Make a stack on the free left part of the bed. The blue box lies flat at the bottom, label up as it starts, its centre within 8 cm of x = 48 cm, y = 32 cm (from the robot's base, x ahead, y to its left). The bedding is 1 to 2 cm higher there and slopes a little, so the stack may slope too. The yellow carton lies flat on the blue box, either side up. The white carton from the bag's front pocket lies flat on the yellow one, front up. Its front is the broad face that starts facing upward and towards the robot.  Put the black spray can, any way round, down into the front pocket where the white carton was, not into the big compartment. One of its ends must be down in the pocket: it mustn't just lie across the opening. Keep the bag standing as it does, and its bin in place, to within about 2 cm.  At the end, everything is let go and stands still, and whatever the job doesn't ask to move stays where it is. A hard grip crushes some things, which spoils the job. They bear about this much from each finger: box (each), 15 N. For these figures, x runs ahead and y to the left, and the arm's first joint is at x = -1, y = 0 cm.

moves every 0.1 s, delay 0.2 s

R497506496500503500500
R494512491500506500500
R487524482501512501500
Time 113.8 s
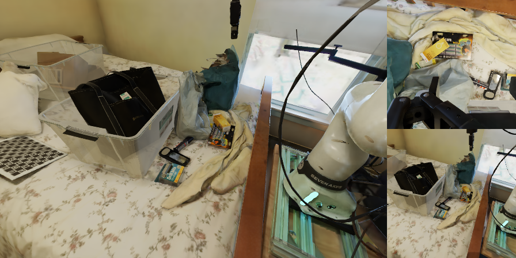C538 R541528421517598494477498403087e611464339

R480534474502517502500
R473547464503523503500
R470555456503528504500
R469559450503531505500
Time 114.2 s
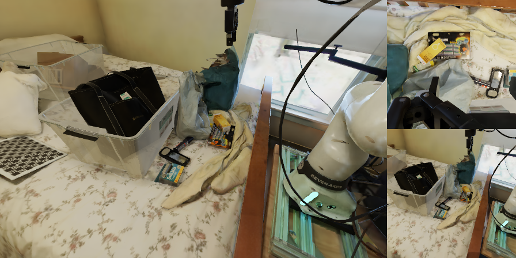C538 R536536417517598493465499406087e611464338

R470560447503532505500
R472559447504532505500
R472559448504533505500
R473558448504533505500
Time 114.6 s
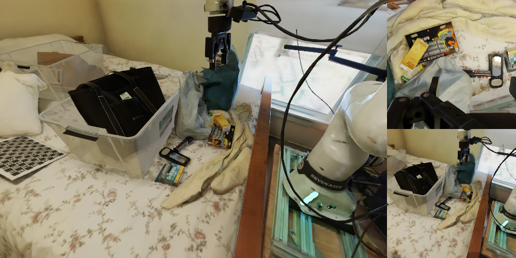C538 R525555403512599492439501421087e610464337

R473558449503533505500
R472558450503534505500
R471560452503534504500
R470562453502534504500
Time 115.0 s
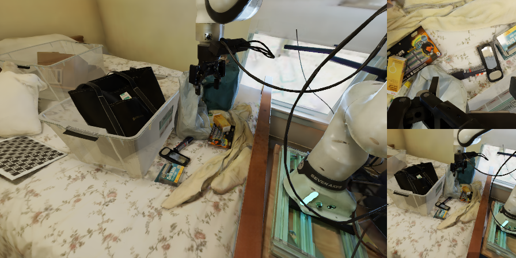C538 R516573388505600493417501444087e608464335

R469563454502533503500
R468564456502533503500
R467564459502533503500
R468565463502533503500
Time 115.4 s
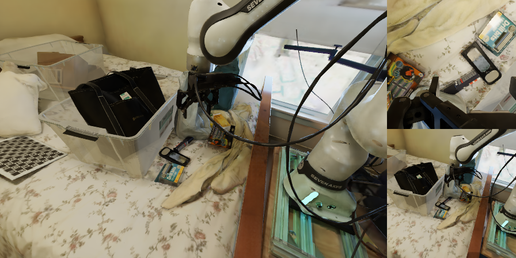C538 R507592373500600496404499473087e600465336

R468565468501532503500
R470564475501530502500
R471563481502528502500
R473556487502524501500
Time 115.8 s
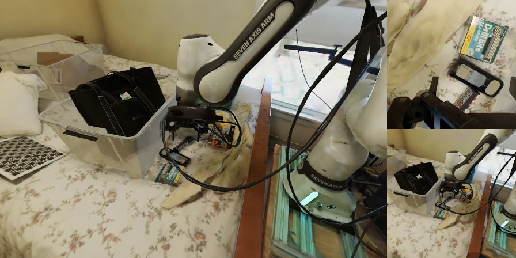C538 R498613361495600498400495508087e584469339

R474550491502521501500
R478538496502517501500
R481529500501513501500
R486519503501509501500
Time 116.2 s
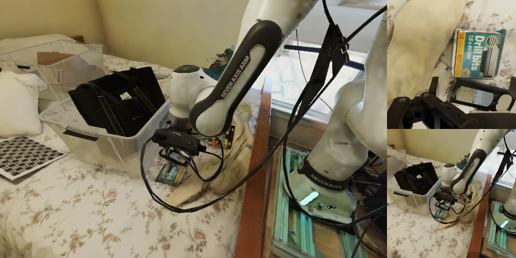C538 R493626356494600500404495526087e572474341

R489512504501507501500
R492505504501505501500
R494502503501503501500
R495500502
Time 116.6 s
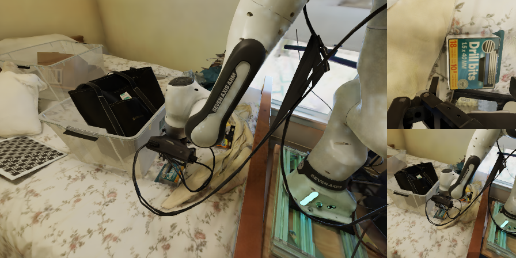C538 R490631356494600501406494532087e566478342

R496500502
R496500502
R497500502
R497500502
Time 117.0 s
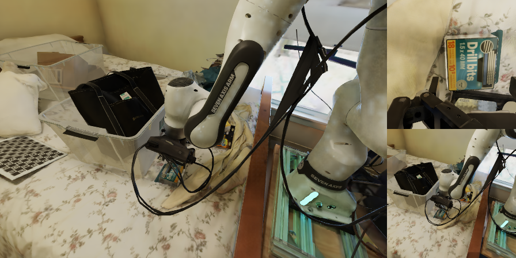C538 R490631356494600501406494533087e566479341

R498501501
hold
hold
hold
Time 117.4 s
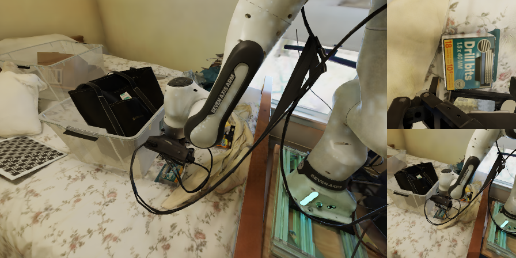C538 R489631357493600502406493534087e566479341

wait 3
R499507499
R497516499500498500500
R496526498500497501500
R494534498500496501500
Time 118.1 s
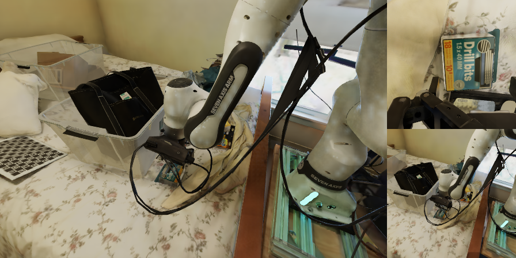C538 R489632356493600502406493534087e564480342

R495534499500497500500
R495532500
R496525501
R496520502
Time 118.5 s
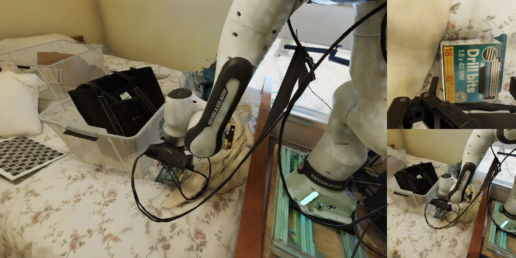C538 R488642355493600502406493532087e558485343

R497514502
R498511501
R499508501
R499507500
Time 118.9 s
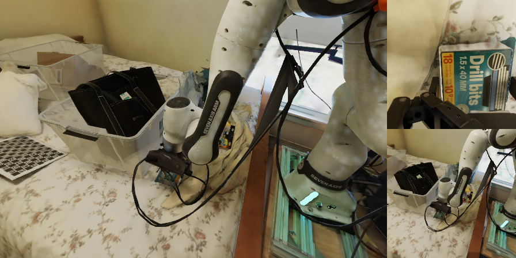C538 R488647356493600502406493532087e554489343

R500504500
R500502501
hold
hold
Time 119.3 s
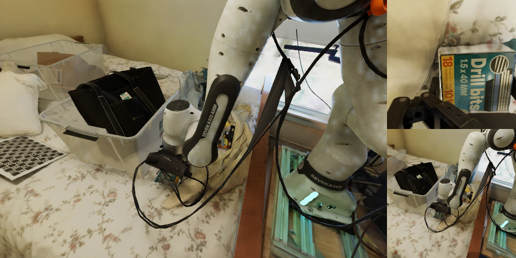C538 R488648355493600502405493532087e553490343

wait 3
R500500500500498500490
R500501500500499500490
R500501500500500500492
hold
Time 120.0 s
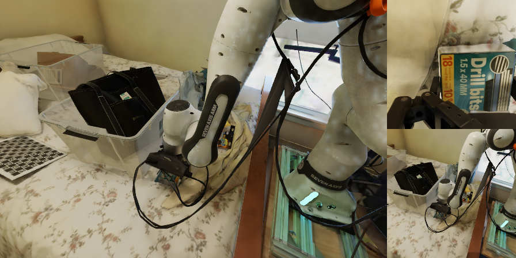C538 R488648356493600502405492531080e553490343

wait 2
R501492499
R502482498
R504470496
R506458495
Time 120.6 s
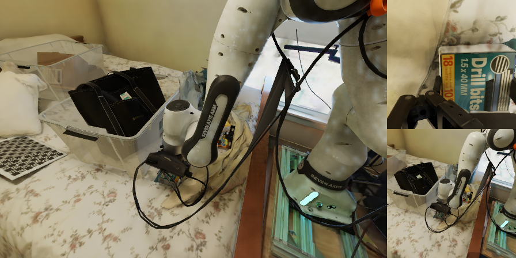C538 R487648356493600502405492531080e554489343

R509457494
R513461494
R514471495
R514480496
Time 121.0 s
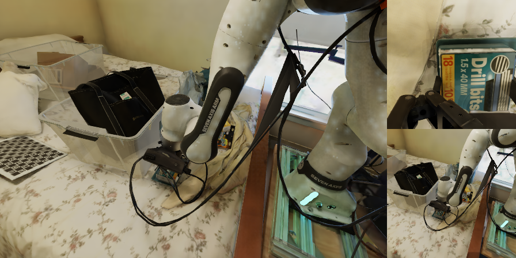C538 R485641355490600502405490531080e557486342

R514487497
R513490497
R511490498
R509490498
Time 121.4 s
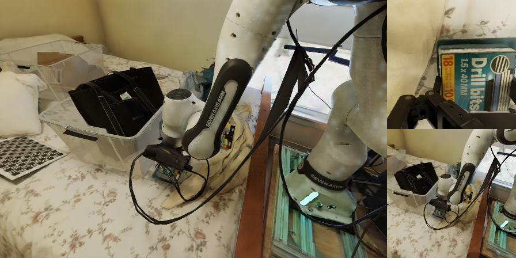C538 R487638355491600502405491531080e560483341

R505491499
R503494499
R501497499
hold
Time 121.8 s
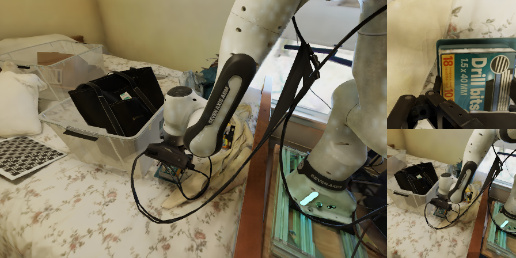C538 R489636354493600502405492531080e562482341

R499503500
R499503500
R498503500
R498503500
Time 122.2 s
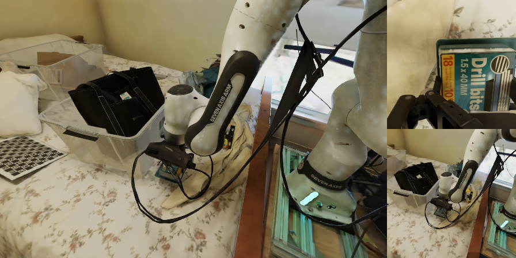C538 R490636354493600502405493531080e562481340

R498503500
R498503500
R498503500
R498503500
R495502493500500501500
R493501485
R486500468500500503500
R481498454500500504500
R475497437501501505500
R471497427501502506500
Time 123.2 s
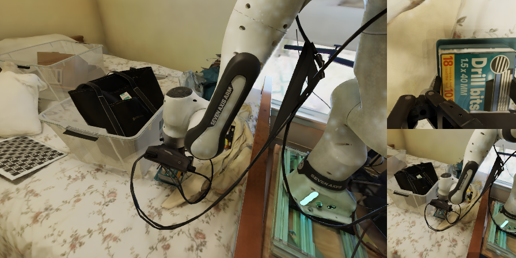C538 R488635345492600501404492529080e562481335

R469498423501503506500
R469500423501503507500
R472508435501504506500
R474515446501504506500
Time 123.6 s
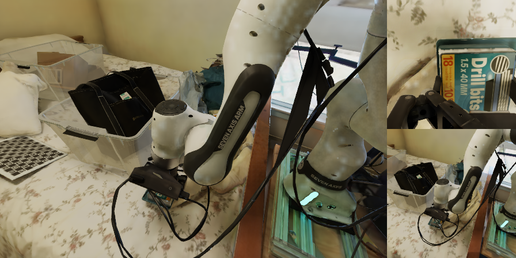C538 R481634320488599502405488528080e560483324

R478522464501504505500
R481527477500504504500
R485526488500504503500
R486524495500504503500
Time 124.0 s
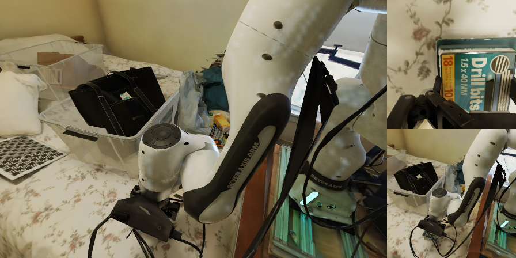C538 R478638307486599502405486528080e558486316

R488518498500503503500
R489514498500503503500
R491510497500503503500
R492508497499503503500
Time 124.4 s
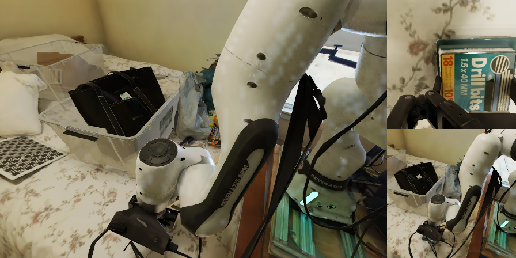C538 R477644306486599503405486528080e554491314

R492505497499503503500
R493503498499503503500
R493502498499503502500
R493502498499503502500
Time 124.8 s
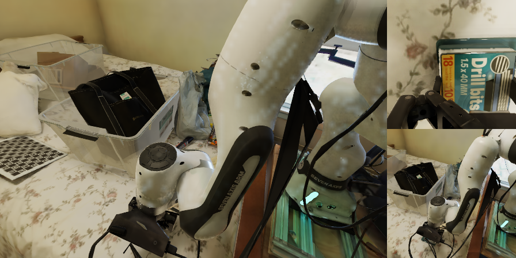C538 R476646305486599503405485529080e553492313

R494502498499502502500
R494502498500502502500
R495502498
R497502499
R498501499
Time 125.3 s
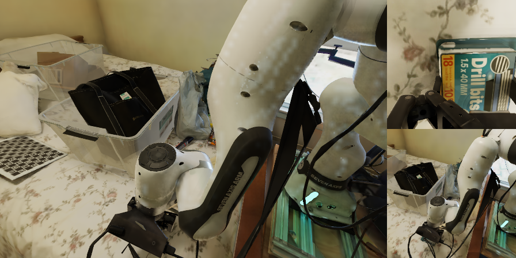C538 R475646305484599503406484530080e553493313

hold
hold
hold
hold
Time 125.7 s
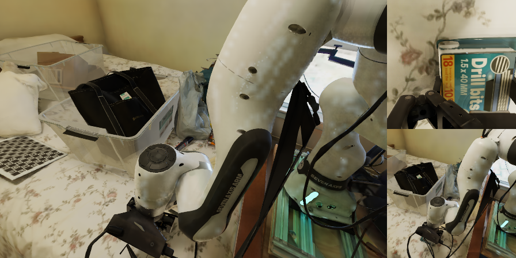C538 R475646305484599503406484531080e552493313

hold
hold
hold
R500500501500500500508
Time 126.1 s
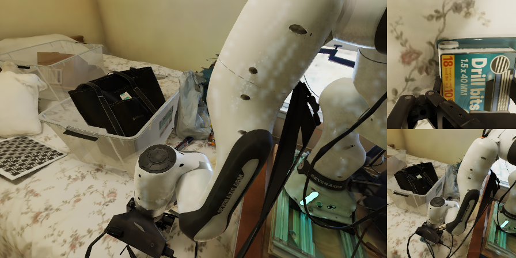C538 R475646305484599503406484530080e552493312

R500500501500500500508
R500500501500500500507
hold
R502492500
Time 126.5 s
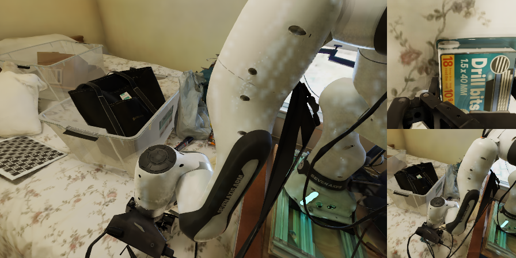C538 R475646305484599503406484530087e552493312

R504485499
R506474499
R509464498
R515452501
R523444505
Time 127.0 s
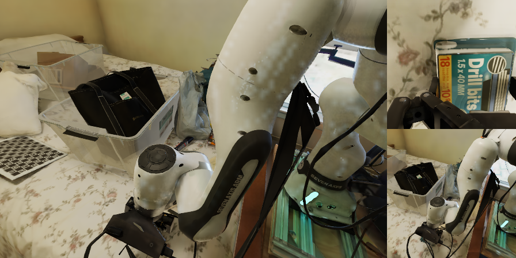C538 R473644304482598503406482530087e554491312

R535446520500498496500
R544452535500495495500
R555462554500491494500
R562470569500488494500
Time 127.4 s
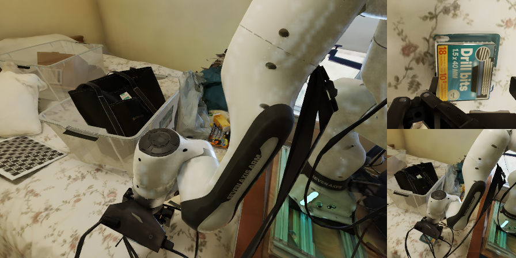C538 R477631309482598503406481529087e562483317

R566475577499487494500
R567476576499486494500
R566476573498486495476
R564476569498485496476
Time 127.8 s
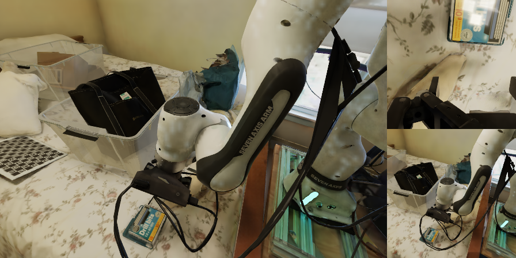C538 R491626334486599503403486519086e571475328

R563478567498485496479
R561480566498485496490
R560482566498486496500
R558484567498486496500
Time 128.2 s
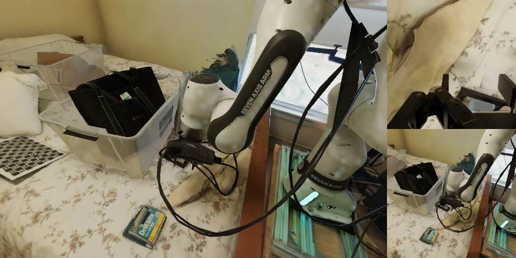C538 R504623355489599502401488508063e579471336

R556486569498486496500
R554488569497486496500
R551490569497486496500
R548492568497486496500
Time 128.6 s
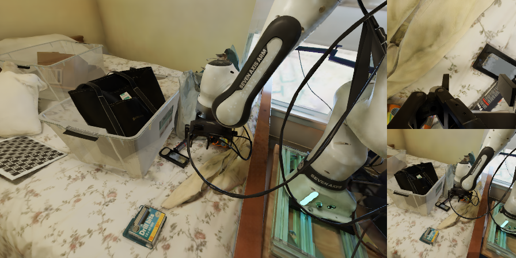C538 R520621382492600502400493495064e586469343

R544494569497485496500
R540496571497485496500
R537500572497485496500
R536505573497486496500
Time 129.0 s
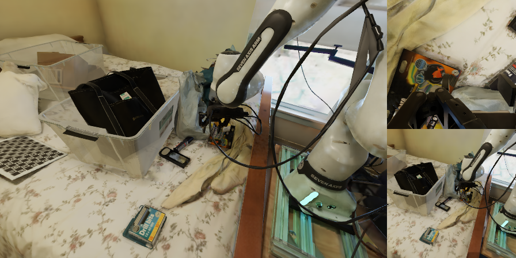C538 R533619406495600502402496483064e589469350

R533508570496487496500
R530510566496487496500
R524510557496488497500
R519509550496489497500
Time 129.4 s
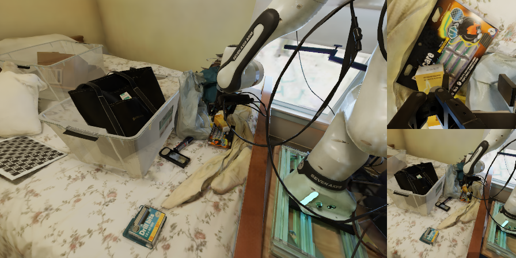C538 R544621428499600503404500472064e587472358

R513507536496491498500
R508505526496493499500
R504503515496495500500
R501501508496496500500
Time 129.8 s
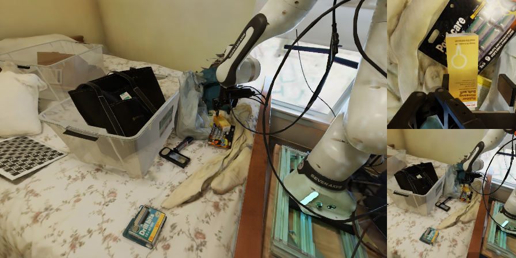C538 R549623441502600503406503466064e584475364

R500500501495497501500
R499499497495497501500
R499498495496497501500
R499498495496498501500
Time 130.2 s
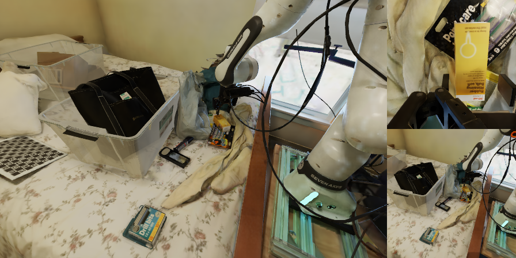C538 R549623444502600503407503465064e583477366

R499498494496498502500
R499498494496498502500
R499498495497498501500
R499497497498498501500
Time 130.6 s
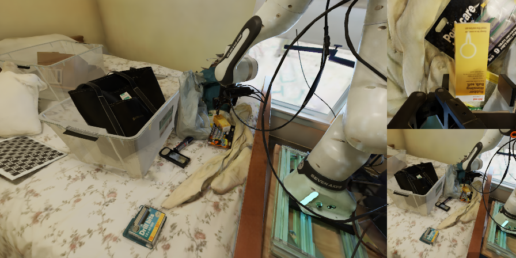C538 R549624444502600501407502464064e583477367

R499498497
R499498498
R500498498
R500498499
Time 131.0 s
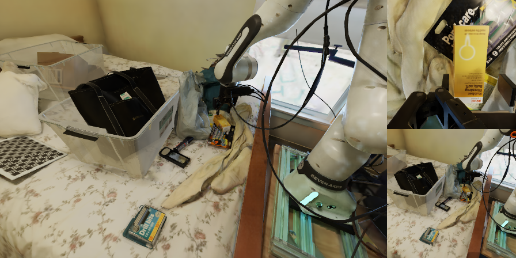C538 R549623443502600499407501462064e583477367

R500498499
R500498499
R500498499
R501498499
R501498499
R501499498
R501500498
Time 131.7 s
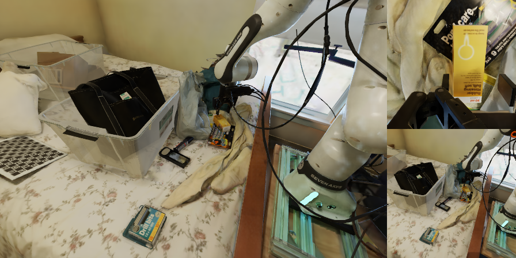C538 R549623443501600499407501462064e584477367

R501501498
R501501498
hold
hold
hold
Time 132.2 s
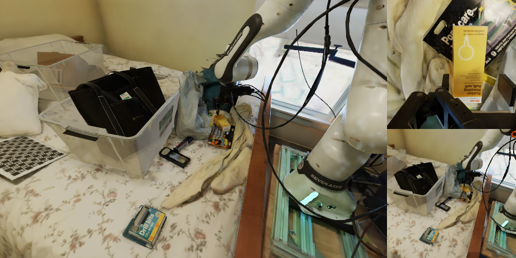C538 R549623443501600499407501462064e584477367

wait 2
R499508501
R499516501
R499526501
R499535504
R499538506
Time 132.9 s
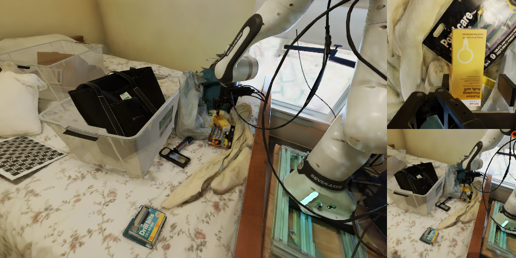C538 R549624441501600498407500462064e583478367

R500538508
R500533509
R499528511
R498522512
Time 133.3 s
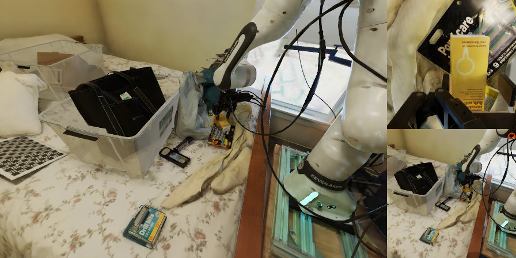C538 R549632440501600498407500462064e581480370

R498519512
R498517512
R498516511
R498514511
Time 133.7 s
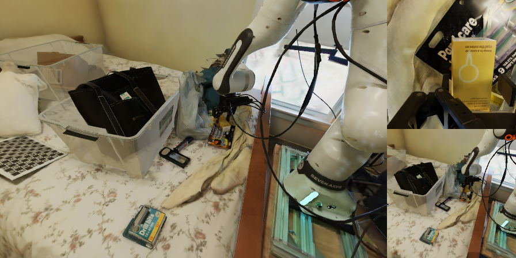C538 R550636440501600498407500462064e579482372

R498512511
R497511511
R497510511
R498510510
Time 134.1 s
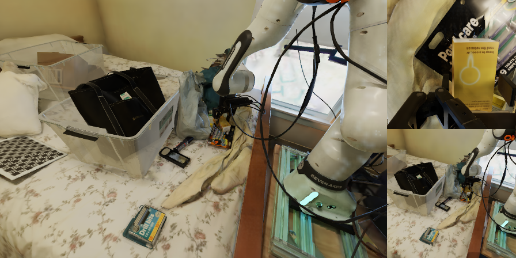C538 R550637440501600498407500462064e578483373

R499508507
R499505504
R499501501
R499498500
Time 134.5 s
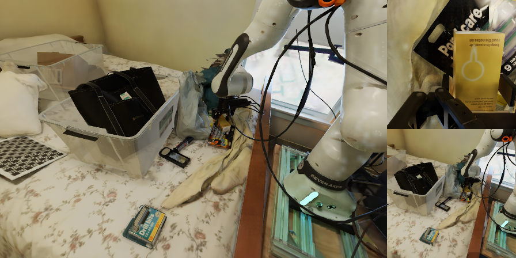C538 R549640443501600499407501462064e577485375

R500497499
R500497498
R501497498
R501497498
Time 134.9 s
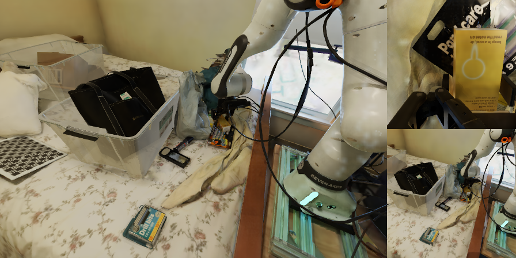C538 R549640443501600500407501462064e577486375

R501497498
R501497498
R501497498
R501497498
R501498498500501500482
R501499498500501500482
R502500497500501500484
R502500497500500500494
R501501498
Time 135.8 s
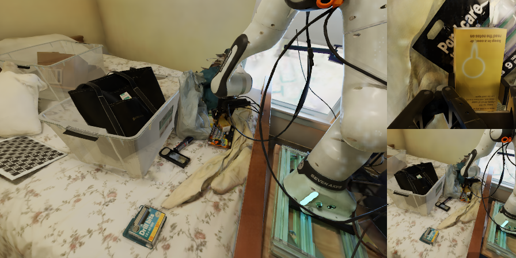C538 R549639443501600500407501462045e577486375

hold
R501492498
R501483496
R502471494
R503462492
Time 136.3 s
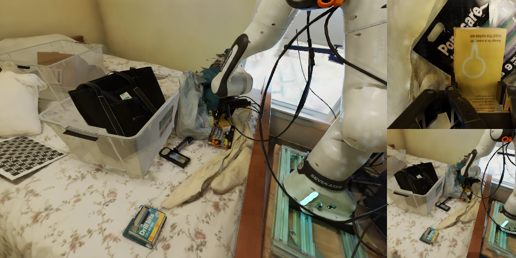C538 R549638442500600500407500463045e578484373

R504463491
R504468490
R504477491
R504485492499501497500
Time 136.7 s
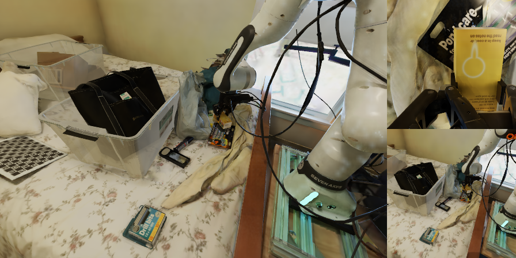C538 R549629442499600501408499462045e581480370

R504492494499502497500
R504496496499502497500
R503498497498502497500
R503498498498501497500
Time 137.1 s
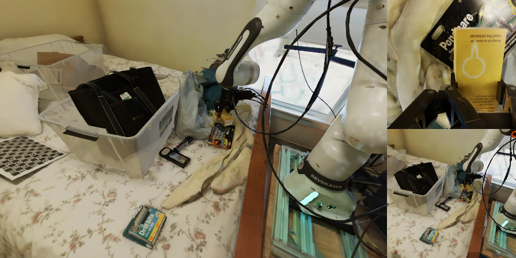C538 R550626440499600501408499462045e584477367

R502498499499501497500
R502497499499501497500
R501497500
R499498501
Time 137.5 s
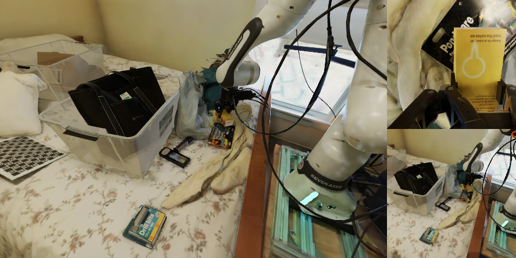C538 R550626440500600500408500462045e584477366

R499498502
R499499502
R500500502
hold
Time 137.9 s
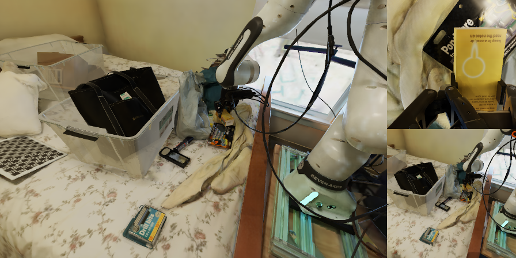C538 R550625439501600500407501462045e584477366

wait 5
R499499492500499500500
R498496484500497501500
R495491466500494501500
R493486449500491502500
R487482434501489503500
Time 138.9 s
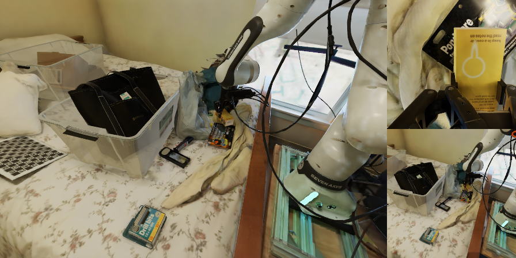C538 R549625436502600499409502459045e585475363

R483479425502489504500
R478480422503488504500
R475482422503488505500
R470486421503487506500
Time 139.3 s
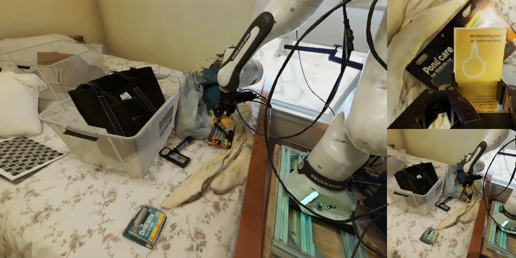C538 R545621419502600498414501450045e588471356

R466489421503486506500
R462492422503485506500
R458495423503485506500
R455497424503486506500
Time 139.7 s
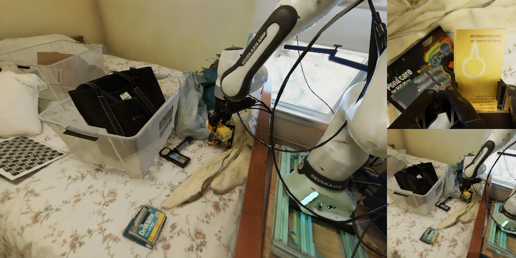C538 R535618395500600499422500437045e593467347

R453499426502487505500
R453500428502487505500
R452501429502487505500
R449503430501487505500
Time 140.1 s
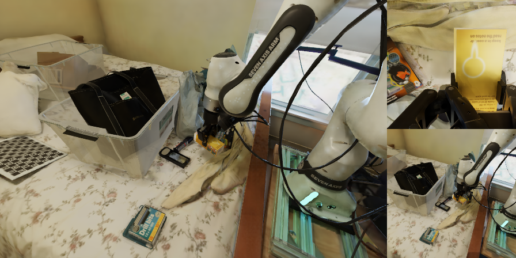C538 R521618371498600500433498426045e592466340

R447504431501487505500
R445507432501487505500
R443510432501487504500
R442511431501487504500
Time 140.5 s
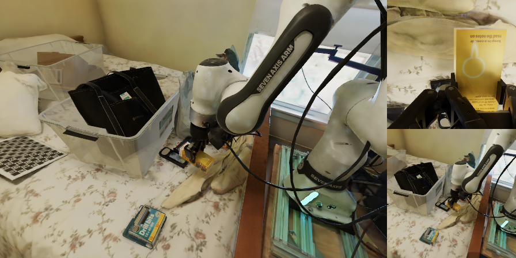C538 R506617346494600501446497416045e587468335

R442512429500487504500
R442516429500486503500
R443519430500486503500
R449527440499488502500
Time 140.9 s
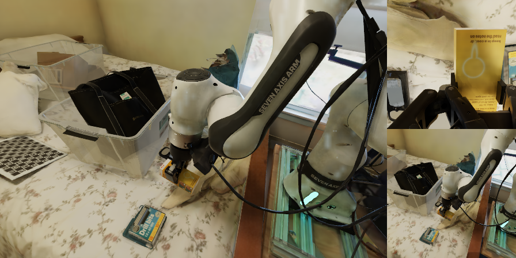C538 R491617324490600501460497409045e578471330

R456534449499491501500
R466538464499495500500
R472540475
R479536484
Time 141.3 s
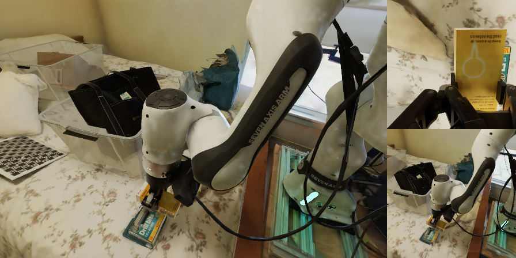C538 R481623310490599500468497405045e568477327

R482531490
R486525493
R488520494
R491516494499500503500
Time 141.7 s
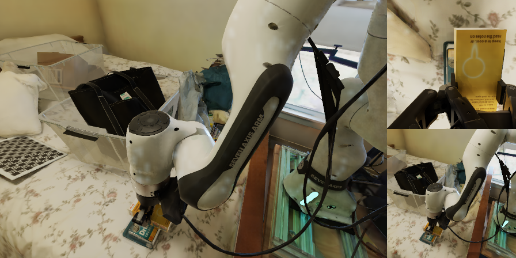C538 R477631306492600500469498405045e560483325

R492513494499500503500
R493511495499500503500
R494509496
R494507496
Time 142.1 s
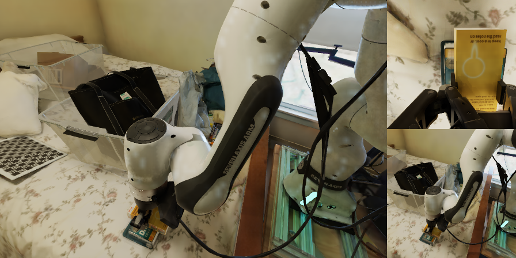C538 R476633306491600501469498405045e558484324

R495507496
R495506496
R496507496
R497506497
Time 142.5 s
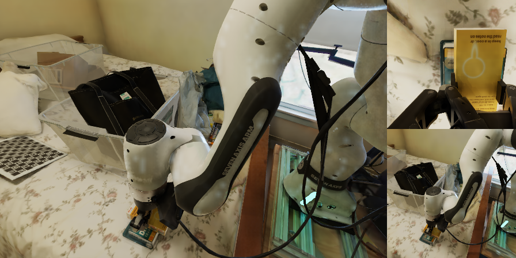C538 R476634306490600500469497405045e557485324

R498505498
R499503499
hold
hold
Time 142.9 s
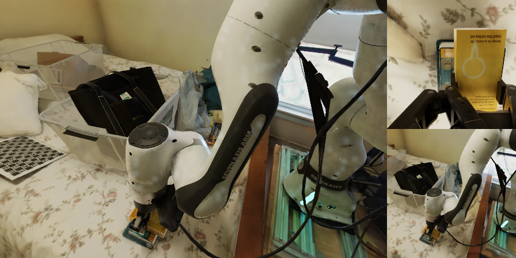C538 R475636305489599500469496405045e556486323

R499498500
hold
hold
hold
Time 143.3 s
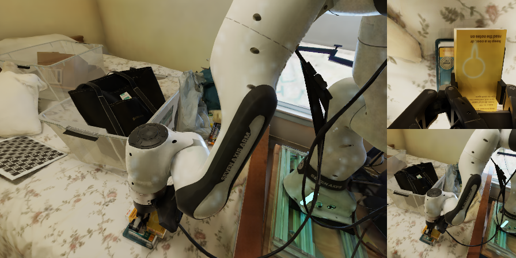C538 R475635305489599499469496405045e556486323

R502499501
R502499501
R502499501
R502499501500500499514
R502498501500500499514
R502498500500500499512
R502498501
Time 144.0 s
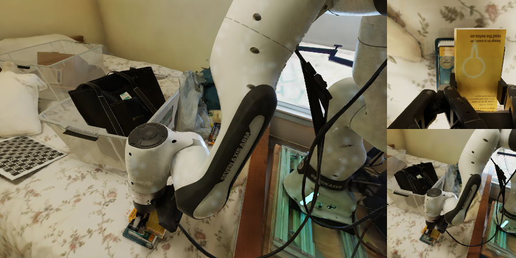C538 R475635305489599499469496405058e556486323

R503492500
R505485500
R506475500
R508466500
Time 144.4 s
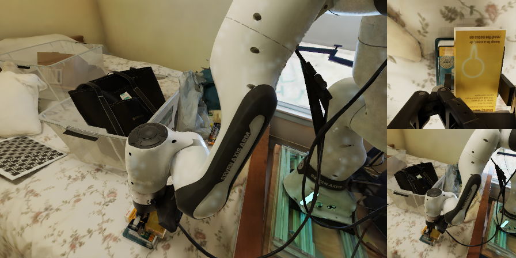C538 R474634305488599500469496405059e558485324

R511452500
R515441501
R515432510500501499500
R514428519501502500500
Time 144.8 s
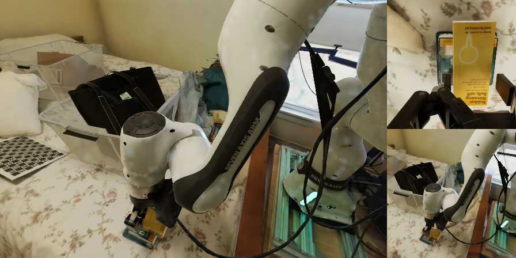C538 R474622305488599501468497405059e565479325

R511425533502502501500
R509424542503503502500
R506425550504504502500
R504427555504504502500
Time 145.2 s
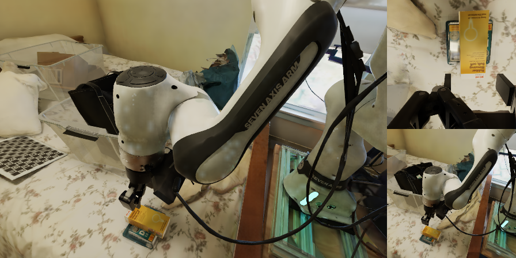C538 R473603313486599504464499407059e577472327

R498435560505504502500
R492442563506503502500
R483455568506503502500
R476465571506503502500
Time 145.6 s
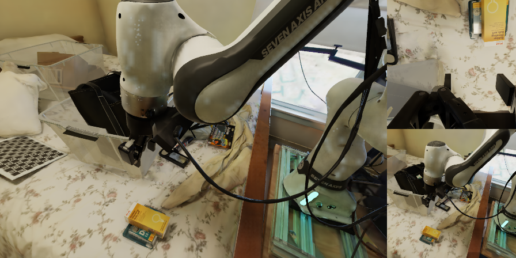C538 R472582330483598510457502410059e588467330

R469479575505503501500
R464489578505503501500
R458500579505502500500
R453509580505502500500
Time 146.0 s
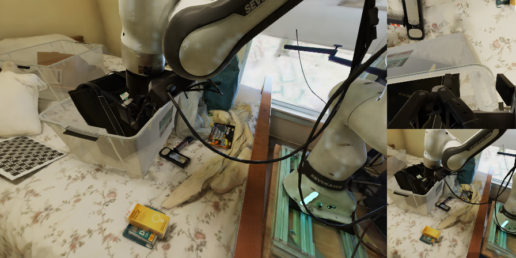C538 R466571353480597517451505413059e589467333

R450513579505502500494
R447514579505502501494
R446514580506501501494
R444513580506501502500
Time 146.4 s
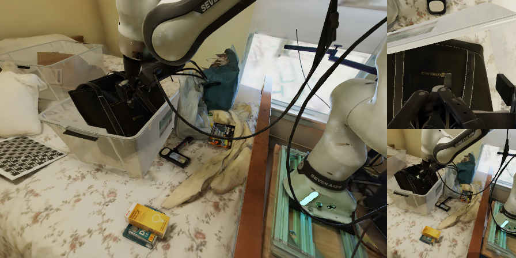C538 R454571381480595523445509417054e577472339

R444513581506501502500
R443514581506501502500
R445521575505501502500
R447528568504500502500
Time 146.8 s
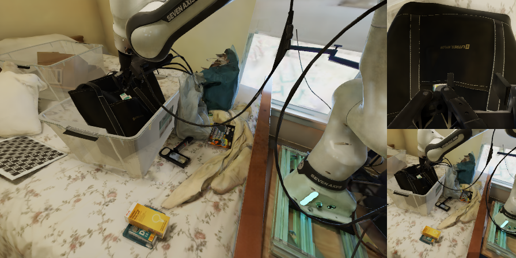C538 R444572402479593529441512420053e566480345

R453536554
R457541543
R464538529499497500500
R469532520499497500500
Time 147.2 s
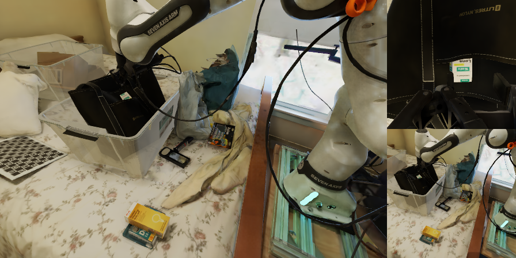C538 R433581422479592534439515422053e553493352

R476523511498497500500
R481516505498496500500
R486510501498496499500
R489508499498496499500
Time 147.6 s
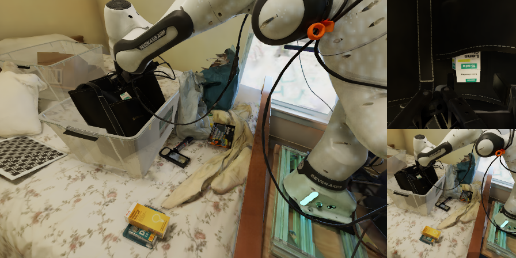C538 R428586426478591535438515423053e548500356

R492507497497497499500
R493508497497497499500
R494508496497497499500
R494509497497497500500
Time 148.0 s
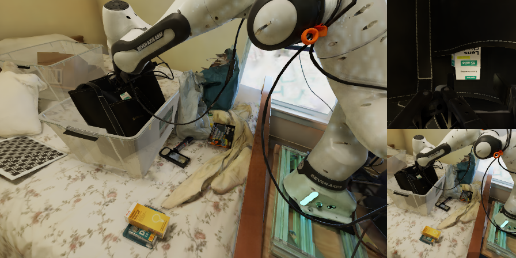C538 R427586427479591535439515422053e547503356

R494508497498497500500
R496506499
R497503500
hold
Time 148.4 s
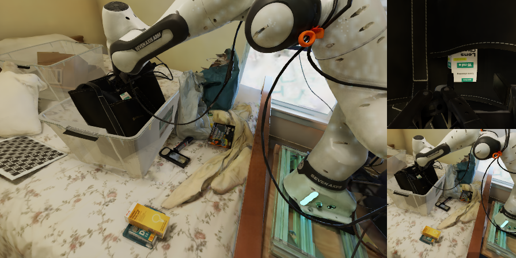C538 R426588426478592533441514421053e546504357

hold
R500498499
R501499499
R502499499
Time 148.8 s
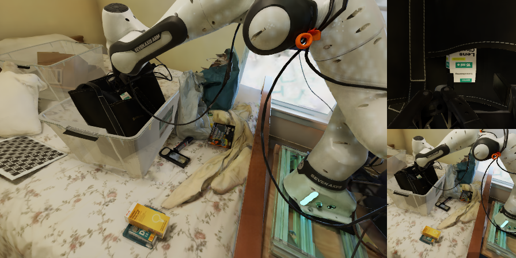C538 R425588426478592532441514420053e546505357

R502500499
R502500499
R502500499
R502500499
R502500499
R501506503
R499513506
R498521510
R495527513
R492527514
R488524514
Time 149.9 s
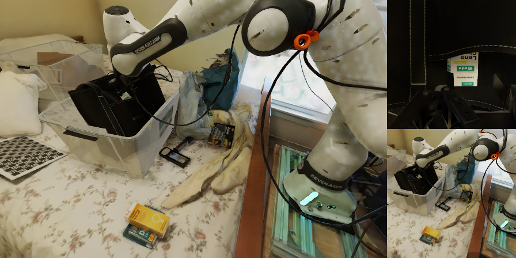C538 R426592427480593532441514421053e545507358

R486520512
R485516510501498503500
R486513509501498503500
R487511508501498503500
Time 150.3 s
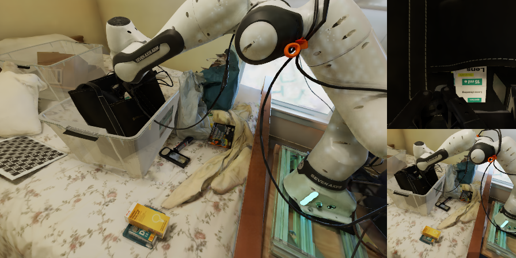C538 R426599430481593532441515421053e544511360

R488509507502499503500
R489509506501499503500
R490509505501499503500
R491509505501499503500
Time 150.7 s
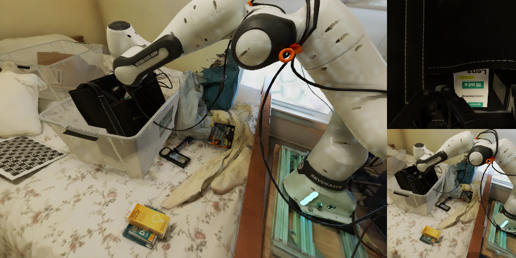C538 R425602431481593532441515421053e543514361

R492507505501499503500
R491504505501499503500
R492503505501499503500
R492502504501499503500
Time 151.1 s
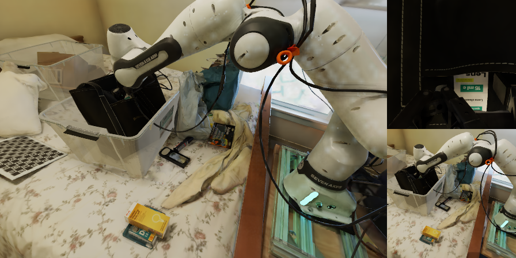C538 R425603431481593532441515421053e542515361

R492502504501499503500
R493502504
R494502503
R496501501
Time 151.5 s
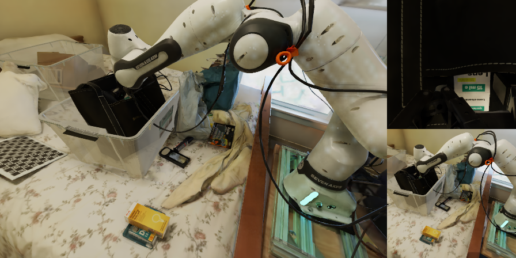C538 R424604432479592532441514420053e542516361

R498499500
hold
hold
hold
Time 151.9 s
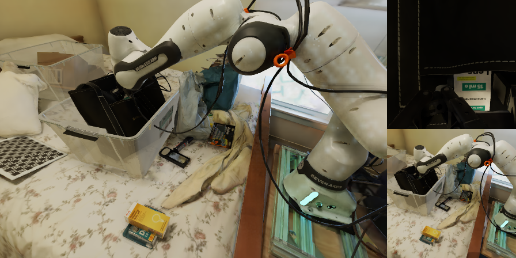C538 R422604432478592532441514420053e542517362

hold
hold
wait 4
R502500499500500499490
R502499499500500499490
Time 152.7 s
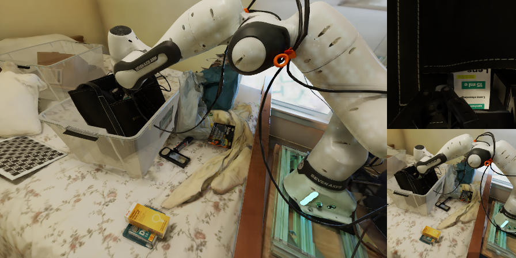C538 R422604432478592532441514420052e542517362

R502499499500500499492
R502499499
R502498499
R502497498
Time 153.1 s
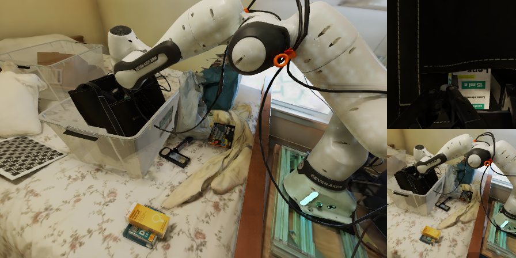C538 R422604432477592532442514420044e542516361

R502496498
R503495498
R503495497501500501500
R503494497502500502500
R502494497503500503500
R502493498504500504500
R502492500505500505500
R502490501505500506500
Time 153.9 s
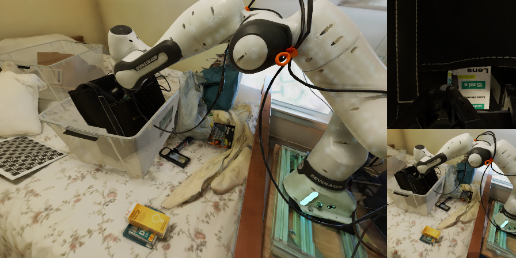C538 R421603431475591533442513419044e542515361

R500486502506500506500
R498483503506501506500
R495479504507501507500
R493476505507501508500
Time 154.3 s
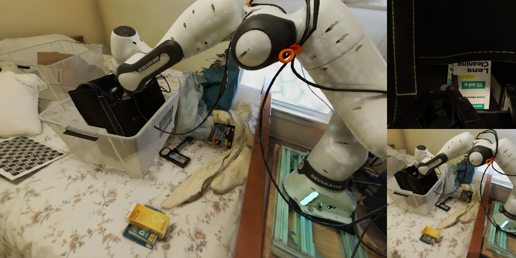C538 R419599432468588536443513419044e543513360

R491474506507501508500
R490473506507501508500
R488469507507501508500
R486466508508501509500
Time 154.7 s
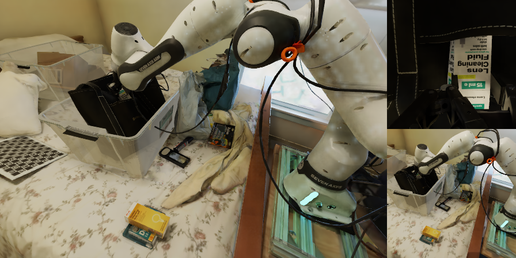C538 R416593433462584539443513419044e543511359

R490459505506501507500
R494454502505502505500
R499454498503502503500
R503457496502502502500
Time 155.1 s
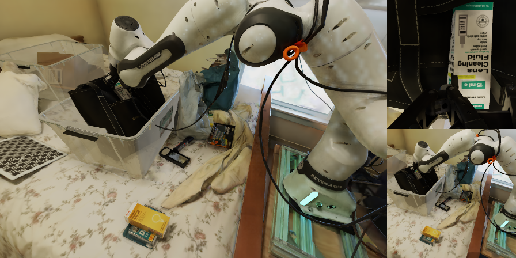C538 R412582435456578543443513419044e544508358

R506469496
R508481496
R509492497
R508498497
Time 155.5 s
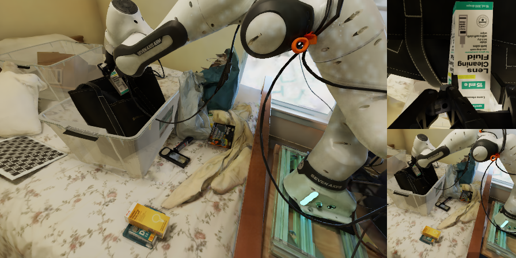C538 R411572434454577544443512419044e546505357

R508501498
R507501499
R507499499
R506498499
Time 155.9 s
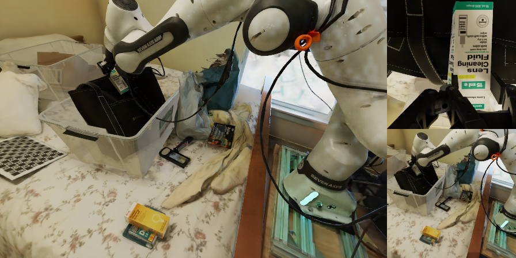C538 R412572434454577544443512419044e546504356

R506498499
R504498499
R503499499
hold
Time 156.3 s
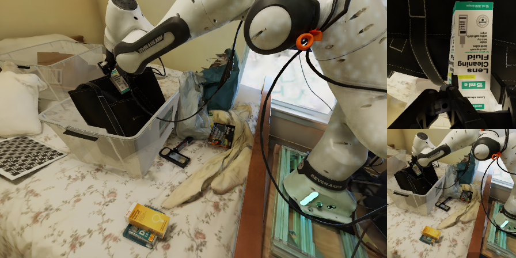C538 R413571434455577545442513420044e547503356

hold
hold
hold
hold
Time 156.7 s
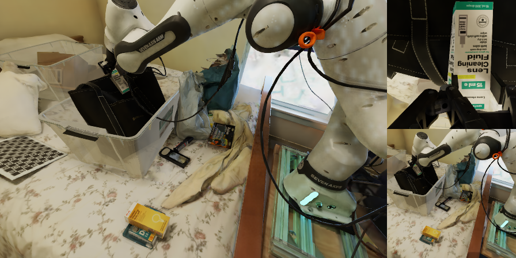C538 R414571433456578545442513420044e547502355

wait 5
R503499493499499499500
R507497486498498498500
R518494471495497495500
R528491457492495492500
R540487439488493489500
R548484427486491486500
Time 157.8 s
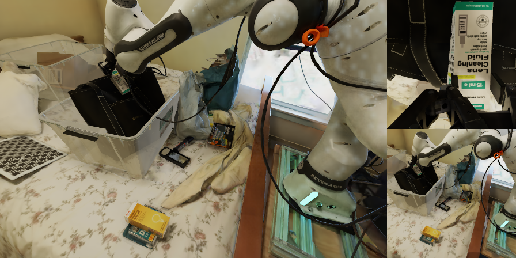C538 R417570427459581542443513419044e551497353

R554483419484489485500
R556484415483488485500
R552488419484489487500
R547492425485490488500
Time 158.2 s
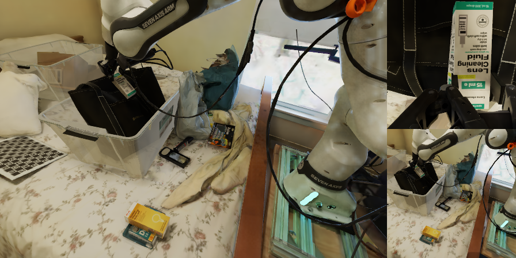C538 R428566409468590529449510414044e558487349

R541496430486490489500
R536498434487491490500
R532499433489492492500
R530499431490493494500
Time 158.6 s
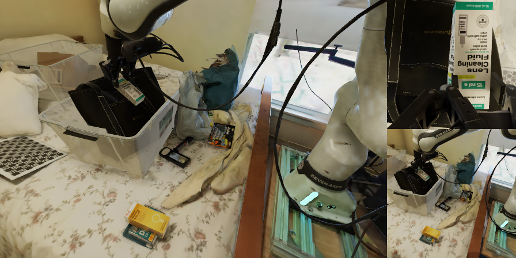C538 R441564387478596515457504410044e568478344

R529500427491493494500
R529501425491494495500
R527502423490495495500
R525503422490496495500
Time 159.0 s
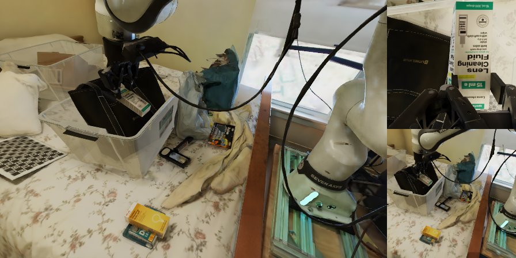C538 R450565364487599506464500407044e574473339

R524505419490497494500
R522506418490497494500
R521512417490497494500
R520517418489497494500
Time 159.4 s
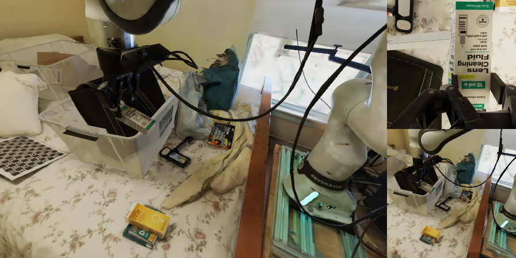C538 R458567339494600497469496405044e577471334

R518530425490497494500
R516541433491498495500
R511557449494500497500
R503571462495501500500
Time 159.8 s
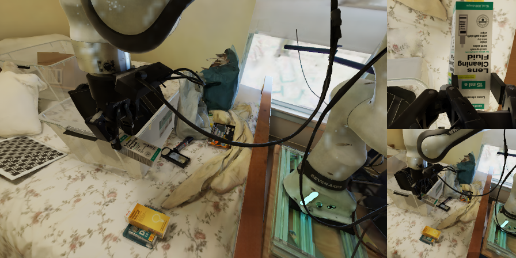C538 R466576316503600491473492404044e577472331

R497581475496502502500
R493586484496502502500
R491579489496503503500
R488570491497503503500
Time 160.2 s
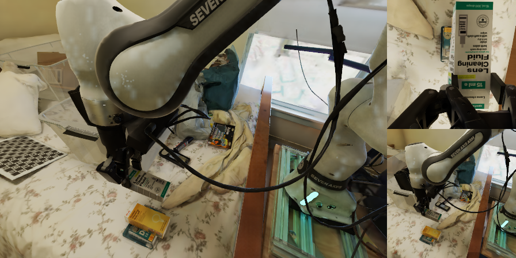C538 R470596309504599490473491404044e572474329

R486554493497502503500
R485542494497502503500
R483530496498502503500
R482523497498502504500
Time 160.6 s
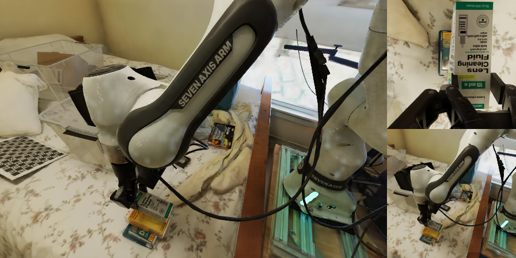C538 R471616308505599489472490404044e562480329

R482517497498502504500
R481513498498501504500
R482511498498501503500
R482509499498501503500
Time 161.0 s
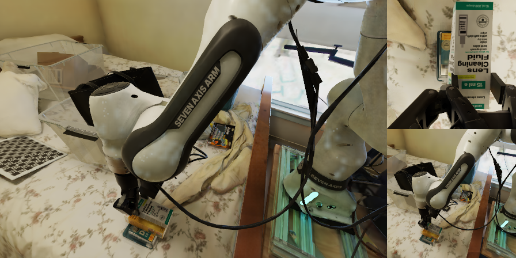C538 R471621307505599488472490404044e559483329

R482507499498501503500
R482505499498501503500
R482504499498501503500
R483504499498501504500
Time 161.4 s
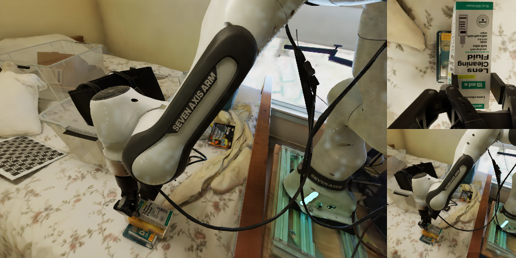C538 R470622307505599488472490405044e558484329

R483504499499501503500
R486504499499501503500
R490503499
R495502499
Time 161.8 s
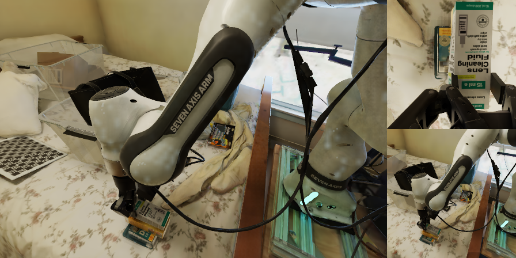C538 R467623307503599488472489405044e557485329

hold
hold
hold
hold
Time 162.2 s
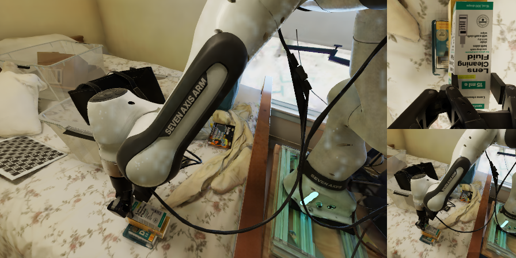C538 R466624307501599487471488405044e556486330

hold
hold
R502499501
R502499501
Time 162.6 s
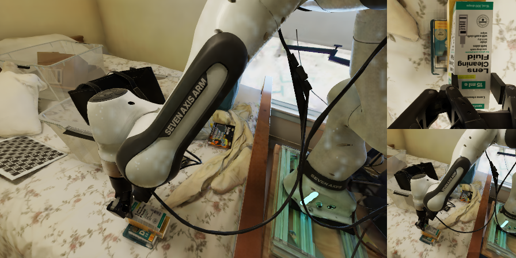C538 R466623307501599487471488405044e556486329

R502499501
R502499501
R502499501500500499514
R502498501500500499514
R502498501500500499512
R502498500
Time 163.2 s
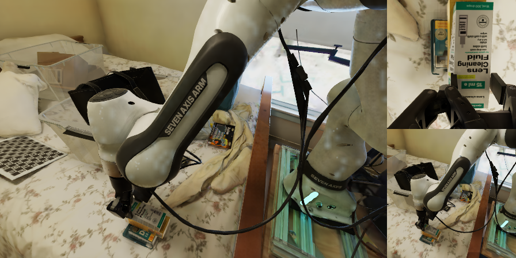C538 R466623307501599487471488405055e556486329

R502492500
R503485501
R503475502
R504467504
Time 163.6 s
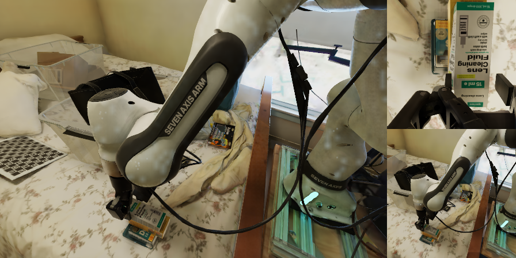C538 R465622307501599487471488405058e557485329

R507462509
R510461515500498499500
R518472528503492499500
R525483538505486500500
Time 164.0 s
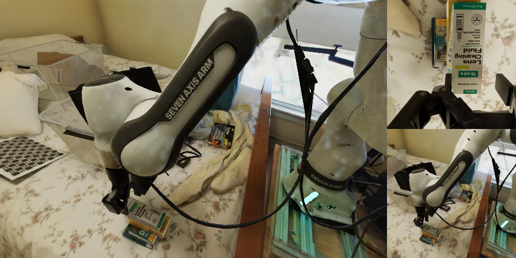C538 R465614308500599487472488405058e561482330

R532495550508480500500
R537502558510477500500
R538505562511476501500
R537506563511475503500
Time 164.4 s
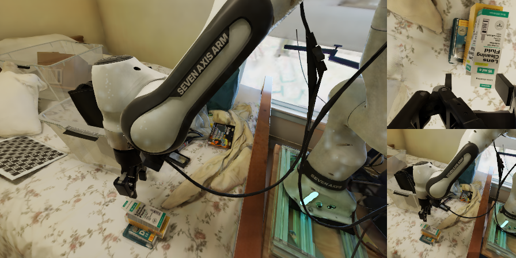C538 R472611323502600494491494401058e567477332

R535505562511474504492
R535505562511474504492
R536504563511473504494
R536503564512472504500
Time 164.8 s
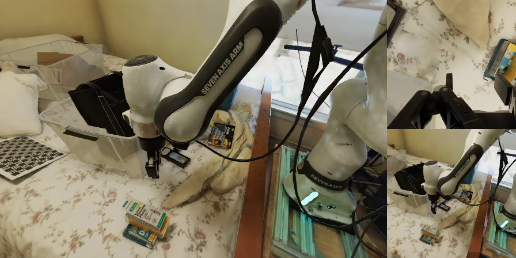C538 R480614340501600503513503401049e571474335

R536505565512471505500
R535506565512470505500
R531510563511469504500
R526513560511469504500
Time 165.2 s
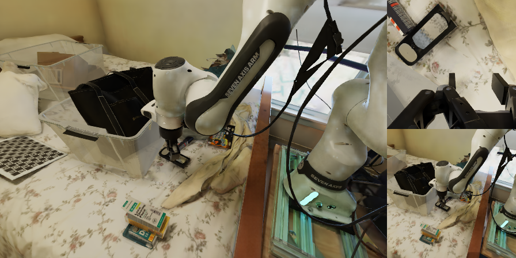C538 R491617363494599515544516411050e576472340

R519519559510473504500
R513525558508476503500
R505531551506481502500
R498535545504484502500
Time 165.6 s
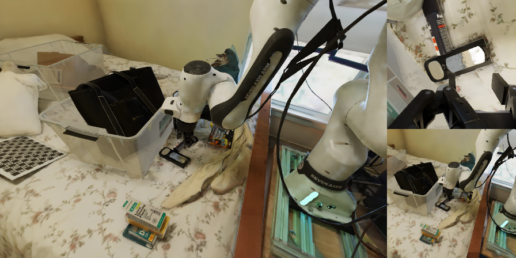C538 R499621382487596523564526428050e575474345

R492532534503487502500
R488528526503489502500
R487521517502492501500
R487516510502494501500
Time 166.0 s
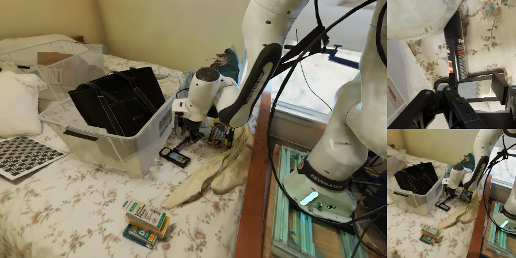C538 R500628392483595525570529435050e570477349

R488510505501495501500
R489507502501496501500
R491505501500497501500
R492504500500497501500
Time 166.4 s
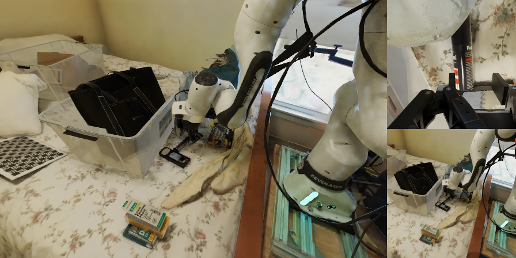C538 R499631395483595525572530438050e566480350

R493504500
R494504500
R494504500
R496504500
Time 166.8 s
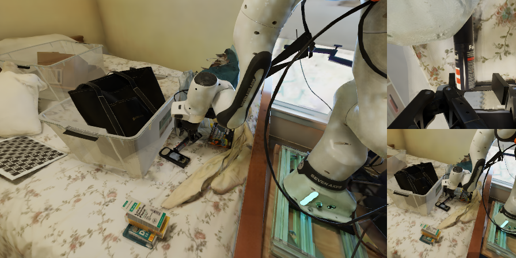C538 R498631395482595525573530439050e565481350

R498503500
hold
hold
hold
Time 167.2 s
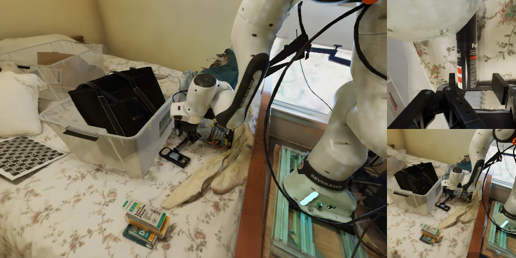C538 R497632395481595525574530440050e564482351

hold
hold
hold
hold
hold
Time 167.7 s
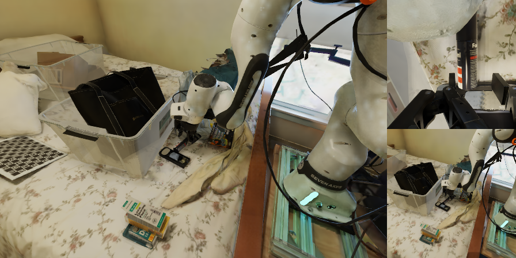C538 R497632395481595525574530440050e564482351

hold
hold
R498506500500498500500
R495514502500496500500
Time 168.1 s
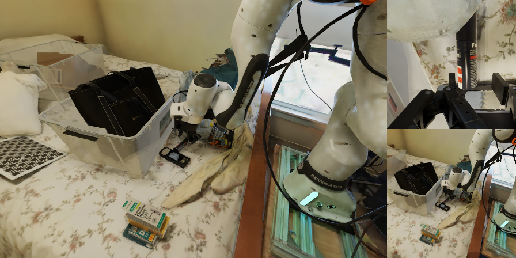C538 R497632395481595525574530440050e564482351

R493523503500494500500
R491530506500493500500
R491532509501494500500
R492531511501495500500
R493527510501497499500
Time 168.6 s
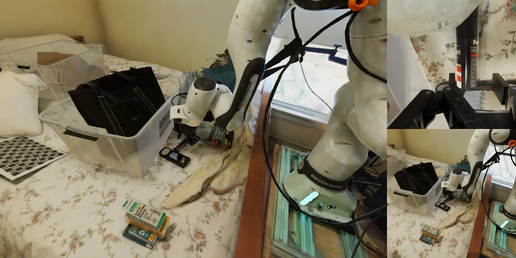C538 R495637394479595523576530443050e560486352

R493523509502497499500
R493519508
R494516507
R495514506
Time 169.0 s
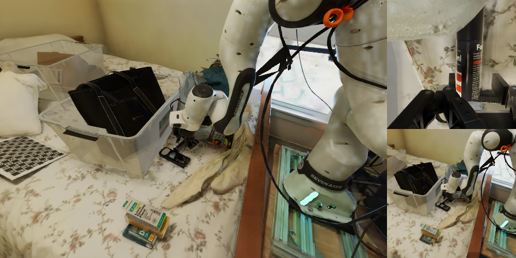C538 R494644396479595522577530444050e555491353

R496512506
R497510506
R497509505
R498507505
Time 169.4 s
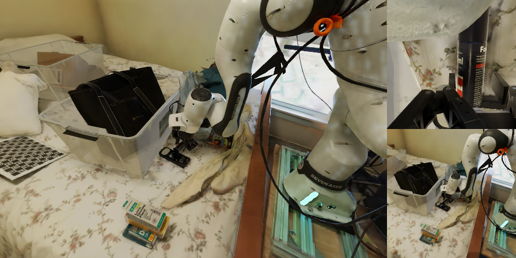C538 R494647397479595522578530445050e552494353

R498505504
R498504504
R498503504
R498503504
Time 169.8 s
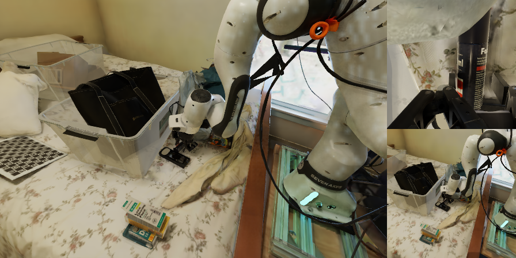C538 R493647397479595522578530446050e551495353

R498503503
R498503502
R499502501
hold
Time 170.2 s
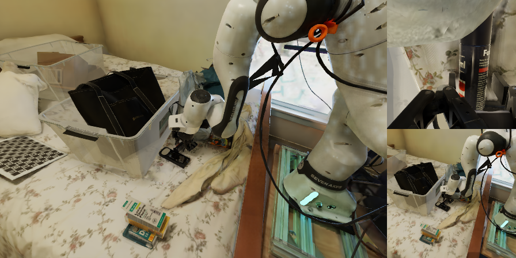C538 R493648398479595524578531446050e550496352

hold
hold
hold
hold
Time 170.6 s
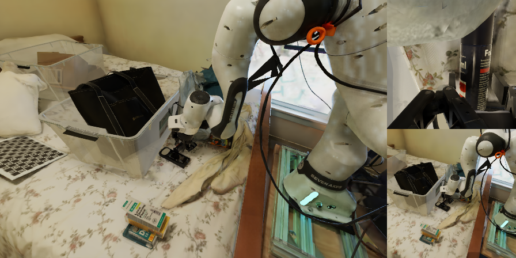C538 R493649398479595524578531445050e550497352

hold
R501499500500500500478
R500500500500500500478
R500500500500500500481
R501500500500500500491
R501500500500500500493
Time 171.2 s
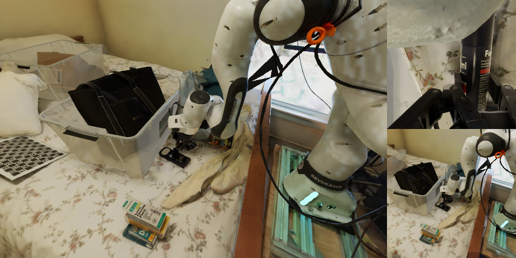C538 R493648398479595524578531445035e550497352

R501500500500500500493
R506496497500500500493
R511491494
R516485488
R519479483
R517468476
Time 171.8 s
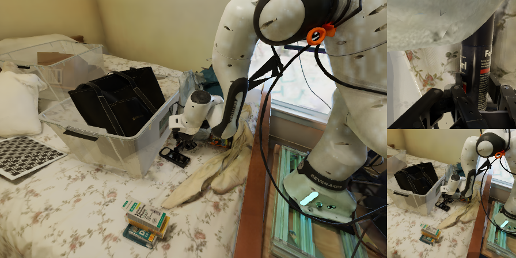C538 R494648398479595524578531446035e550496351

R514458472
R511453473
R512451478
R513459486
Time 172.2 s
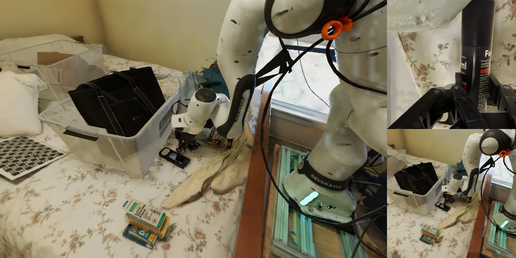C538 R496641392477595523578532447035e554490347

R513468490
R512479493
R511487496
R510492498
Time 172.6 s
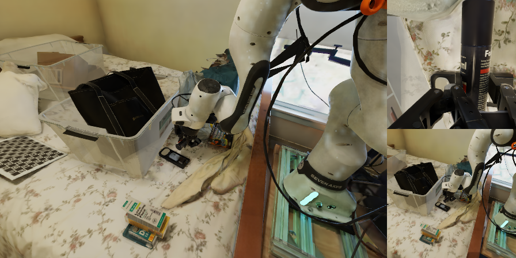C538 R497632388477594523577533445035e561483345

R509494499
R508494499
R507494499
R506493499
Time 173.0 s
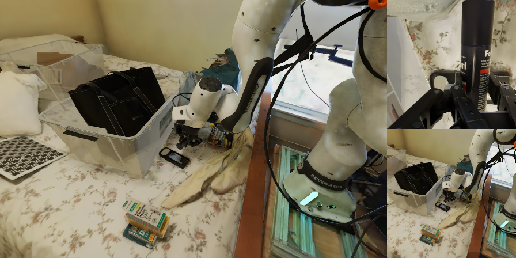C538 R498632388478595523577532445035e563481345

R504494500
R503496500
R502498500
hold
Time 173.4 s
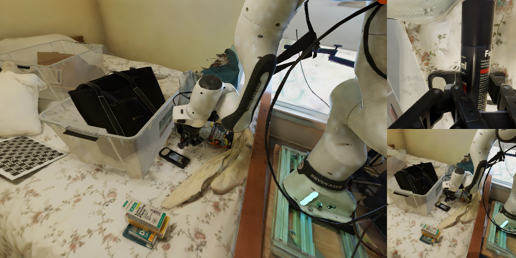C538 R499630388479595524578531445035e565480346

R500502500
R499502500
R498502500
R498502500
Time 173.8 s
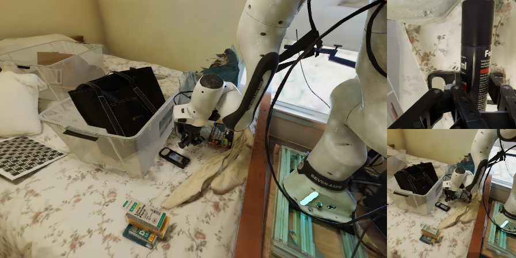C538 R500630388479595524578531445035e567479346

R498502501
R499502501
R499502501
R499502501
R498494501
R498486500499501500490
R498469500499502501490
R498452501499503502490
R500434501499503503490
R504424497498504503490
R508415494498504502490
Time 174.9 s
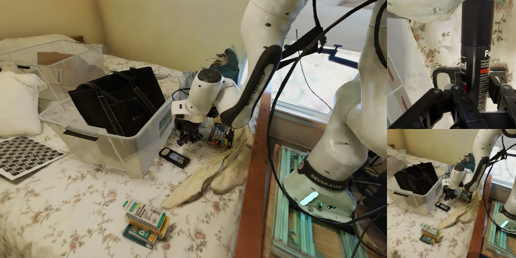C538 R496619389478595523576531443035e577473346

R511410491498504502490
R506409492497504502490
R501409494497504503490
R491421500496506504490
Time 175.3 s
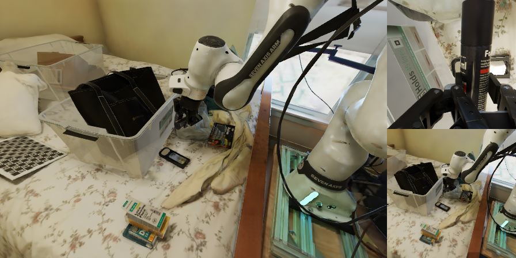C538 R495594389478595522572531438035e595466340

R481432505495508505490
R468447510492514507490
R459459514489519510490
R448470520486523512490
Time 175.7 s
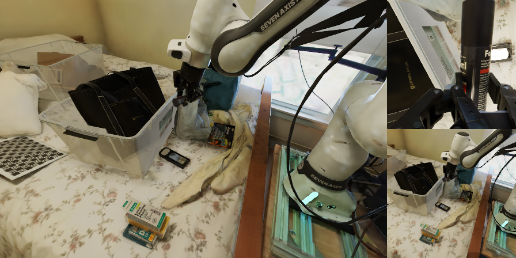C538 R492573391475594522565533432035e605464335

R440478527485526512490
R431486533484528512490
R424492537484528512490
R420495540484528512490
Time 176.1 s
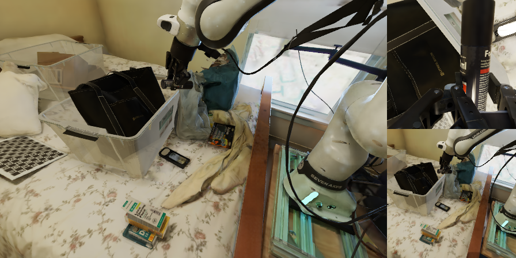C538 R477562398466593517540530414035e599465338

R418496541484529513490
R418496542485529513490
R418495542485529513490
R421498540485528513490
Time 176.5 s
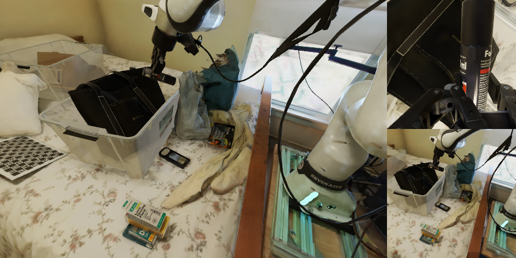C538 R459559407459590514515522404035e586469345

R424501538485528514490
R428507535486525512490
R431511533488523511490
R429522533490520510490
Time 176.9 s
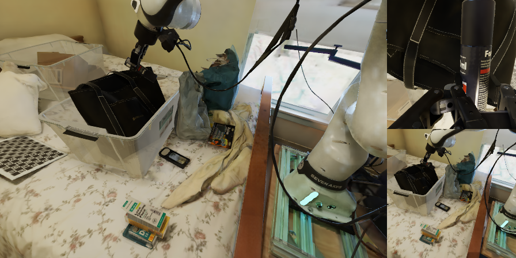C538 R441556417452587514487509401035e572477352

R426531534491517509490
R427543532492516509490
R429552531492516508490
R439557527494513507490
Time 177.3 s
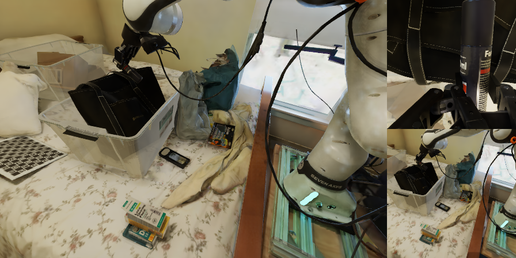C538 R425561426448584515469498405035e560489358

R449557523496509506490
R462554517498506505490
R472550513499504504490
R483544508500503503490
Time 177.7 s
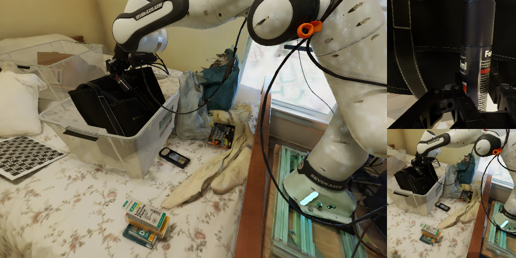C538 R413578433447583515460491409035e549505364

R491539504500502502490
R497533498499502502490
R502528494
R506525491
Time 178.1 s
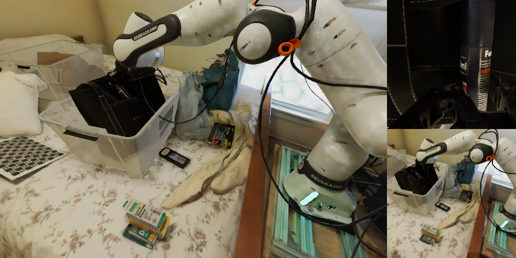C538 R412590435448584516459491409035e545514366

R510525488499501501490
R513524486
R515522484499500500490
R515517484
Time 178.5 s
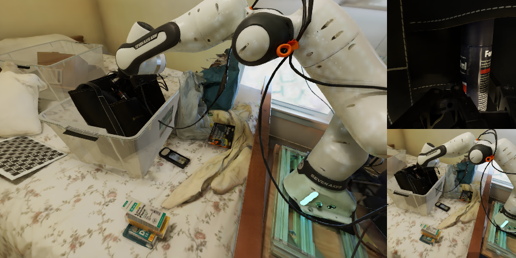C538 R414596434448584516457490410035e545514366

R515514485
R513511486
R511508488499499500490
R509505490
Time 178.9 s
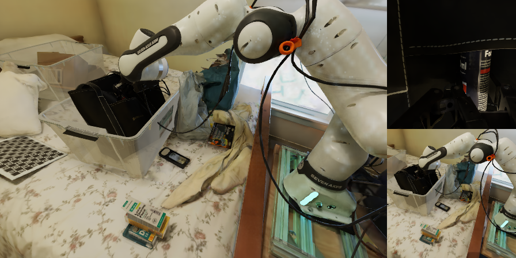C538 R417601432448584515457490410035e545513366

R506503492
R505503493
R504503493
R504503493
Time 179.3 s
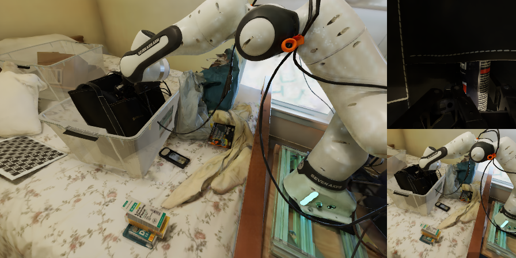C538 R418601431449584515457489410035e546511365

R503502494
R502501496
R501500497
hold
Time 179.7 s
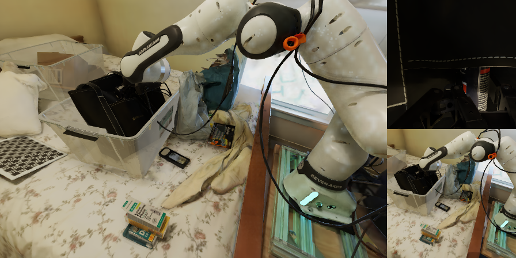C538 R419602430448584514458489410035e546510365

hold
hold
hold
hold
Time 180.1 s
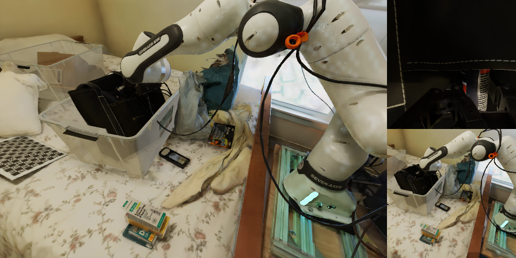C538 R419602429448584514458489410035e547510365

R500501502
R500501502
R500501502
R500501502
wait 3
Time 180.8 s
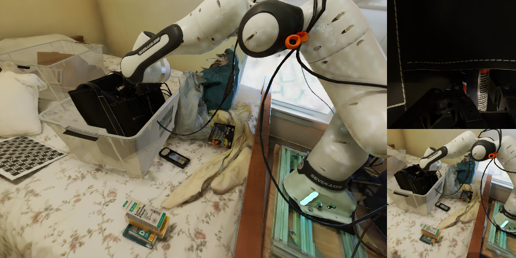C538 R419602430448584514458489410035e547510365

hold
R499500500500500500514
R499500500500500500512
R499500500500500500512
hold
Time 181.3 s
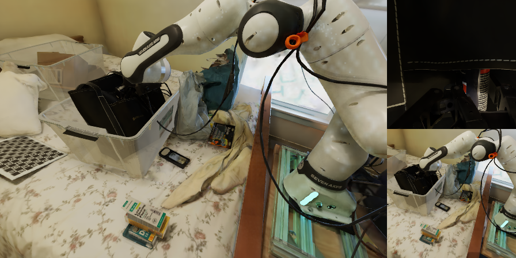C538 R419602430448584514458489410045e547510365

R503492500
R507485499
R513472497
R519461495
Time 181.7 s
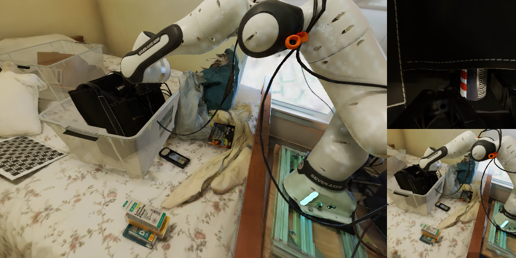C538 R419601430448584515458489410047e547508364

R526455491
R531453488
R538455483
R542458480498499497500
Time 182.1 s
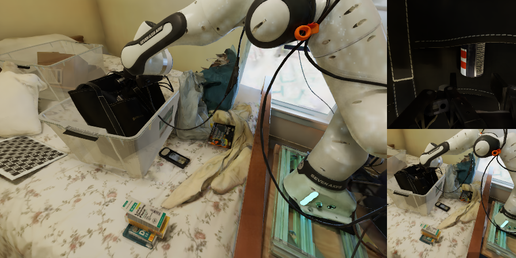C538 R421589431446582516457490410047e551501363

R543465478498499497500
R542471477497499496500
R535481479498499496500
R529489482498498496500
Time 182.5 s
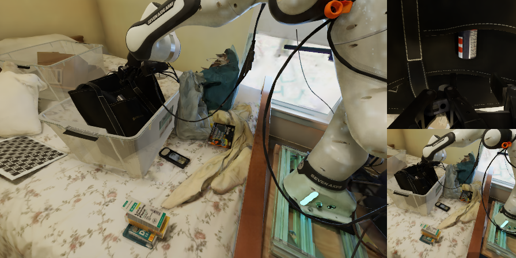C538 R430575428446582517456490411047e559490359

R521496486498498497500
R515500490498498497500
R510502492498499497500
R507501494498499498500
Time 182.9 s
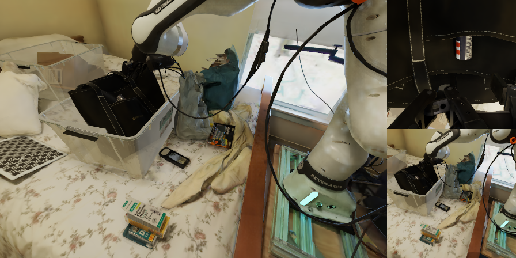C538 R435573425447583516456490411047e563485357

R506500494
R506500494
R505499495
R504499496
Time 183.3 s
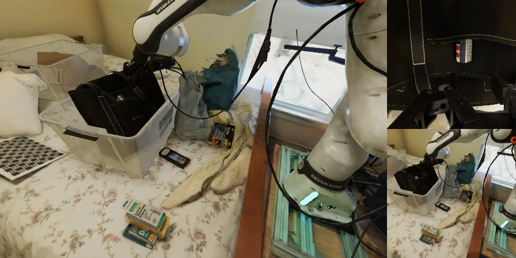C538 R436574425447583516456490411047e563484356

R503498497
R501499499
hold
hold
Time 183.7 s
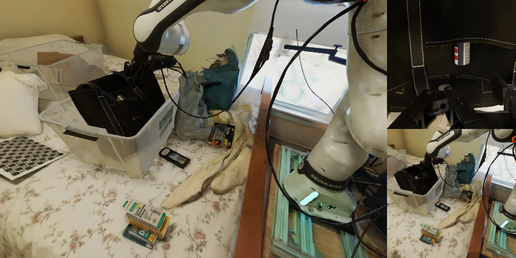C538 R437573423448584515457489410047e564484356

R499502501
hold
hold
hold
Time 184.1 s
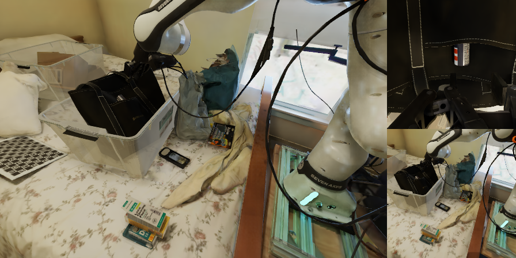C538 R437573423448584515457489410047e564484356

hold
hold
hold
hold
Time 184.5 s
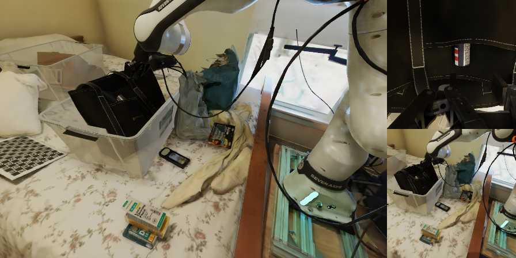C538 R437573423448584514457489410047e564484356

hold
hold
hold
hold
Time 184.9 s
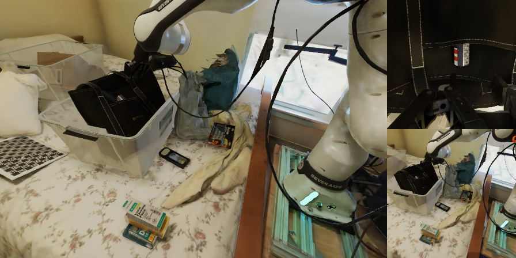C538 R437573423448584514457489410047e564484356

done
